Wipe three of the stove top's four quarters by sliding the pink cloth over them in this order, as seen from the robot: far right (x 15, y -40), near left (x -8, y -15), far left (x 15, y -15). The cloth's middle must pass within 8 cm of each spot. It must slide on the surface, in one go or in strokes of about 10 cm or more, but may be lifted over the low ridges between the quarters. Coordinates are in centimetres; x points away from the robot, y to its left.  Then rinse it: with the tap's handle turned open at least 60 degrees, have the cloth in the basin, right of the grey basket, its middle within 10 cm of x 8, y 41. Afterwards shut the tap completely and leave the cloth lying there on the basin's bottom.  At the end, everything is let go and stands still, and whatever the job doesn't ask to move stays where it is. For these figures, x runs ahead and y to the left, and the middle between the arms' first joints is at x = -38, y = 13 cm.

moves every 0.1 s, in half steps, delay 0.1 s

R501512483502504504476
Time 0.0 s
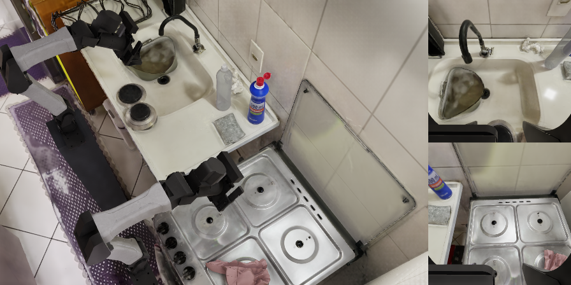C562 R510797368563569535548501412074 L430796503563569536551498414073

R504524464504506508476
R506546437507510514487
R505570416507514519508
R501594399510514526500
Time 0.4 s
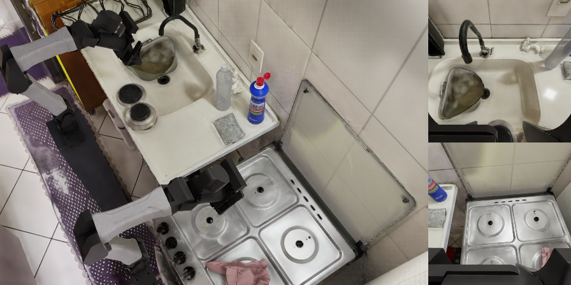C562 R513800359564570532540506409049 L430796503563569536551498414073

R500602393511512530500
R500602391514512530500
R503604393517510530500
R503610396517508532500
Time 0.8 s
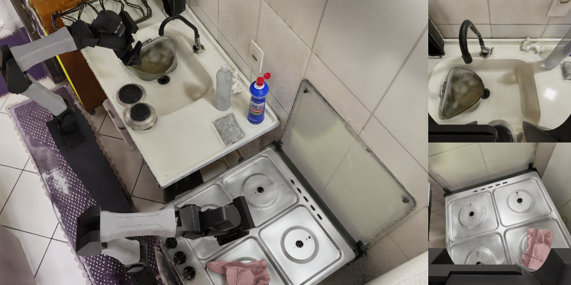C562 R515813338558576527525515404049 L430796503563569536551498414073

R502612398518508531500
R502608398518508531500
R501604399518508528500
R500592409518508525500
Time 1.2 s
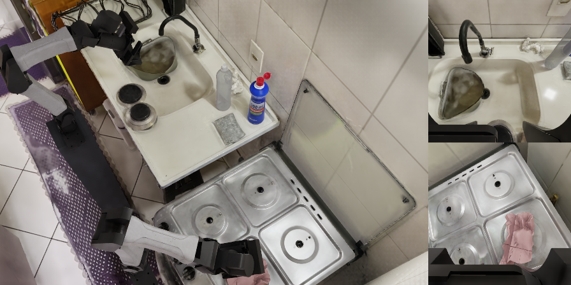C562 R516830319547584528509526404049 L430796503563569536551498414073

R508574418516506518500
R510550438511504512500
R506538455511502509500
R498526480509498508500
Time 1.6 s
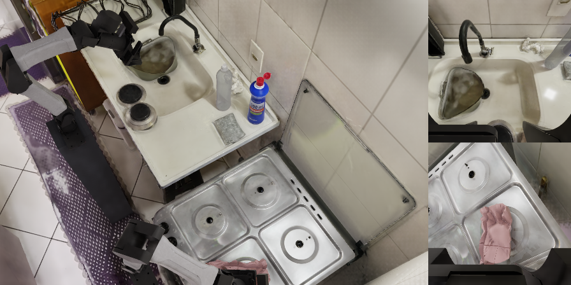C562 R518839307543586529501531405049 L430796503563569536551498414073

R493518496508496506500
R489512507508496506500
R488510508508498506500
R488510508506498505500
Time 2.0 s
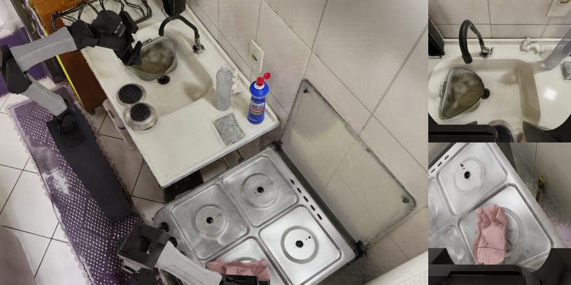C562 R519841304542586529501532405049 L430796503563569536551498414073

R489510507506498505500
R491510505506498505500
R492510504505500504500
R494504501
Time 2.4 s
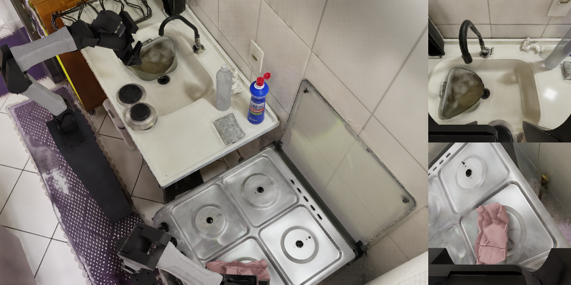C562 R518842305540586532501534406049 L430796503563569536551498414073

R499500502
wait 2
R510514503508500499500
R519528505520500498500
R535550508534502497500
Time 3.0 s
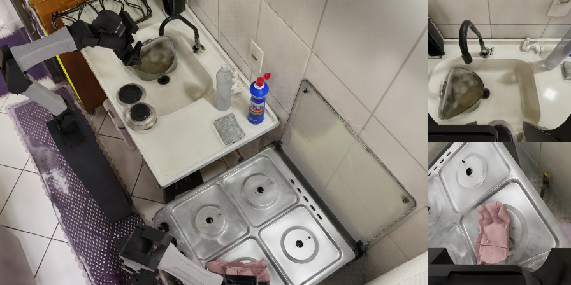C562 R518843306540585534501537407049 L430796503563569536551498414073

R550562508542502493500
R559560510543502489500
R562552513541502485500
R550542515530502483500
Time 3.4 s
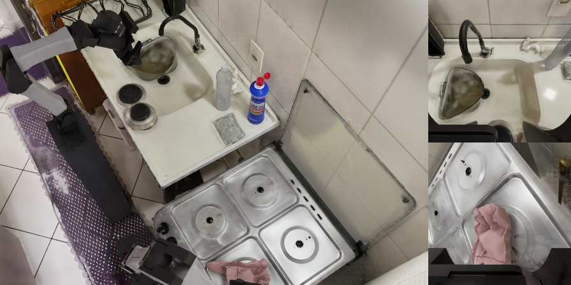C562 R523855307539576553499557418049 L430796503563569536551498414073

R540538518520502485500
R527536517512502489500
R517540520506502492500
R509534518
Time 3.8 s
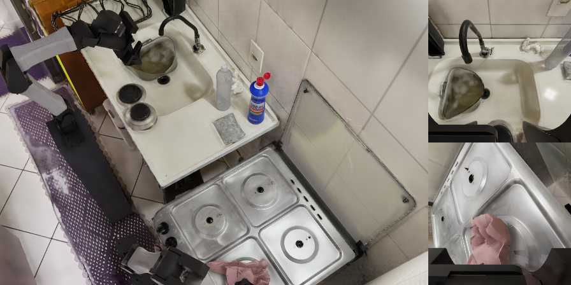C562 R527861309544568558502564423049 L430796503563569536551498414073

R503538518
R500544516
R497550516
R496550515493500505500
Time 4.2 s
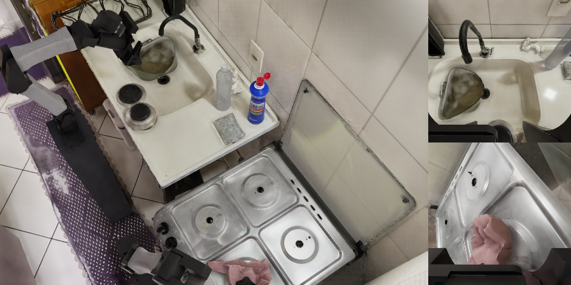C562 R528861311547564561503568426049 L430796503563569536551498414073

R493544515492500506500
R489538517490500509500
R487532518490500509487
R486528520488500511487
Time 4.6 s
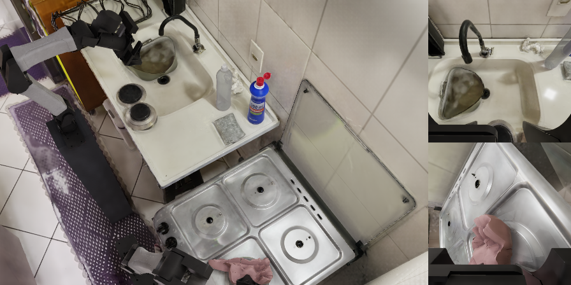C562 R529862313548562562504569428046 L430796503563569536551498414073

R484530513485498511480
R483532504483500512488
R484532500483500512490
R483534499483500512500
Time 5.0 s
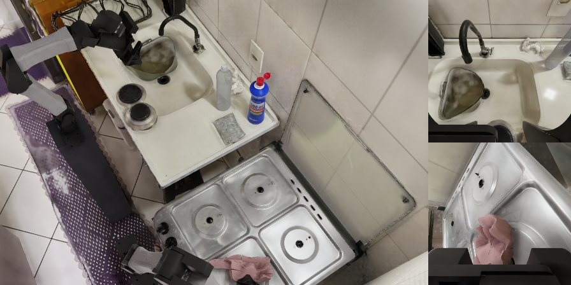C562 R529861315548561563505570429024 L430796503563569536551498414073

R483534499483500512500
R483534499485500511500
R483534499485500511475
R483532499485500511475
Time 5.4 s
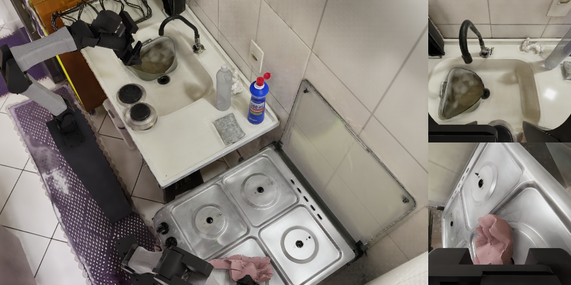C562 R530861315548561563505570429017 L430796503563569536551498414073

R481534497483500512483
R483534496483500512484
R483534496483500512484
R483534496484500513484
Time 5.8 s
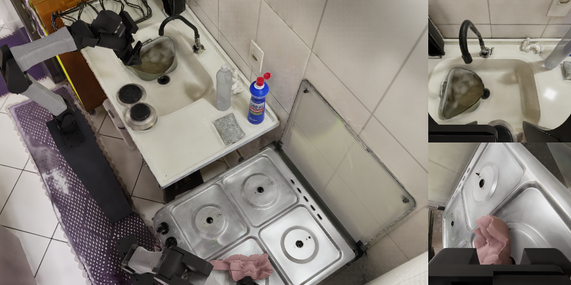C562 R530861315548561563505570429016 L430796503563569536551498414073

R483534496484502513490
R482534493484502513490
R482534493484502513490
R482534493483500512490
R482534493483500512490
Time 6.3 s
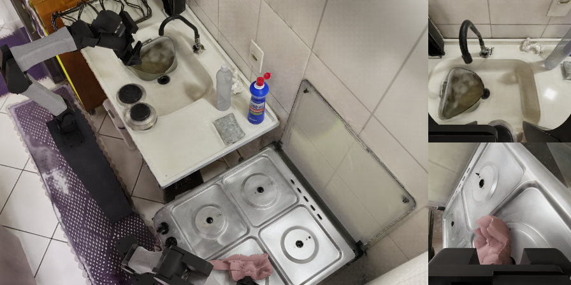C562 R530861315548561563505570429016 L430796503563569536551498414073

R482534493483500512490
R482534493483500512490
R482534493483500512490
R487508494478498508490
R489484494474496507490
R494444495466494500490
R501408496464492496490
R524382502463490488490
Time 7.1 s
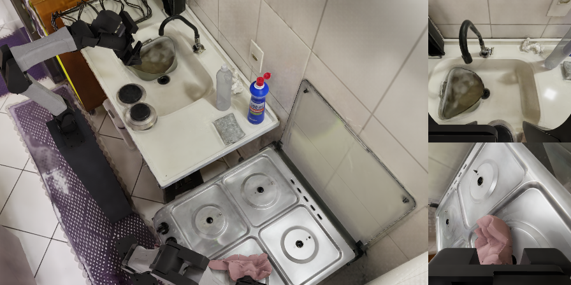C562 R529858315546567558506563422015 L430796503563569536551498414073

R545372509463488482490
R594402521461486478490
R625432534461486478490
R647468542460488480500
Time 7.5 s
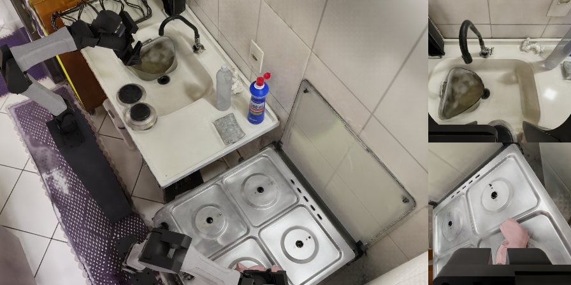C562 R539841318549572549519546413000 L430796503563569536551498414073

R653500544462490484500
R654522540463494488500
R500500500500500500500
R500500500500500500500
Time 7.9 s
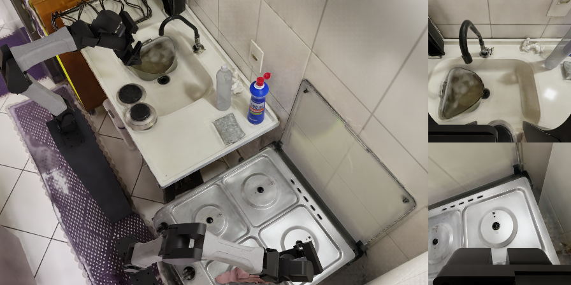C562 R564841329553574542534527410000 L430796503563569536551498414073

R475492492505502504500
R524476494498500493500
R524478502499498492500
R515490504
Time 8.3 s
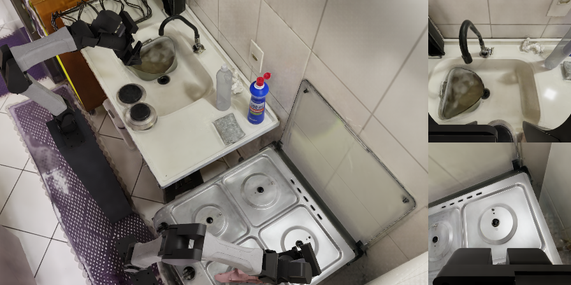C562 R559840326551575542531530410000 L430796503563569536551498414073

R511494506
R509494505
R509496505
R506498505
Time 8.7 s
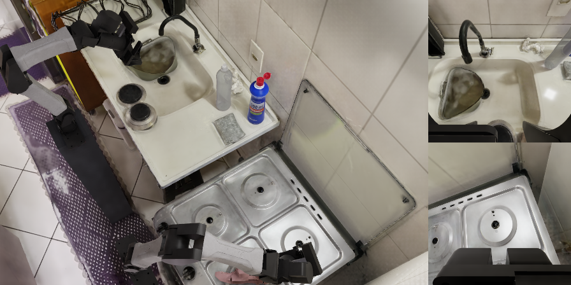C562 R560840326552575542531529410000 L430796503563569536551498414073

R502500504
hold
hold
hold
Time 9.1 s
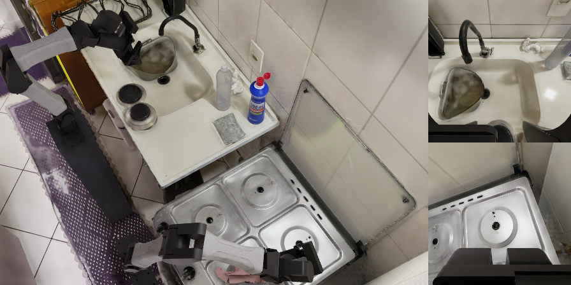C562 R560839327552574542532529410000 L430796503563569536551498414073

hold
R480500499493506502540
R460502498486514504540
R424502494472524508540
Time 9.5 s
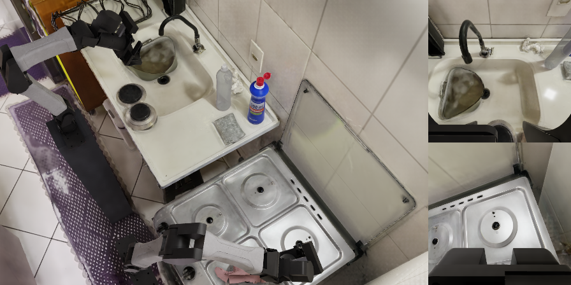C562 R559841327551576541531528409028 L430796503563569536551498414073

R400490492463534511521
R389472483450544508500
R387466476444550505500
R391474469444552505500
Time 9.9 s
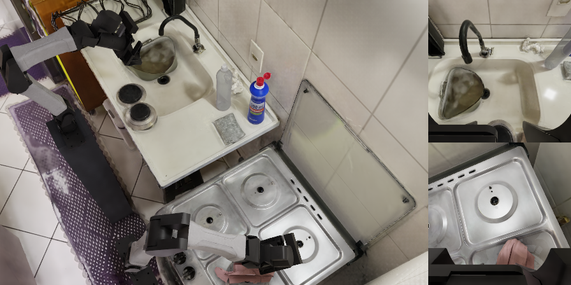C562 R540842329547587518518511402049 L430796503563569536551498414073

R393484463446552505500
R410494461455546507500
R420496462464542506500
R447494467476532504500
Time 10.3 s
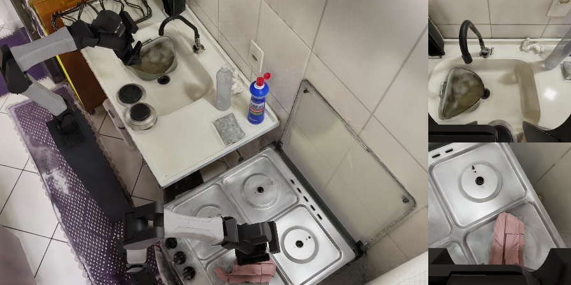C562 R527841328545589491501489401049 L430796503563569536551498414073

R466492472484522500500
R479490478491516498500
R484490484494510498500
R483490489496508499500
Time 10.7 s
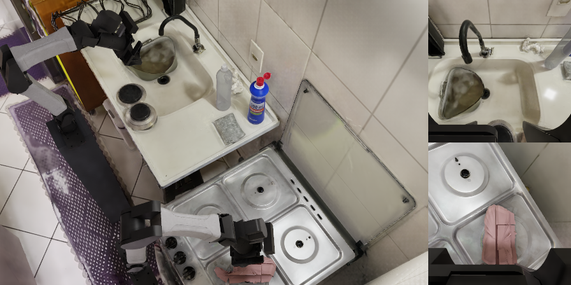C562 R524841326543589483495483402049 L430796503563569536551498414073

R482490490497508500500
R485492493498506499500
R491496495
R494500498
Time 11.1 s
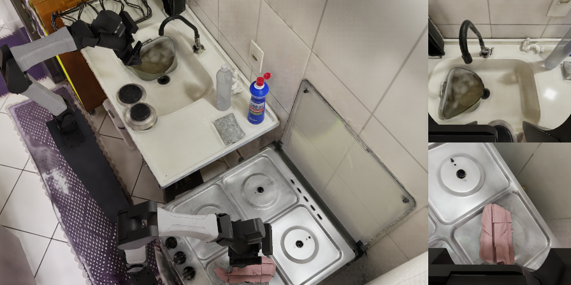C562 R523840325543588481492482402049 L430796503563569536551498414073

hold
hold
hold
R509514505489502504500
R517526511479502506500
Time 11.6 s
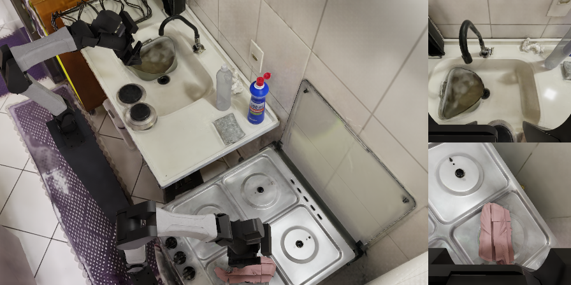C562 R522840325543588479491481402049 L430796503563569536551498414073

R529542519465504510500
R540552520456508513500
R548550517450510510500
R549546512447514508500
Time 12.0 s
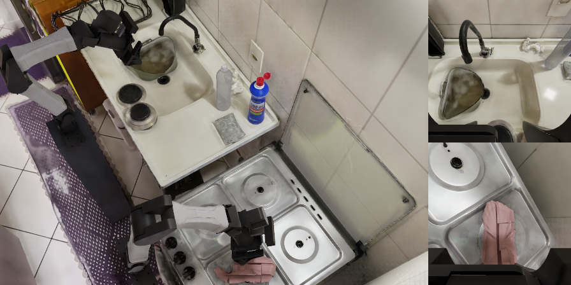C562 R526848329536586463494463407049 L430796503563569536551498414073

R545542506448514506500
R540542505450514508500
R526544493459510505500
R516546484471508504500
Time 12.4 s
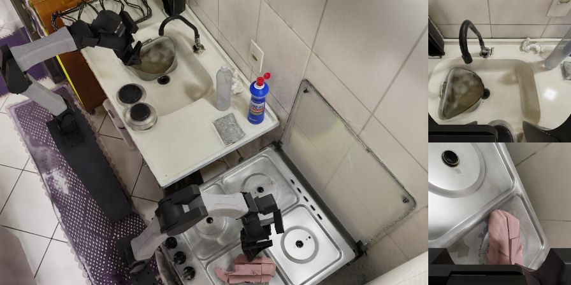C562 R533856332531576442492442419049 L430796503563569536551498414073

R502546476482506503500
R505546475489504501500
R510538485494502498500
R510540485
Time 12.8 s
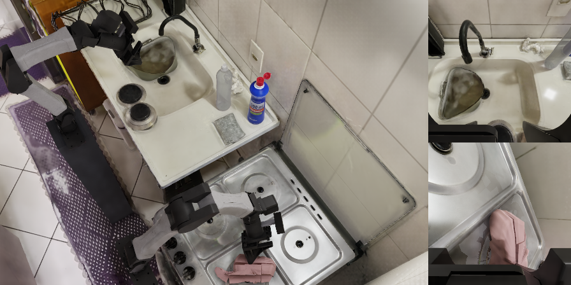C562 R532861330529572437492436424049 L430796503563569536551498414073

R506544484
R503548481
R501546483
R503532481
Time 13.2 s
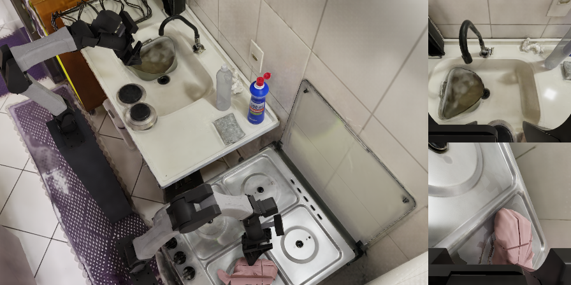C562 R532863329530571436490435424049 L430796503563569536551498414073

R500526482
R498522480502500504488
R498518480503500505488
R500518487505500504480
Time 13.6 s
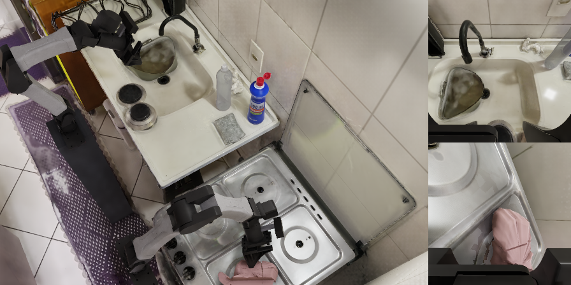C562 R532863326530568433490433427038 L430796503563569536551498414073

R500522497510500503490
R500522503510498503491
R501524506512498502495
R501524506512500502495
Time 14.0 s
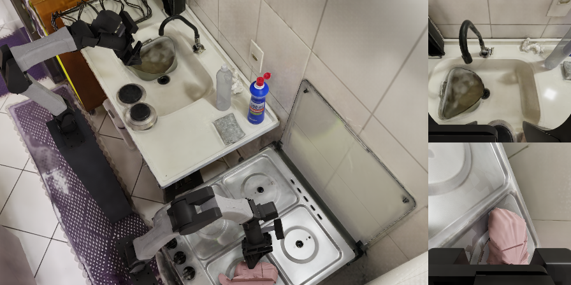C562 R532863324530567432490431428029 L430796503563569536551498414073

R501522506512500502495
R502520504510500503471
R502520504510500503490
R501520506510500503472
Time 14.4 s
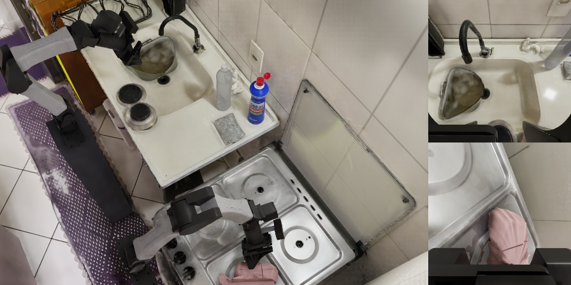C562 R532863324530567432490432428028 L430796503563569536551498414073

R501520506510500503472
R499520507509500502472
R499520507509500502490
R499520507509500502490
R499520507509500502490
R499520507509500502490
R499520507509500502490
R499520507509500502490
R499520507509500502490
R499520507509500502490
R504502511514494499490
R507484514518488497490
R513468519522482495490
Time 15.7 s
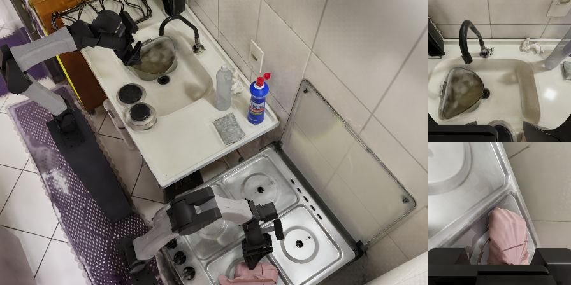C562 R532863324531569434491433426028 L430796503563569536551498414073

R521452525524478494490
R537446536522474489490
R550444547521470487490
R567458566521466484490
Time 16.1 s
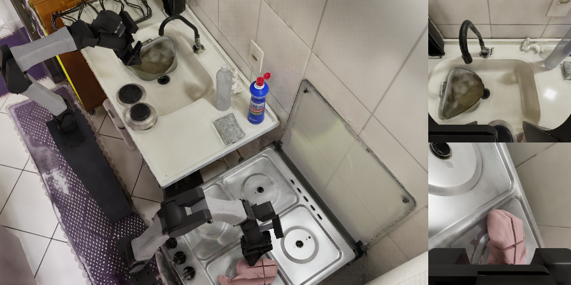C562 R534857328538576447498444417028 L430796503563569536551498414073

R579470586524462484490
R590478601525458482490
R603476617528456479490
R606478622528456476490
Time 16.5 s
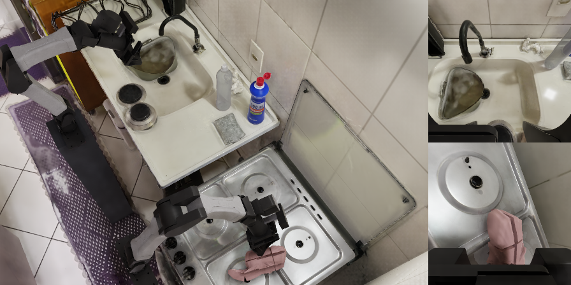C562 R542855337548579463507454412028 L430796503563569536551498414073

R602488621527456480490
R591500609521460484490
R585506602519464487490
R576516587512474489490
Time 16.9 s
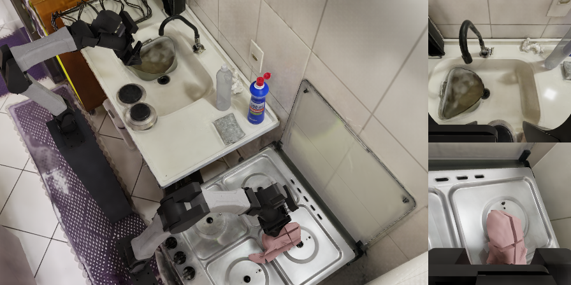C562 R557854355561578487522467408028 L430796503563569536551498414073

R568522577508480491490
R562526567504488493490
R554530558499492494490
R538522539498496496490
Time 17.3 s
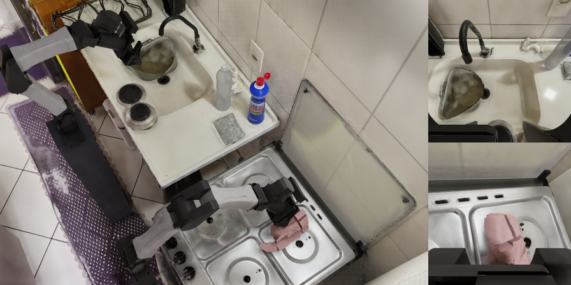C562 R566857364565576495527471408028 L430796503563569536551498414073

R516522521
R502522507
R500522503495498503490
R500522503495498503490
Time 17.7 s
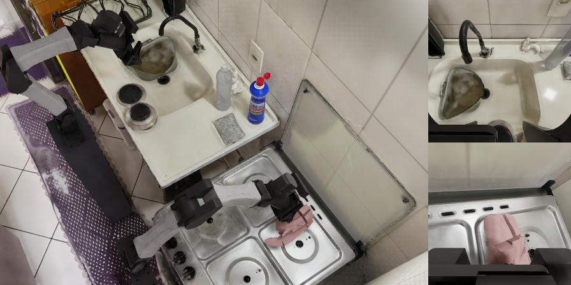C562 R568857367566575496528471408028 L430796503563569536551498414073

R500520503
R500520503
R497518500
R494518498
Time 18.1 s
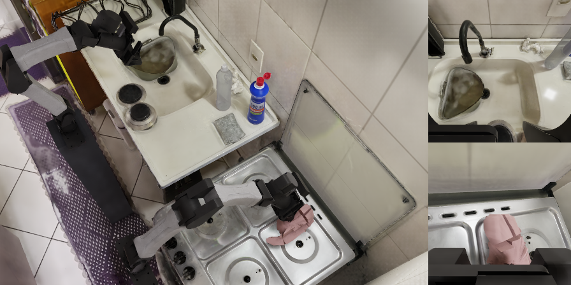C562 R569858368567574496528470409028 L430796503563569536551498414073

R491516495
R491514495
R491514495
R491514495
R507512467
R524514437
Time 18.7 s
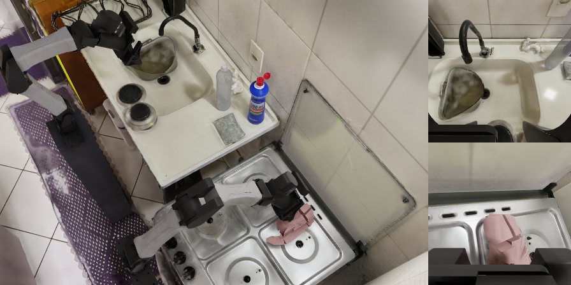C562 R569858368567574496528469409028 L430796503563569536551498414073

R537514411
R552514382499504504490
R554518366498506506490
R548520373498502509490
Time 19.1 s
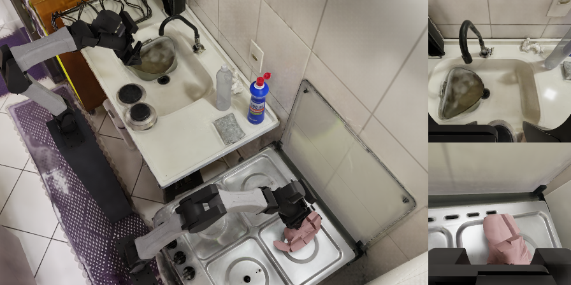C562 R578858354568573494526468409028 L430796503563569536551498414073

R538518394500496510490
R533518408501494511490
R504482439501492514490
R483440468503494513490
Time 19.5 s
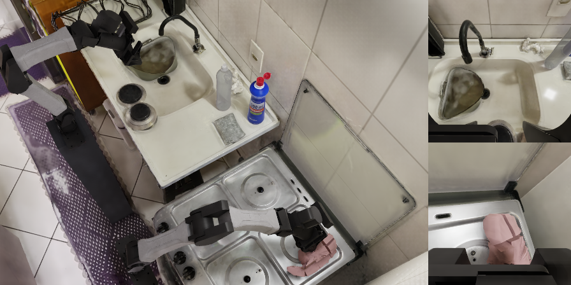C562 R587858337568573492525468409028 L430796503563569536551498414073

R440418507501492511490
R412396531501494508490
R376400556499492504490
R366406583500490497490
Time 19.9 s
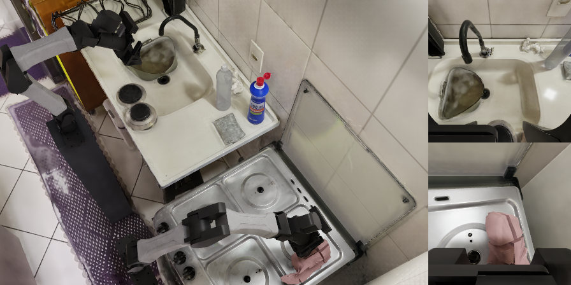C562 R574856337558581494532470410028 L430796503563569536551498414073

R361418598501490493490
R371428599502492488490
R379432589503498484490
R383434582504500483490
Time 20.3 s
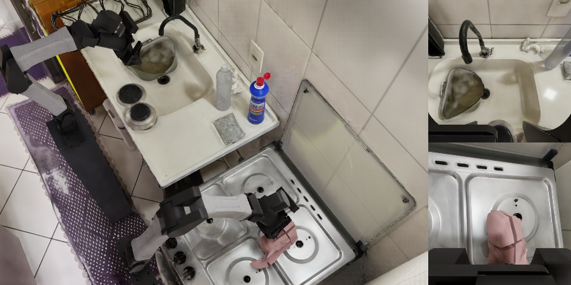C562 R549853352552585497543471414028 L430796503563569536551498414073

R381434581504502483490
R381436583504502483490
R378442584506502484490
R370448582505504488490
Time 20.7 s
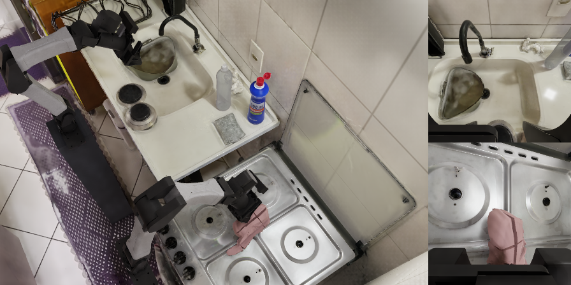C562 R525851366551586499549470418028 L430796503563569536551498414073

R365456575505506491490
R362460572505506494490
R383478556505508494490
R407492543506512492490
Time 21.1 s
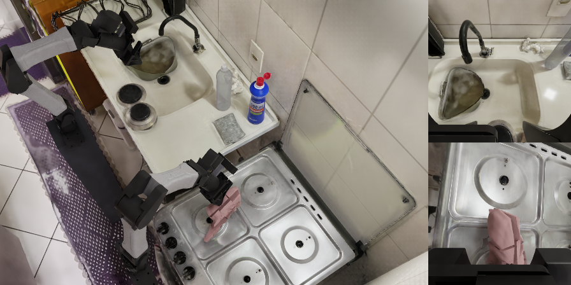C562 R501850380550587501555469423028 L430796503563569536551498414073

R441516524508514491490
R464536515508516491490
R490544497508514491490
R509542486509512489490
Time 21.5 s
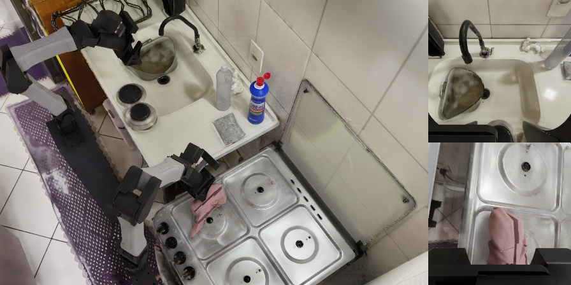C562 R488857383549587497554467423028 L430796503563569536551498414073

R536516463513508487490
R547508440514506493490
R557504415513504497490
R555506405509502502490
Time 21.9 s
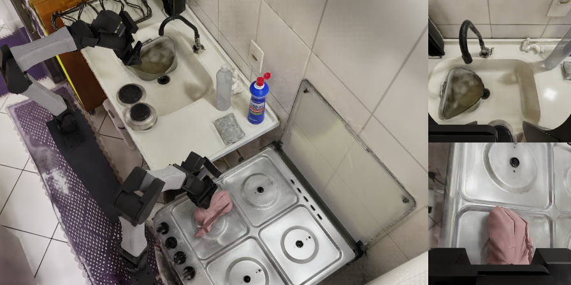C562 R495859377556583496548464420028 L430796503563569536551498414073

R546508411508496506490
R541508417509490508490
R534506424511488509490
R531502435512488507490
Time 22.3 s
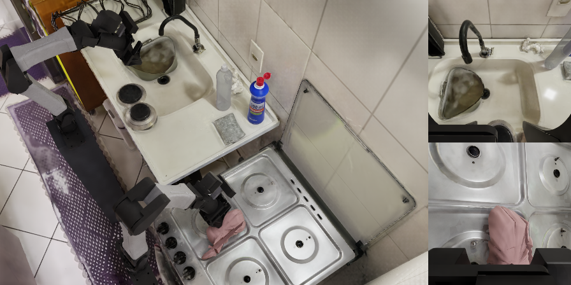C562 R507859358556583494544464418028 L430796503563569536551498414073

R514504462509488508490
R497504479505488507490
R487506487501490506490
R486504486499494504490
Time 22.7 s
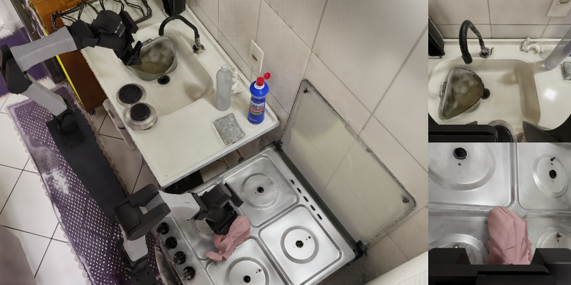C562 R510859355555584500548468418028 L430796503563569536551498414073

R489504485
R489504485
R489504485
R489504485
R497472497
R504440511
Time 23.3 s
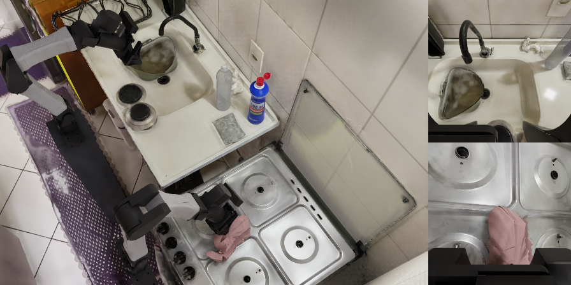C562 R510859355554584500549468419028 L430796503563569536551498414073

R521420546
R540410577
R558426621505500494490
R565454645505504491490
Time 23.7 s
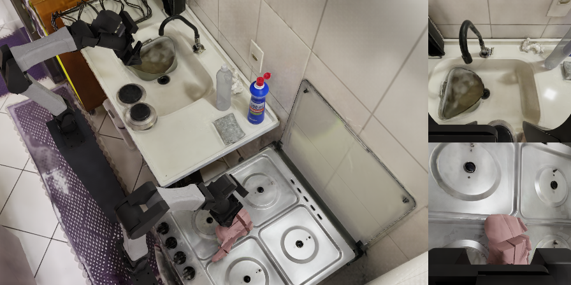C562 R515850366552586501552470420028 L430796503563569536551498414073

R565472647504508493490
R565476645504510493490
R571466643505512491490
R574460645505512488490
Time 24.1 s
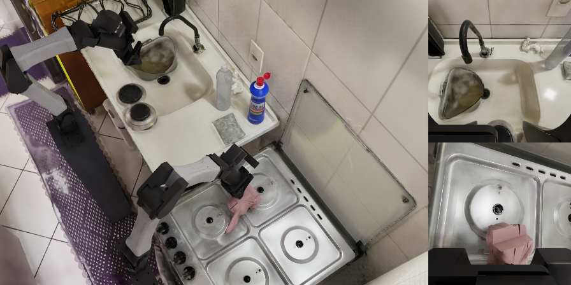C562 R526852392551586502554470421028 L430796503563569536551498414073

R562472622505512488490
R547488596503510490490
R526514556501510496490
R520534535500508497490
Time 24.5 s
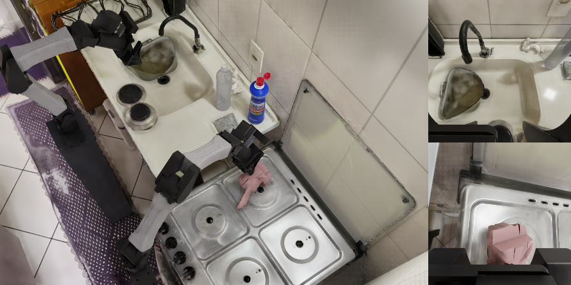C562 R535855412554584503551470420028 L430796503563569536551498414073

R525534505501508496490
R530532486501506496490
R540526452
R553524424
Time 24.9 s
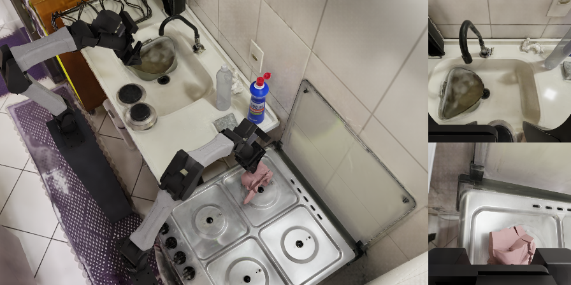C562 R538857414557582501549467419028 L430796503563569536551498414073

R561522395502504504490
R561520376501504508490
R552520374500502513490
R540518383500498513490
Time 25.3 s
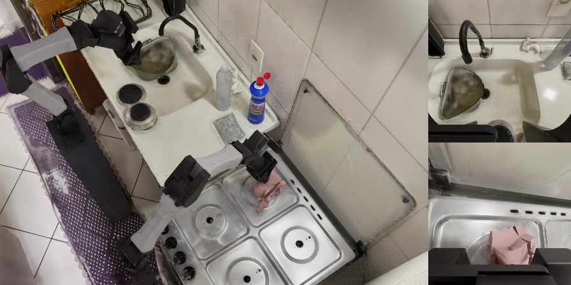C562 R552858399561579500544466417028 L430796503563569536551498414073

R527518398498496514490
R517516410498494514490
R501514436498494514490
R487514456497494513490
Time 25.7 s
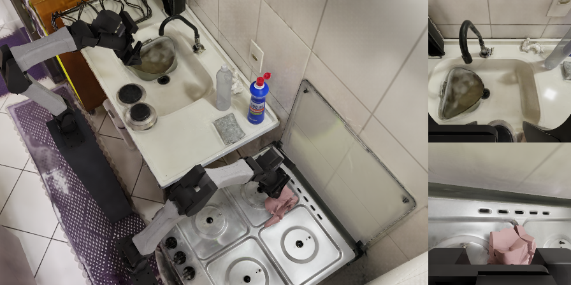C562 R559858388560580503546469417028 L430796503563569536551498414073

R485512462495498512490
R484512460494500511490
R485512459494502511490
R485512459494504511490
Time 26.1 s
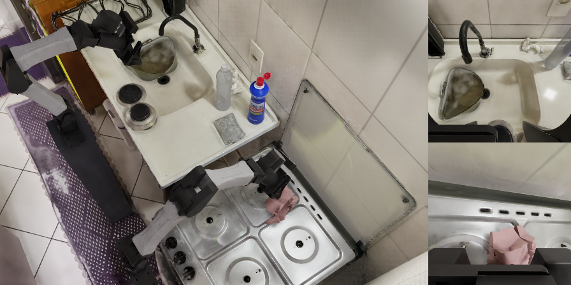C562 R559859388560580504548469418028 L430796503563569536551498414073

R485512459494504511490
R485512459494504511490
R485512459495504512490
R475486461495504512490
R465460463494504511490
R449418468494504511490
R436380473495504509490
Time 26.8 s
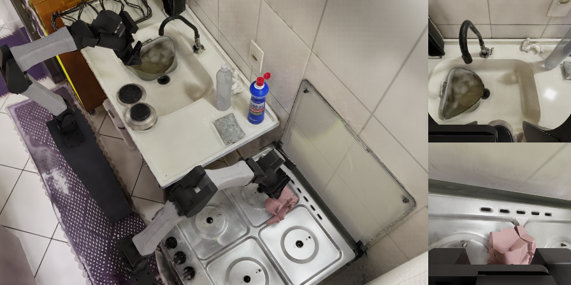C562 R557857387557582504549469419028 L430796503563569536551498414073

R432346485498504506490
R438316500
R436306524508500494490
R433302543513496490490
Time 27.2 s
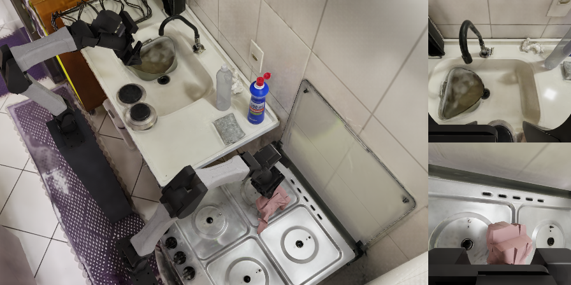C562 R547842385551586500552470420028 L430796503563569536551498414073

R420318571520490491490
R406336591525484492490
R395364613532478496490
R388382625538472498490
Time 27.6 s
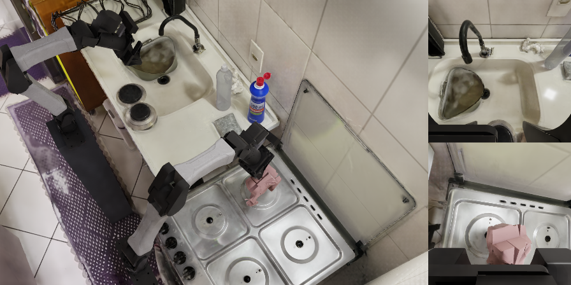C562 R534824399551586511559475424028 L430796503563569536551498414073

R390392632541470498490
R394388633544470497490
R398386636546468494490
R395384639549468494490
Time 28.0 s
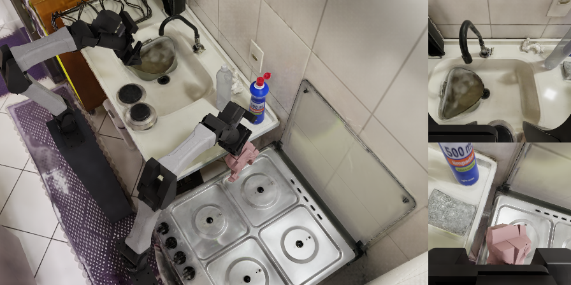C562 R518820417544586527572485432028 L430796503563569536551498414073

R392394639550464490490
R391398644550462487490
R390404645551458483490
R388412644549456481490
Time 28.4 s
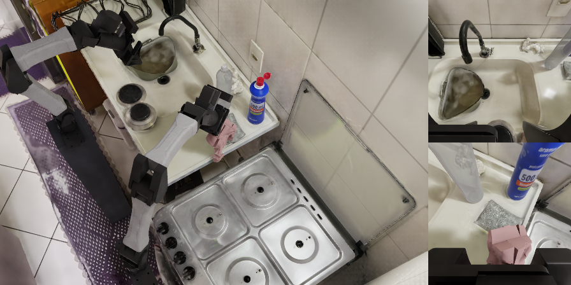C562 R500817437535581546584493447028 L430796503563569536551498414073

R390422642549454481490
R391428641547454481490
R404450647547458481490
R415474653544462482480
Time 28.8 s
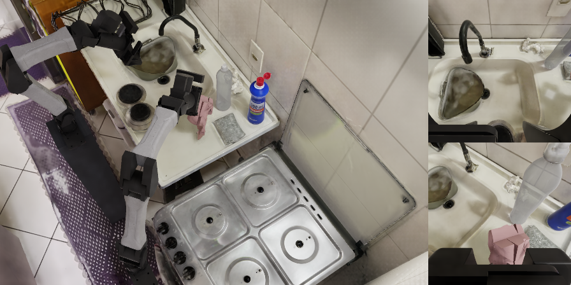C562 R478813461524568569595496470000 L430796503563569536551498414073

R438496653542470483500
R456500653544478485500
R500500500500500500500
R500500500500500500500
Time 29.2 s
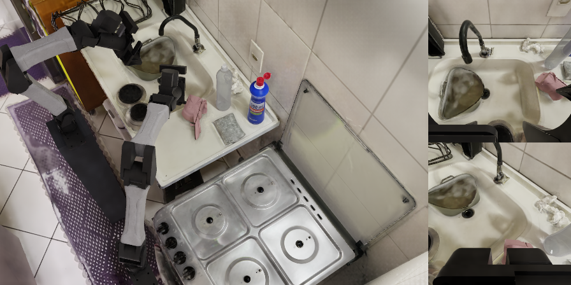C562 R467827478517563576598494483000 L430796503563569536551498414073

R503472484
R505448507513502497500
R505446509513502497500
R505446509513502497500
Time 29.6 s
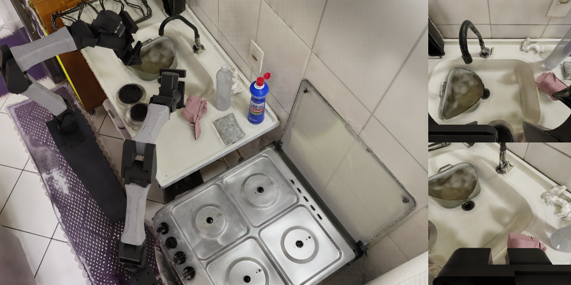C562 R467830475516567572598494483000 L430796503563569536551498414073

R505444509513502497500
R508422496513502497540
R512400486513500497540
R518370466513502497540
R527344449513504497521
R545346423514510499500
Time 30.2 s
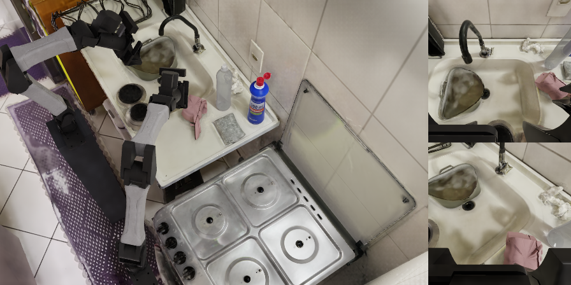C562 R469823472517567572598495482047 L430796503563569536551498414073

R559368401511518499500
R575414370506526502500 L512508489494494501483
R583460350499534507500 L525514479488490498483
R585488344498540509500 L543528463477480499493
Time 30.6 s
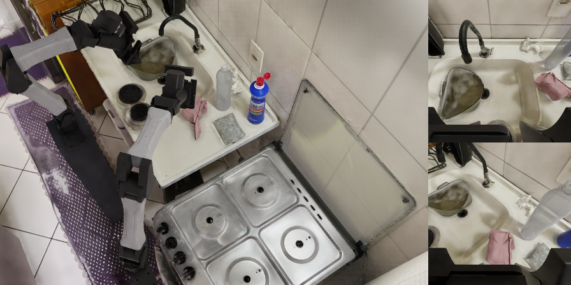C562 R479806455525564573596496471049 L431796501563569535551497414048

R588488350501542508500 L558540455470470499507
R586476356505542507500 L572548448463460498500
R588462360510542503500 L579548443460454498500
R588460360510542503500 L581546443457448495500
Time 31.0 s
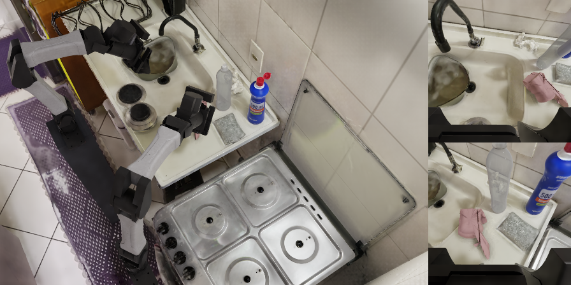C562 R492809434534568565589499454049 L440803493559574531559486420056

R586464359509542502500 L583544441457446495500
R575472372507538504500 L578548440454444496500
R560484381505532504500 L580550439453446497500
R537490409503524505500 L571548442457450498500
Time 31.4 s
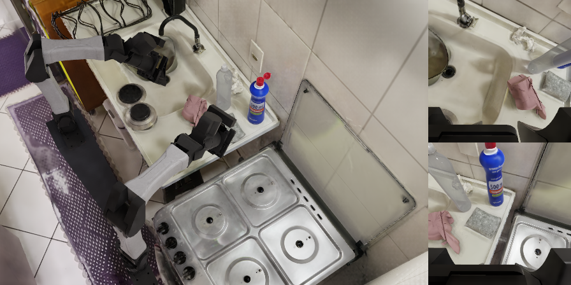C562 R510805410549567556574501433049 L455811481554580526575468443056

R519492430502516507500 L566544446462454499500
R502492460503508505500 L551534457469460500500
R489490478 L541526466474466500500
R485490487 L524518484483476502500
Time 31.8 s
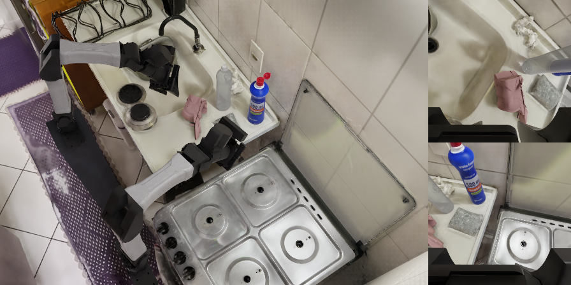C562 R514805403552568552569502428049 L464817473550584521584459463056

R485488490 L511512493490484502500
R486488488 L503510500495492503500
R486490488 L500508500497496503500
R489490491 L498510499
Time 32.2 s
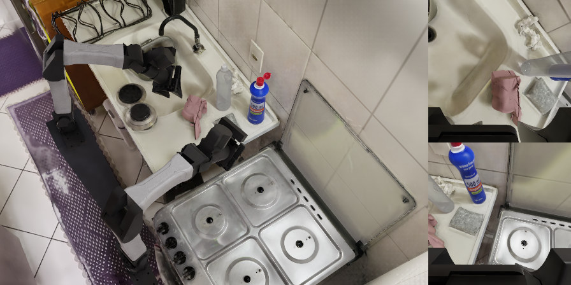C562 R513805403551568552570503428049 L466817472550584521585457469056

R495494493 L498510499
L498510499
R500504497 L498508499
R500504497 L500506500
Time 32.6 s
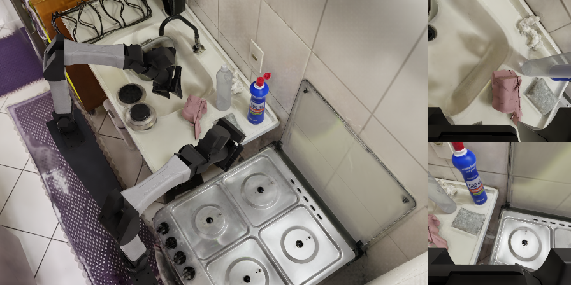C562 R512803402552567553569504428049 L465818472549585521586458470056

hold
hold
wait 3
L503510503493502489500
L505522504485504480500
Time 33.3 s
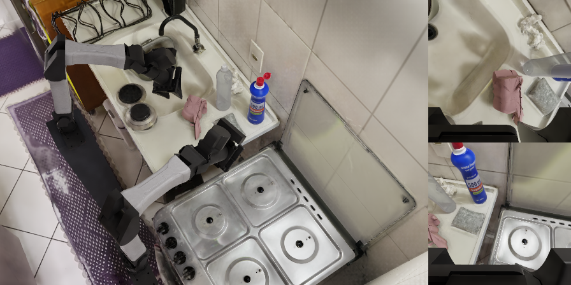C562 R512803401551567553569504428049 L466818472548585521586458470056

L507536504478508466500
L509534505472510456500
L523516506471510444500
L539498504471514434500
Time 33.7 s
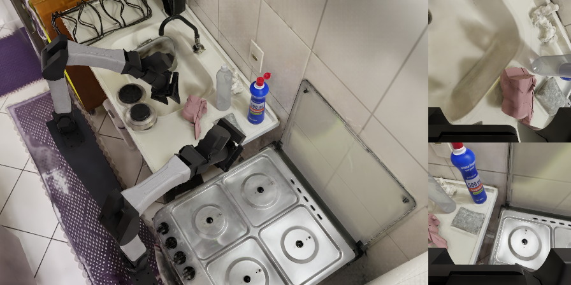C562 R512803401551567553569504428049 L462831474555583510582448477056

L546490501472514430500
L544488500471516429500
L549486497476514438500
L552490494483512449500
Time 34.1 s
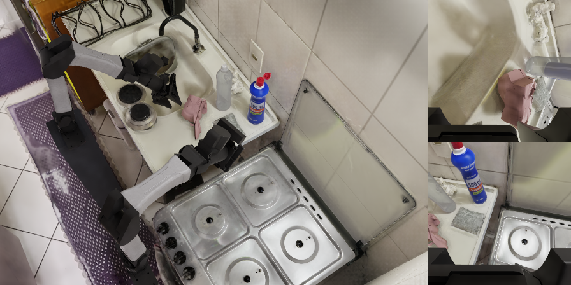C562 R512803401551567553569504428049 L466836475574567497565426484056

L554494488488510464500
L551496488493508474500
L536494491497504482500
L536492491499504486500
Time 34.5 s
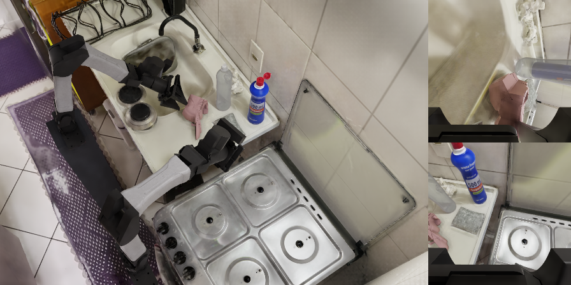C562 R512803401551567553569504428049 L472839474581558493557419486056

L535488493500504487500
L536490494500502490500
L527492496499502492500
L521496497501502493500
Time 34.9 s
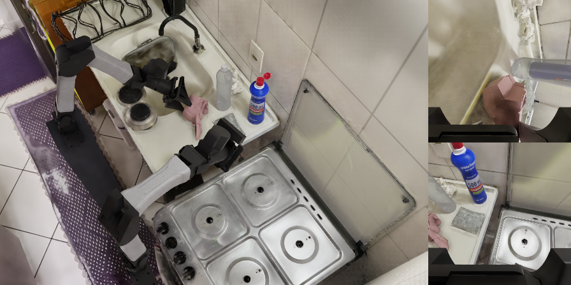C562 R512803401551567553569504428049 L477839473582556491555418486056

L520498498501500493500
L521500499
L523500498
L523498498
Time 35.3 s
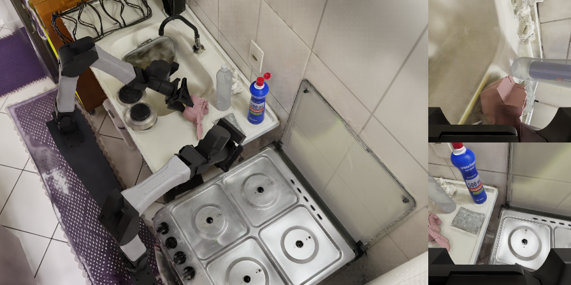C562 R512803401551567553569504428049 L479840473582556491554417486056

L517494501
L512492502
L509492502501500496460
L507492504501500496460
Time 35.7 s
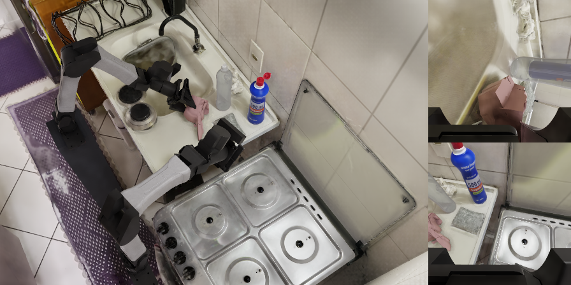C562 R512803401551567553569504428049 L481840472583555490554417486042

L506496502501500496460
L497504500500500500472
L497506500500500500473
L496506499502500501474
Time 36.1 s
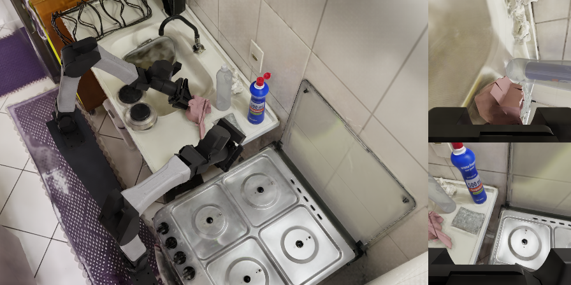C562 R512803401551567553569504428049 L482839473584554491552416486027

L496506499502500501474
L496504499
L496504499
L496504499
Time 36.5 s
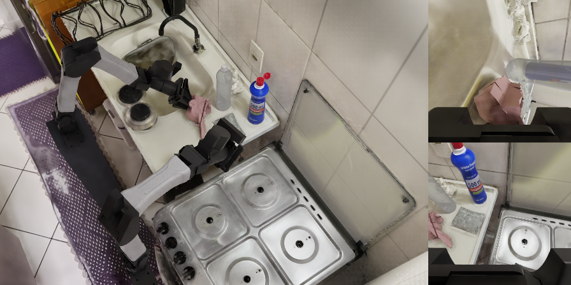C562 R512803401551567553569504428049 L482839473584554491552416486026

L496504499
L497504500
hold
hold
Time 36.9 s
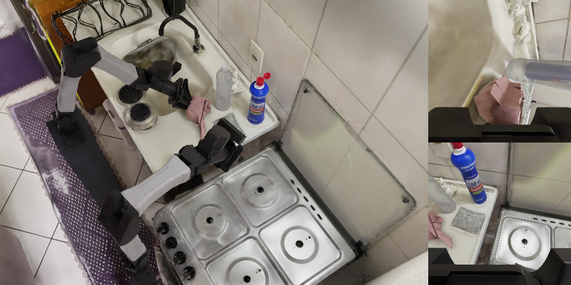C562 R512803401551567553569504428049 L482839473584553491552416486026

hold
hold
hold
hold
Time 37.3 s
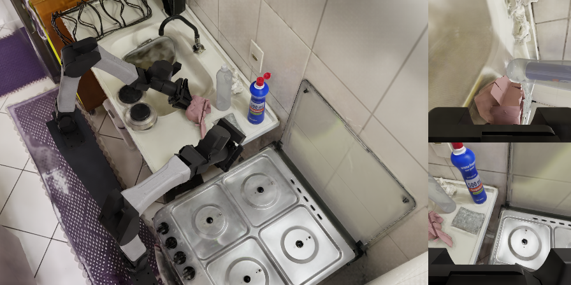C562 R512803401551567553569504428049 L482839473584554491552416485026

hold
hold
hold
hold
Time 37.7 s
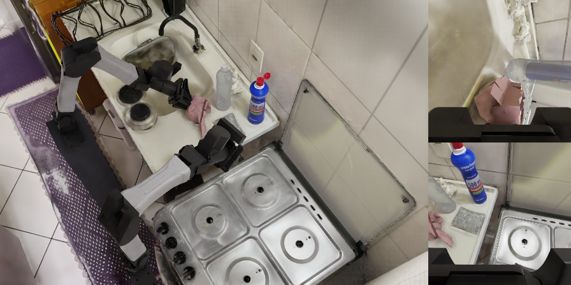C562 R512803401551567553569504428049 L482839473584554491552416485026

hold
hold
hold
hold
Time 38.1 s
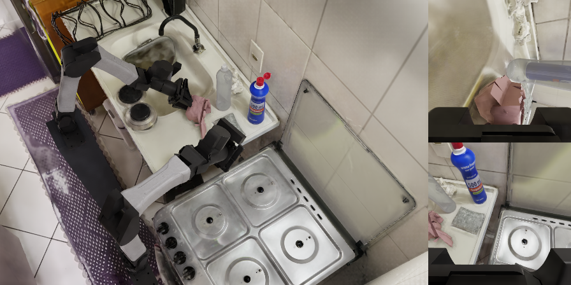C562 R512803401551567553569504428049 L481839473584554491552416485025

hold
hold
hold
hold
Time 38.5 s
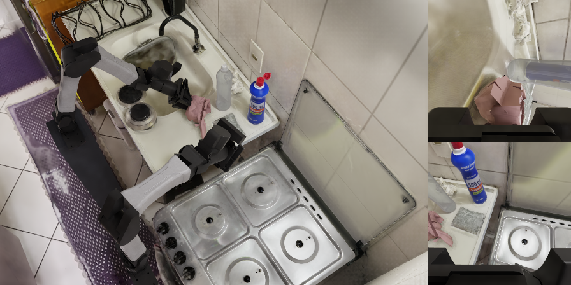C562 R512803401551567553569504428049 L481839473584554491552416485025

hold
hold
hold
hold
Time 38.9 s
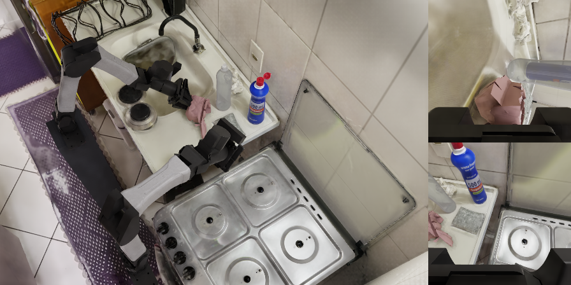C562 R512803401551567553569504428049 L481839473584554491552416485025

hold
hold
hold
hold
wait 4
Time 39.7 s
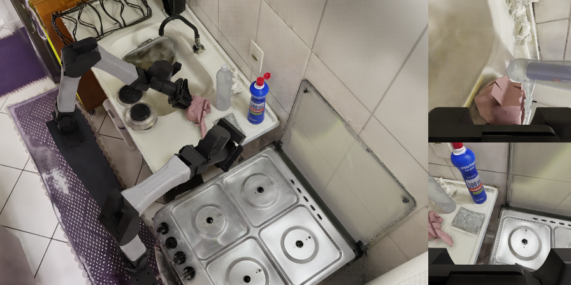C562 R512803401551567553569504428049 L481840473584554491553416485025

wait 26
L495488509505504507490
L489478519507508514490
L483468533512514523490
L475460542517516527490
L467462553521518531490
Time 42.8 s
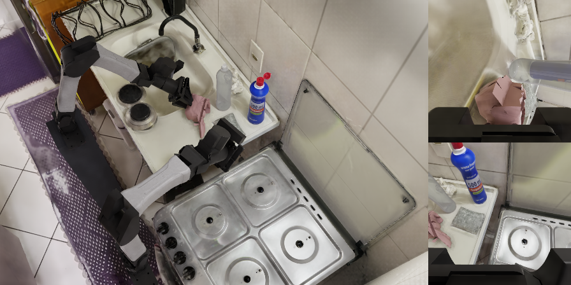C562 R512803401551567553569504428049 L481839475579561490559421481025

L462466555523520529490
L461472553525522529490
L462480555527522530490
L463490557527522530490
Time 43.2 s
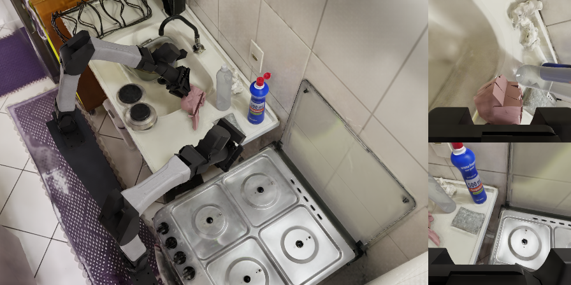C562 R512803401551567553569504428049 L476834484566575490569435467025

L463502560527522533490
L460514563527522533490
L459518565529522534490
L461524569530522530490
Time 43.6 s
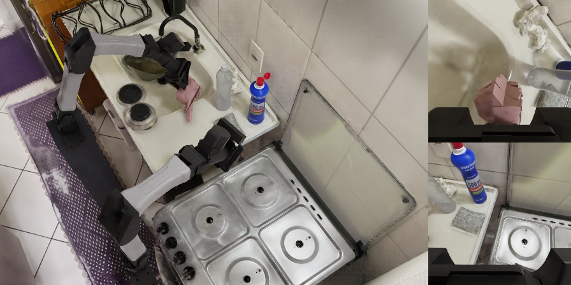C562 R512803401551567553569504428049 L472834492552585493573451453025

L461530572532524527490
L463542573533524522490
L463552576533524520490
L467560577533522517490
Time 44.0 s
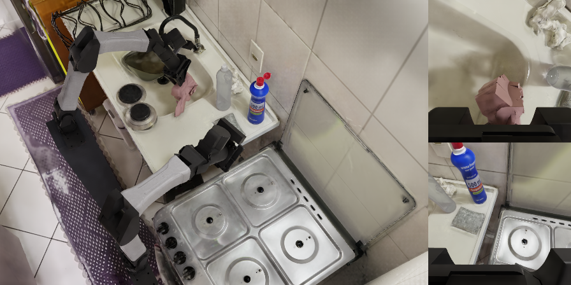C562 R512803401551567553569504428049 L466838499542591498572465440025

L471564575531522516490
L483560561526518509490
L493552549520516504490
L505546541517512496490
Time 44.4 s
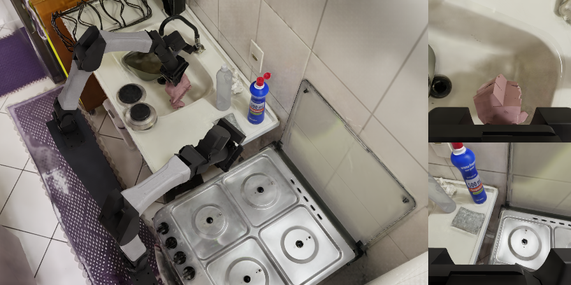C562 R512803401551567553569504428049 L460848506532595504569479430025

L514544540513508490490
L516544537512506489490
L517544535510506488490
L521530531510504488490
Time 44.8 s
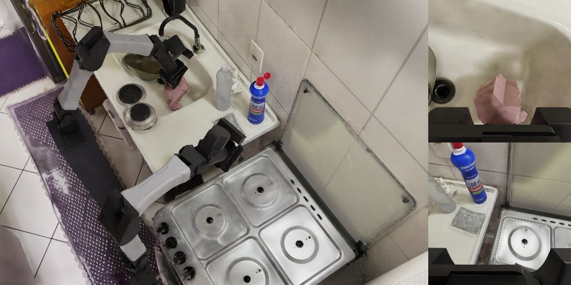C562 R512803401551567553569504428049 L459853508532595505566481428025

L521520525507502488490
L521514522506502489490
L520514519506502489490
L520512519506500489490
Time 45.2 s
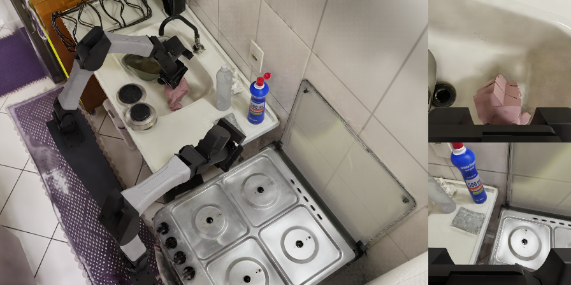C562 R512803401551567553569504428049 L459855509533594506565482426025

L520512519505500491490
L519510518505500491490
L515506513504500493490
L512498507502500494490
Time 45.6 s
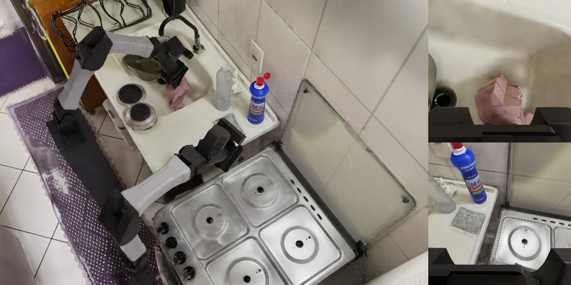C562 R512803401551567553569504428049 L460857511535593507565481426025

L509494502
L503496500
hold
L497498497
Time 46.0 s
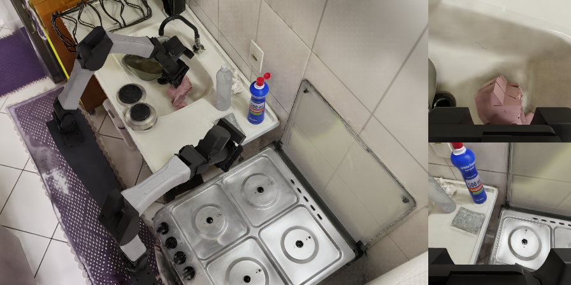C562 R512803401551567553569504428049 L461857512537593508565481426025

L497498497
L497498497
L497498497
L497498497
L497498497
L497498497
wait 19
L499504504
L498512509
L495518512
L494524516
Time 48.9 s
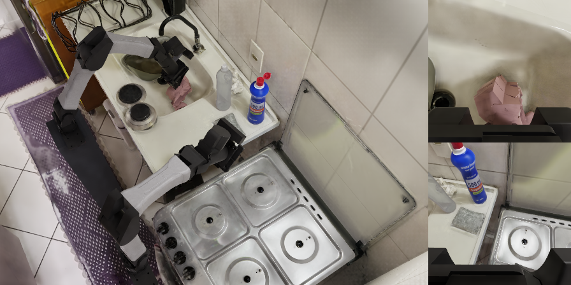C562 R512803401551567553569504428049 L460857512536593507565480426025

L497520516503500500540
L498518514503502500540
L501516511503502500540
L502514510503502500519
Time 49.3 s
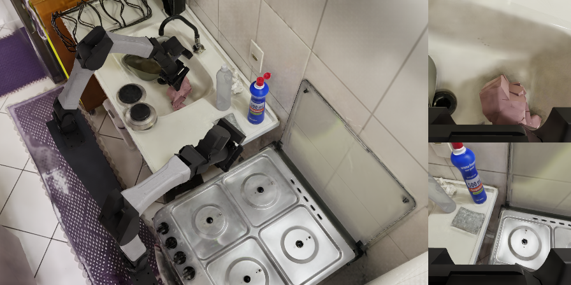C562 R512803401551567553569504428049 L460858512537593507565480426058

L502514510
L502514510
L502512510
L503492505510498500500
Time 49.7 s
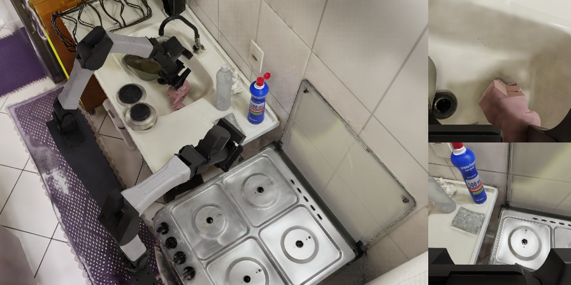C562 R512803401551567553569504428049 L460858513537593507564480426069

L503470500517496504500
L504438493527492505500
L505406488536490504500
L510376485543488502500
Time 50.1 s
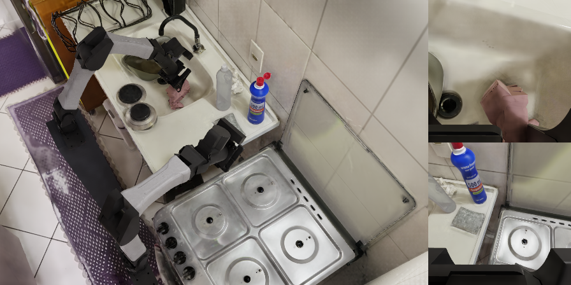C562 R512803401551567553569504428049 L459857513533593517566490425069

L512362489547486500500
L520376517555478499491
L529392540564472498491
L545416571572464492500
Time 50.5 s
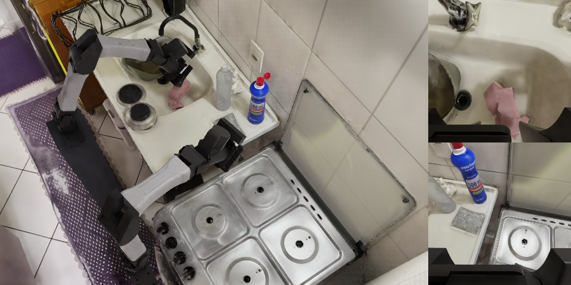C562 R512803401551567553569504428049 L463842513531586541568509428057

L555430587577460489500
L564448598580458486500
L569460602580458486500
L565464593574464489500
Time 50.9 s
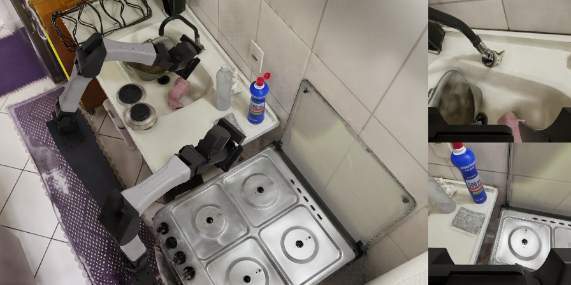C562 R512803401551567553569504428049 L471836523526567570578528444059

L565458585570470491500
L561458574559478497500
L560464565551484504500
L558474556542490512500
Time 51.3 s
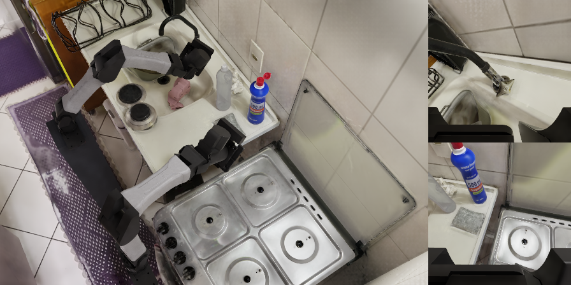C562 R512803401551567553569504428049 L481838538515540591583545467059

L554484550537492518500
L542490540530494520500
L533490532524494518500
L520482517517496511500
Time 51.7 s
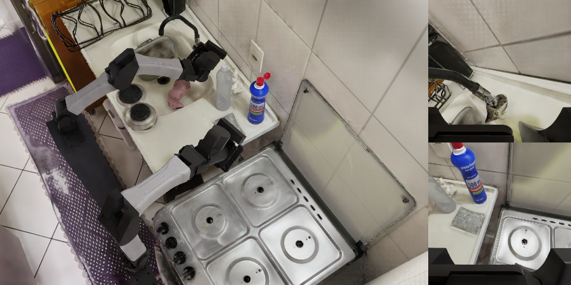C562 R512803401551567553569504428049 L488840545510526596579557476059

L513476506512498505500
L507472501508498499500
L508474499505498497500
L508480496
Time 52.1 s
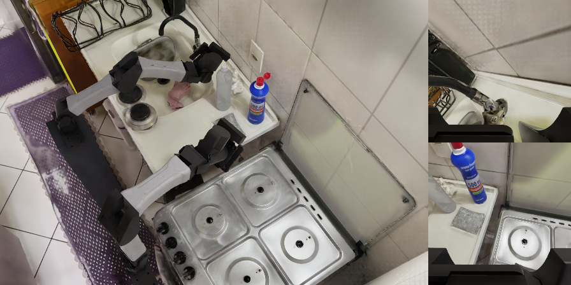C562 R512803401551567553569504428049 L489839546508523597576561479059

L508482496
L505488497
L503496500
hold
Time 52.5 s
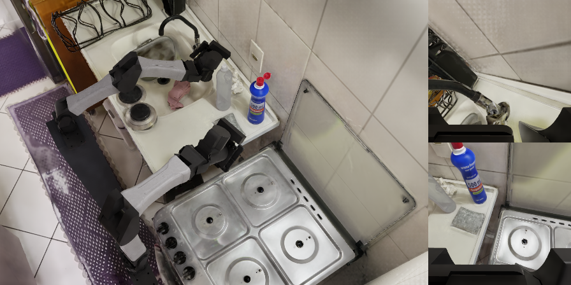C562 R512803401551567553569504428049 L490837547508522597578560481059

hold
L500506497
L498508499
L498506499
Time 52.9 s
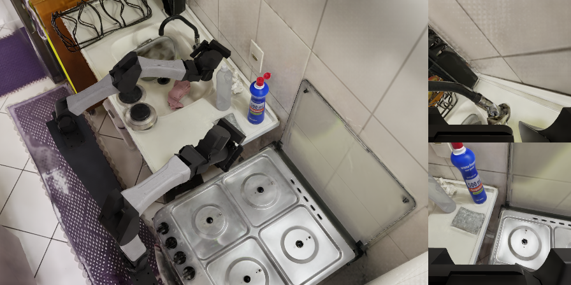C562 R512803401551567553569504428049 L490836547508521597578559481059

L498504499
hold
hold
hold
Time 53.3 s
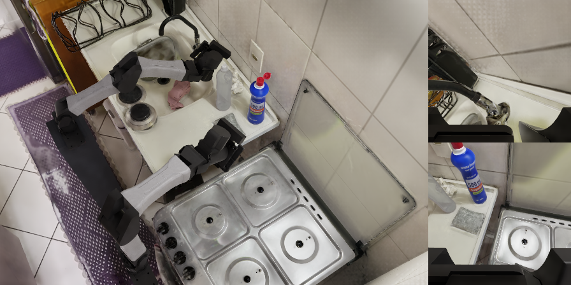C562 R512803401551567553569504428049 L490837547507522597578560481059

L496502507
L492502516
L490504525498500499500
L487506528
L485506534497500497500
L485506537
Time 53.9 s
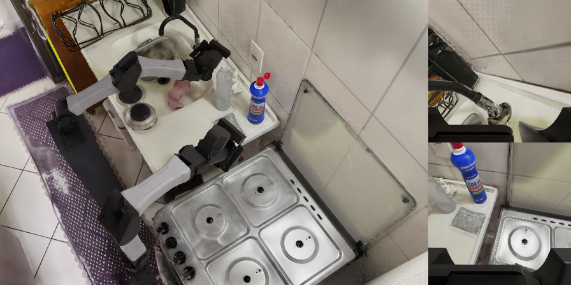C562 R512803401551567553569504428049 L488838549506522597578560481059

L493502528
L498502514
L505500504497504497460
L507500501497504497460
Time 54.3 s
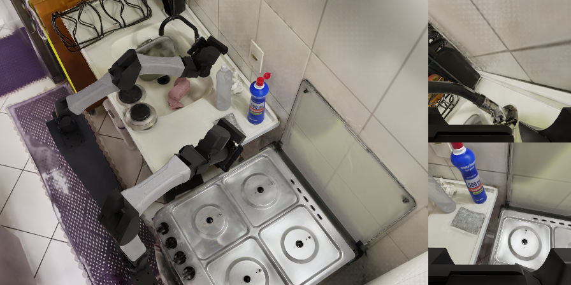C562 R512803401551567553569504428049 L486838552505523597578560482046

L506500502497504497460
L497494503501498498467
L499494502501500498467
L499496502501498498467
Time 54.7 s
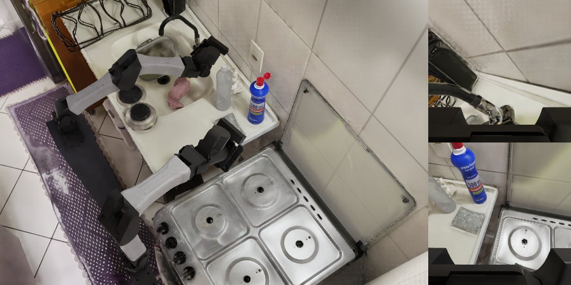C562 R512803401551567553569504428049 L487839552507524597578560479033

L499496502502498486490
L499494502502496473490
L499496502503494453490
L499496502502490434490
L499496502503488422490
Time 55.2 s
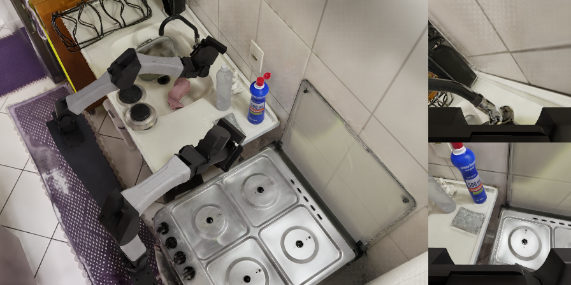C562 R512803401551567553569504428049 L487839552509522597583552480033

L499494502502488413490
L500494503501488408490
L502494501501488405490
L502494501501490405490
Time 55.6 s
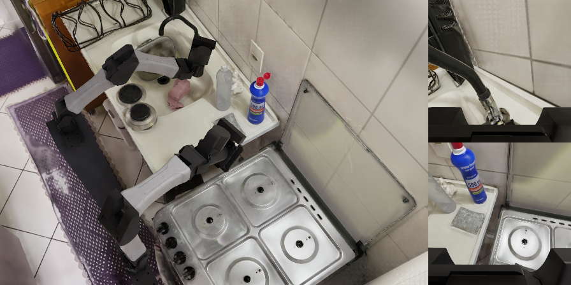C562 R512803401551567553569504428049 L487838552514518597598514484033

L502494501501492402490
L502492501500494403490
L503492500498496405490
L503492500497498417490
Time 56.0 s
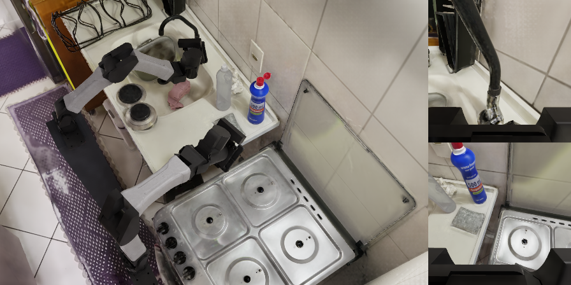C562 R512803401551567553569504428049 L487838552517511598597478486033

L501490498496500429490
L501490498497500451490
L501490498497500466490
L501492498497500479490
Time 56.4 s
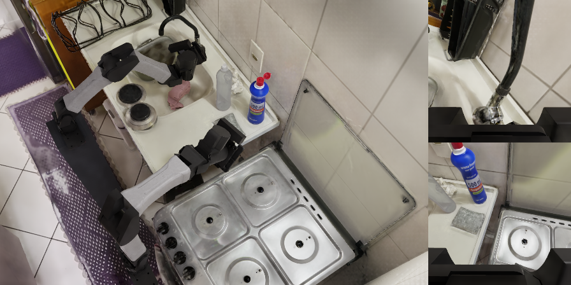C562 R512803401551567553569504428049 L487838553519507598587453486033

L500492497497500485490
L500490497499500486490
L500492497497500487490
L500492497498500490490
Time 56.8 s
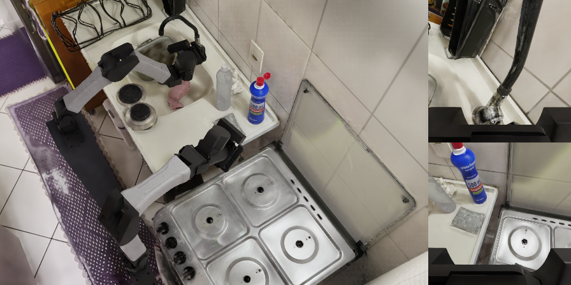C562 R512803401551567553569504428049 L487838553519506598584448487033

L500492497498500493490
L500492497
L498492499
L500492500
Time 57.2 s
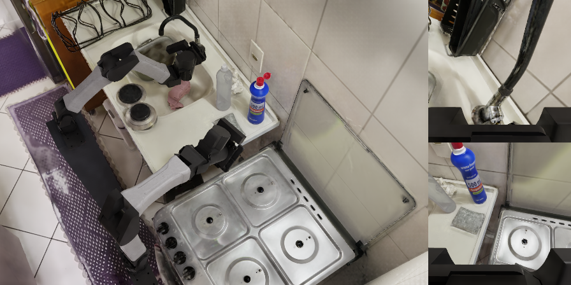C562 R512803401551567553569504428049 L487838553520506598583445487033

L499492502
L499492502
L497492503
L497492503
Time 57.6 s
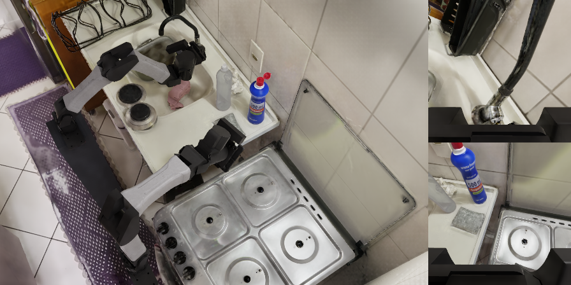C562 R512803401551567553569504428049 L487838553520507598583445487033

L497492503
L499492502501498514490
L497494500502498525490
L496494502502496548490
L496494502503496568490
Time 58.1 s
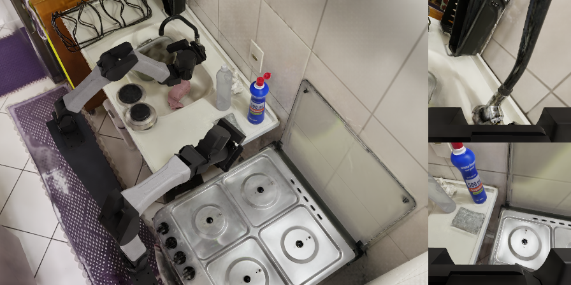C562 R512803401551567553569504428049 L487838553519509598586450488033

L495494503504496586490
L495494503504500592490
L495494503506500596490
L495494503509502596490
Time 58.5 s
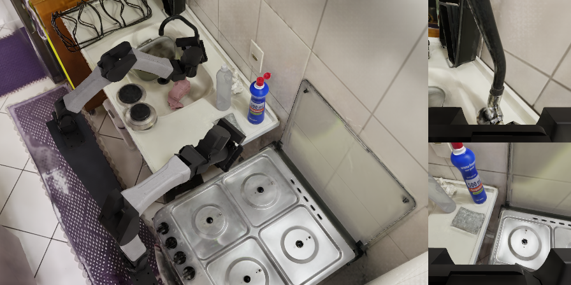C562 R512803401551567553569504428049 L487839553516517597597481487033

L495494503509504596490
L496494502507504594490
L496494502509506593490
L495494503509508593490
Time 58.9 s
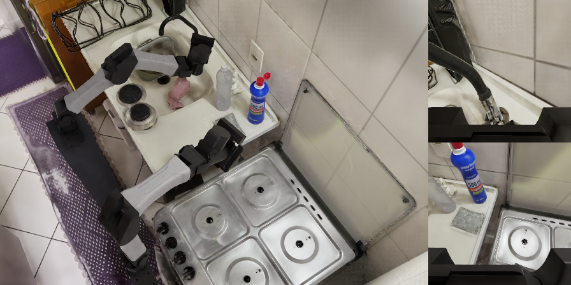C562 R512803401551567553569504428049 L487839553512523597596524482032

L497494503503514596490
L497494503500516597490
L497494503500516588490
L497494503499516577490
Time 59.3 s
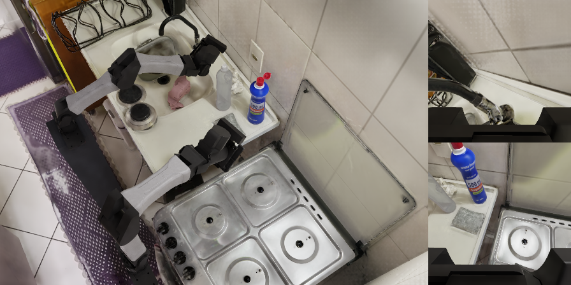C562 R512803401551567553569504428049 L487839552507527596576561478032

L499494504501512555490
L499494504501512543490
L503492505503512537522
L508490506503514534522
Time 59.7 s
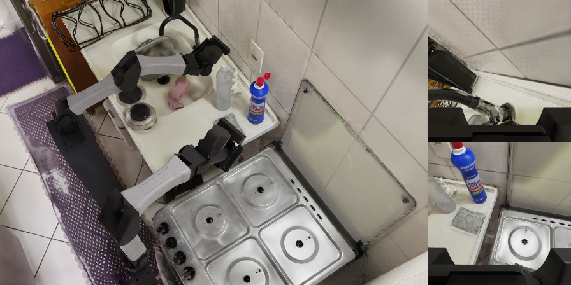C562 R512803401551567553569504428049 L487839552505528596572566477033

L511490499504514532521
L516498490503512521500
L522506479503510515500
L526506472504510511500
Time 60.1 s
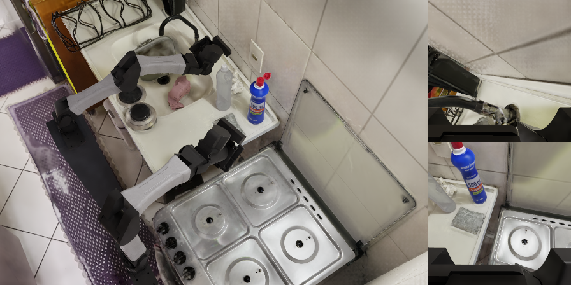C562 R512803401551567553569504428049 L487836552505527596563573475054

L527506471505508509500
L529508472504510508500
L523510482502508507500
L518512494501508506500
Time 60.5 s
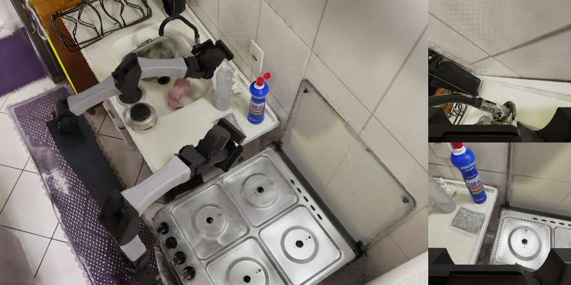C562 R512803401551567553569504428049 L489835547506526596561575476054

L514512502501506506500
L513514503501506506500
L513514503499508504500
L513520503499508507500
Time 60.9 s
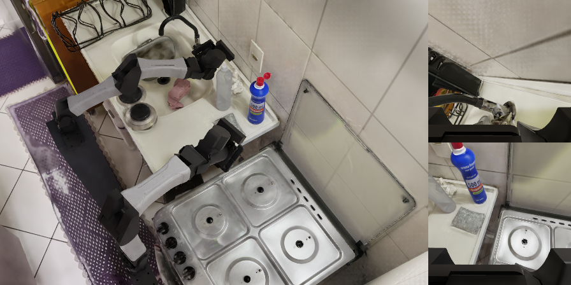C562 R512803401551567553569504428049 L489834547506525597562575477054

L513522503499508504500
L514522502499506502500
L512522502
L507522501
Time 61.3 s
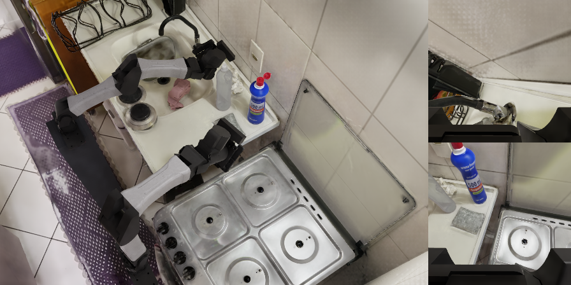C562 R512803401551567553569504428049 L490835547507525597560576476054

L503516500
L503508500
L500504500
L498504499
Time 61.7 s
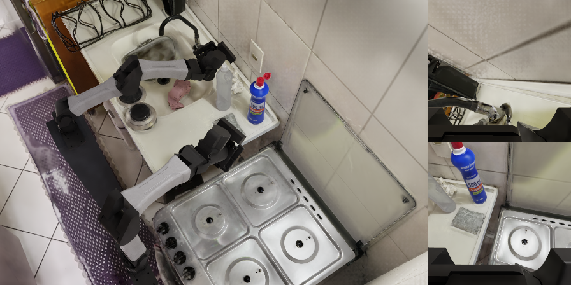C562 R512803401551567553569504428049 L491837547509526596560576474054

hold
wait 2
L491492492495498491500
L484484484491496480500
L474470475485494464500
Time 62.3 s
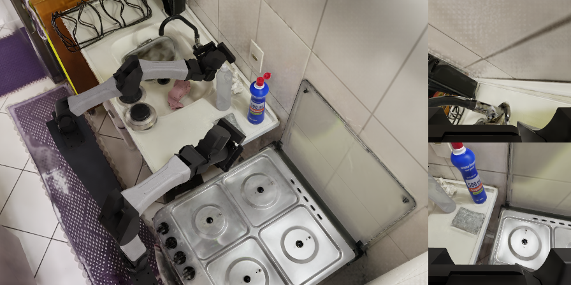C562 R512803401551567553569504428049 L490838546508527596561575474054

L470446467483492449500
L468418463480490437500
L472396461480488427500
L456386453474498431500
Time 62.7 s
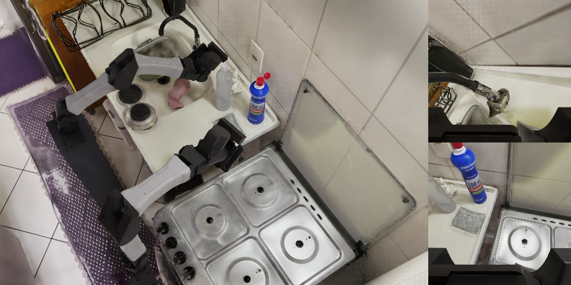C562 R512803401551567553569504428049 L484836541510535593576558470054

L437390445469510440500
L416396433463526451500
L413392433462536452500
L416390435463540454500
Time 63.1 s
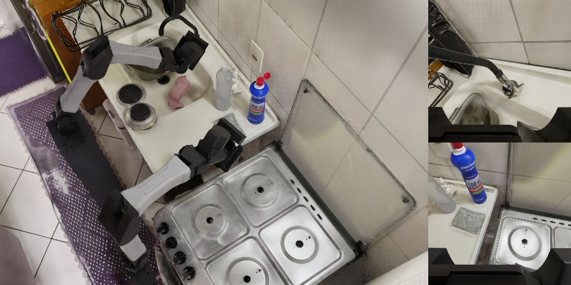C562 R512803401551567553569504428049 L469823530525548584582535455054

L420388436463542454500
L435402438468542460500
L440422437469540469500
L452450445475534480500
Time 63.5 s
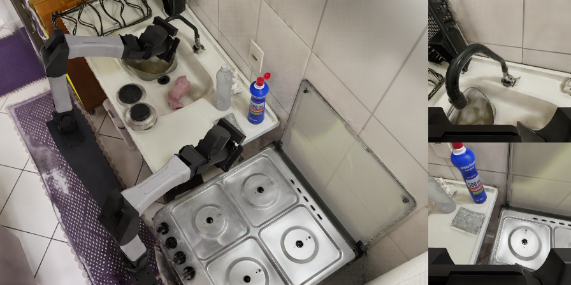C562 R512803401551567553569504428049 L457808524547552572579512440054

L458474450478528489500
L469494462484518497500
L479502472489512501500
L481504482493506502500
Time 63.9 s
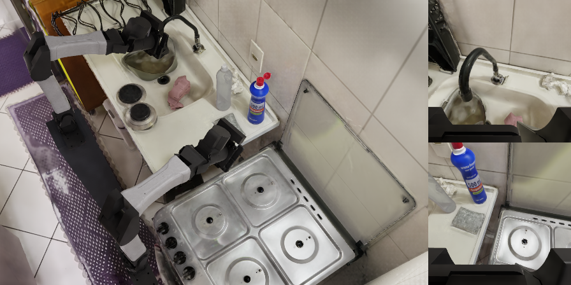C562 R512803401551567553569504428049 L454803519560554560571499430054

L479500488
L479498491
L478496492
L481494495
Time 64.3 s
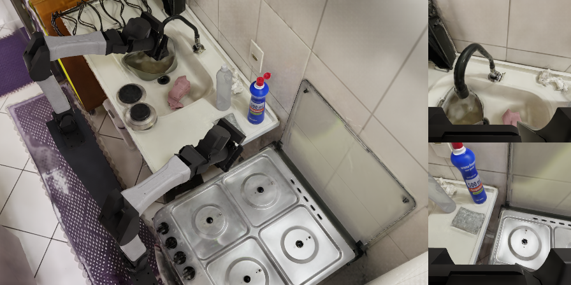C562 R512803401551567553569504428049 L453804517560555558570499429054

L488492498
L496494499
hold
hold
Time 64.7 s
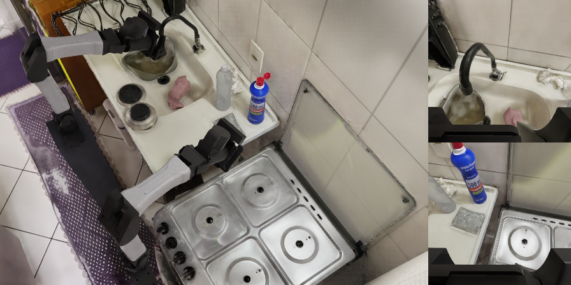C562 R512803401551567553569504428049 L451803517560555558570499429054

hold
hold
hold
hold
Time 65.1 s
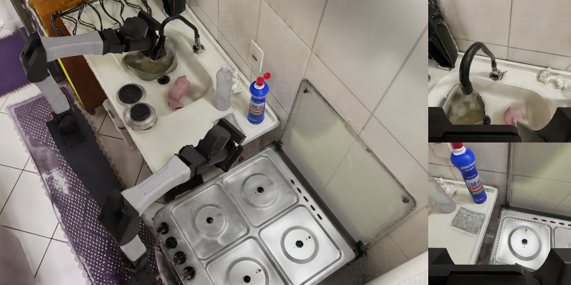C562 R512803401551567553569504428049 L451803517560555558570499429054

hold
hold
hold
hold
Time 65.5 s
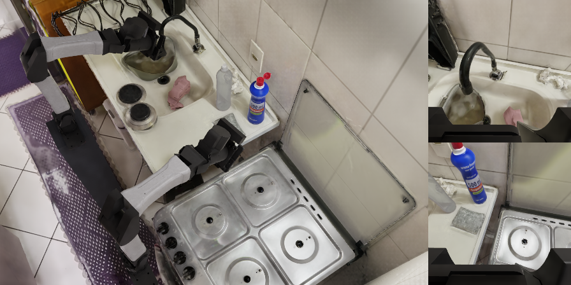C562 R512803401551567553569504428049 L451803517560555558570499429054

hold
hold
hold
hold
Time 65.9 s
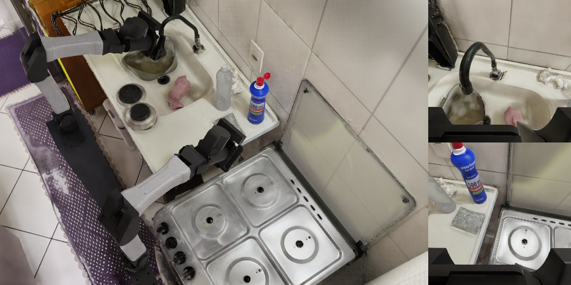C562 R512803401551567553569504428049 L451803517560555558570499429054

done
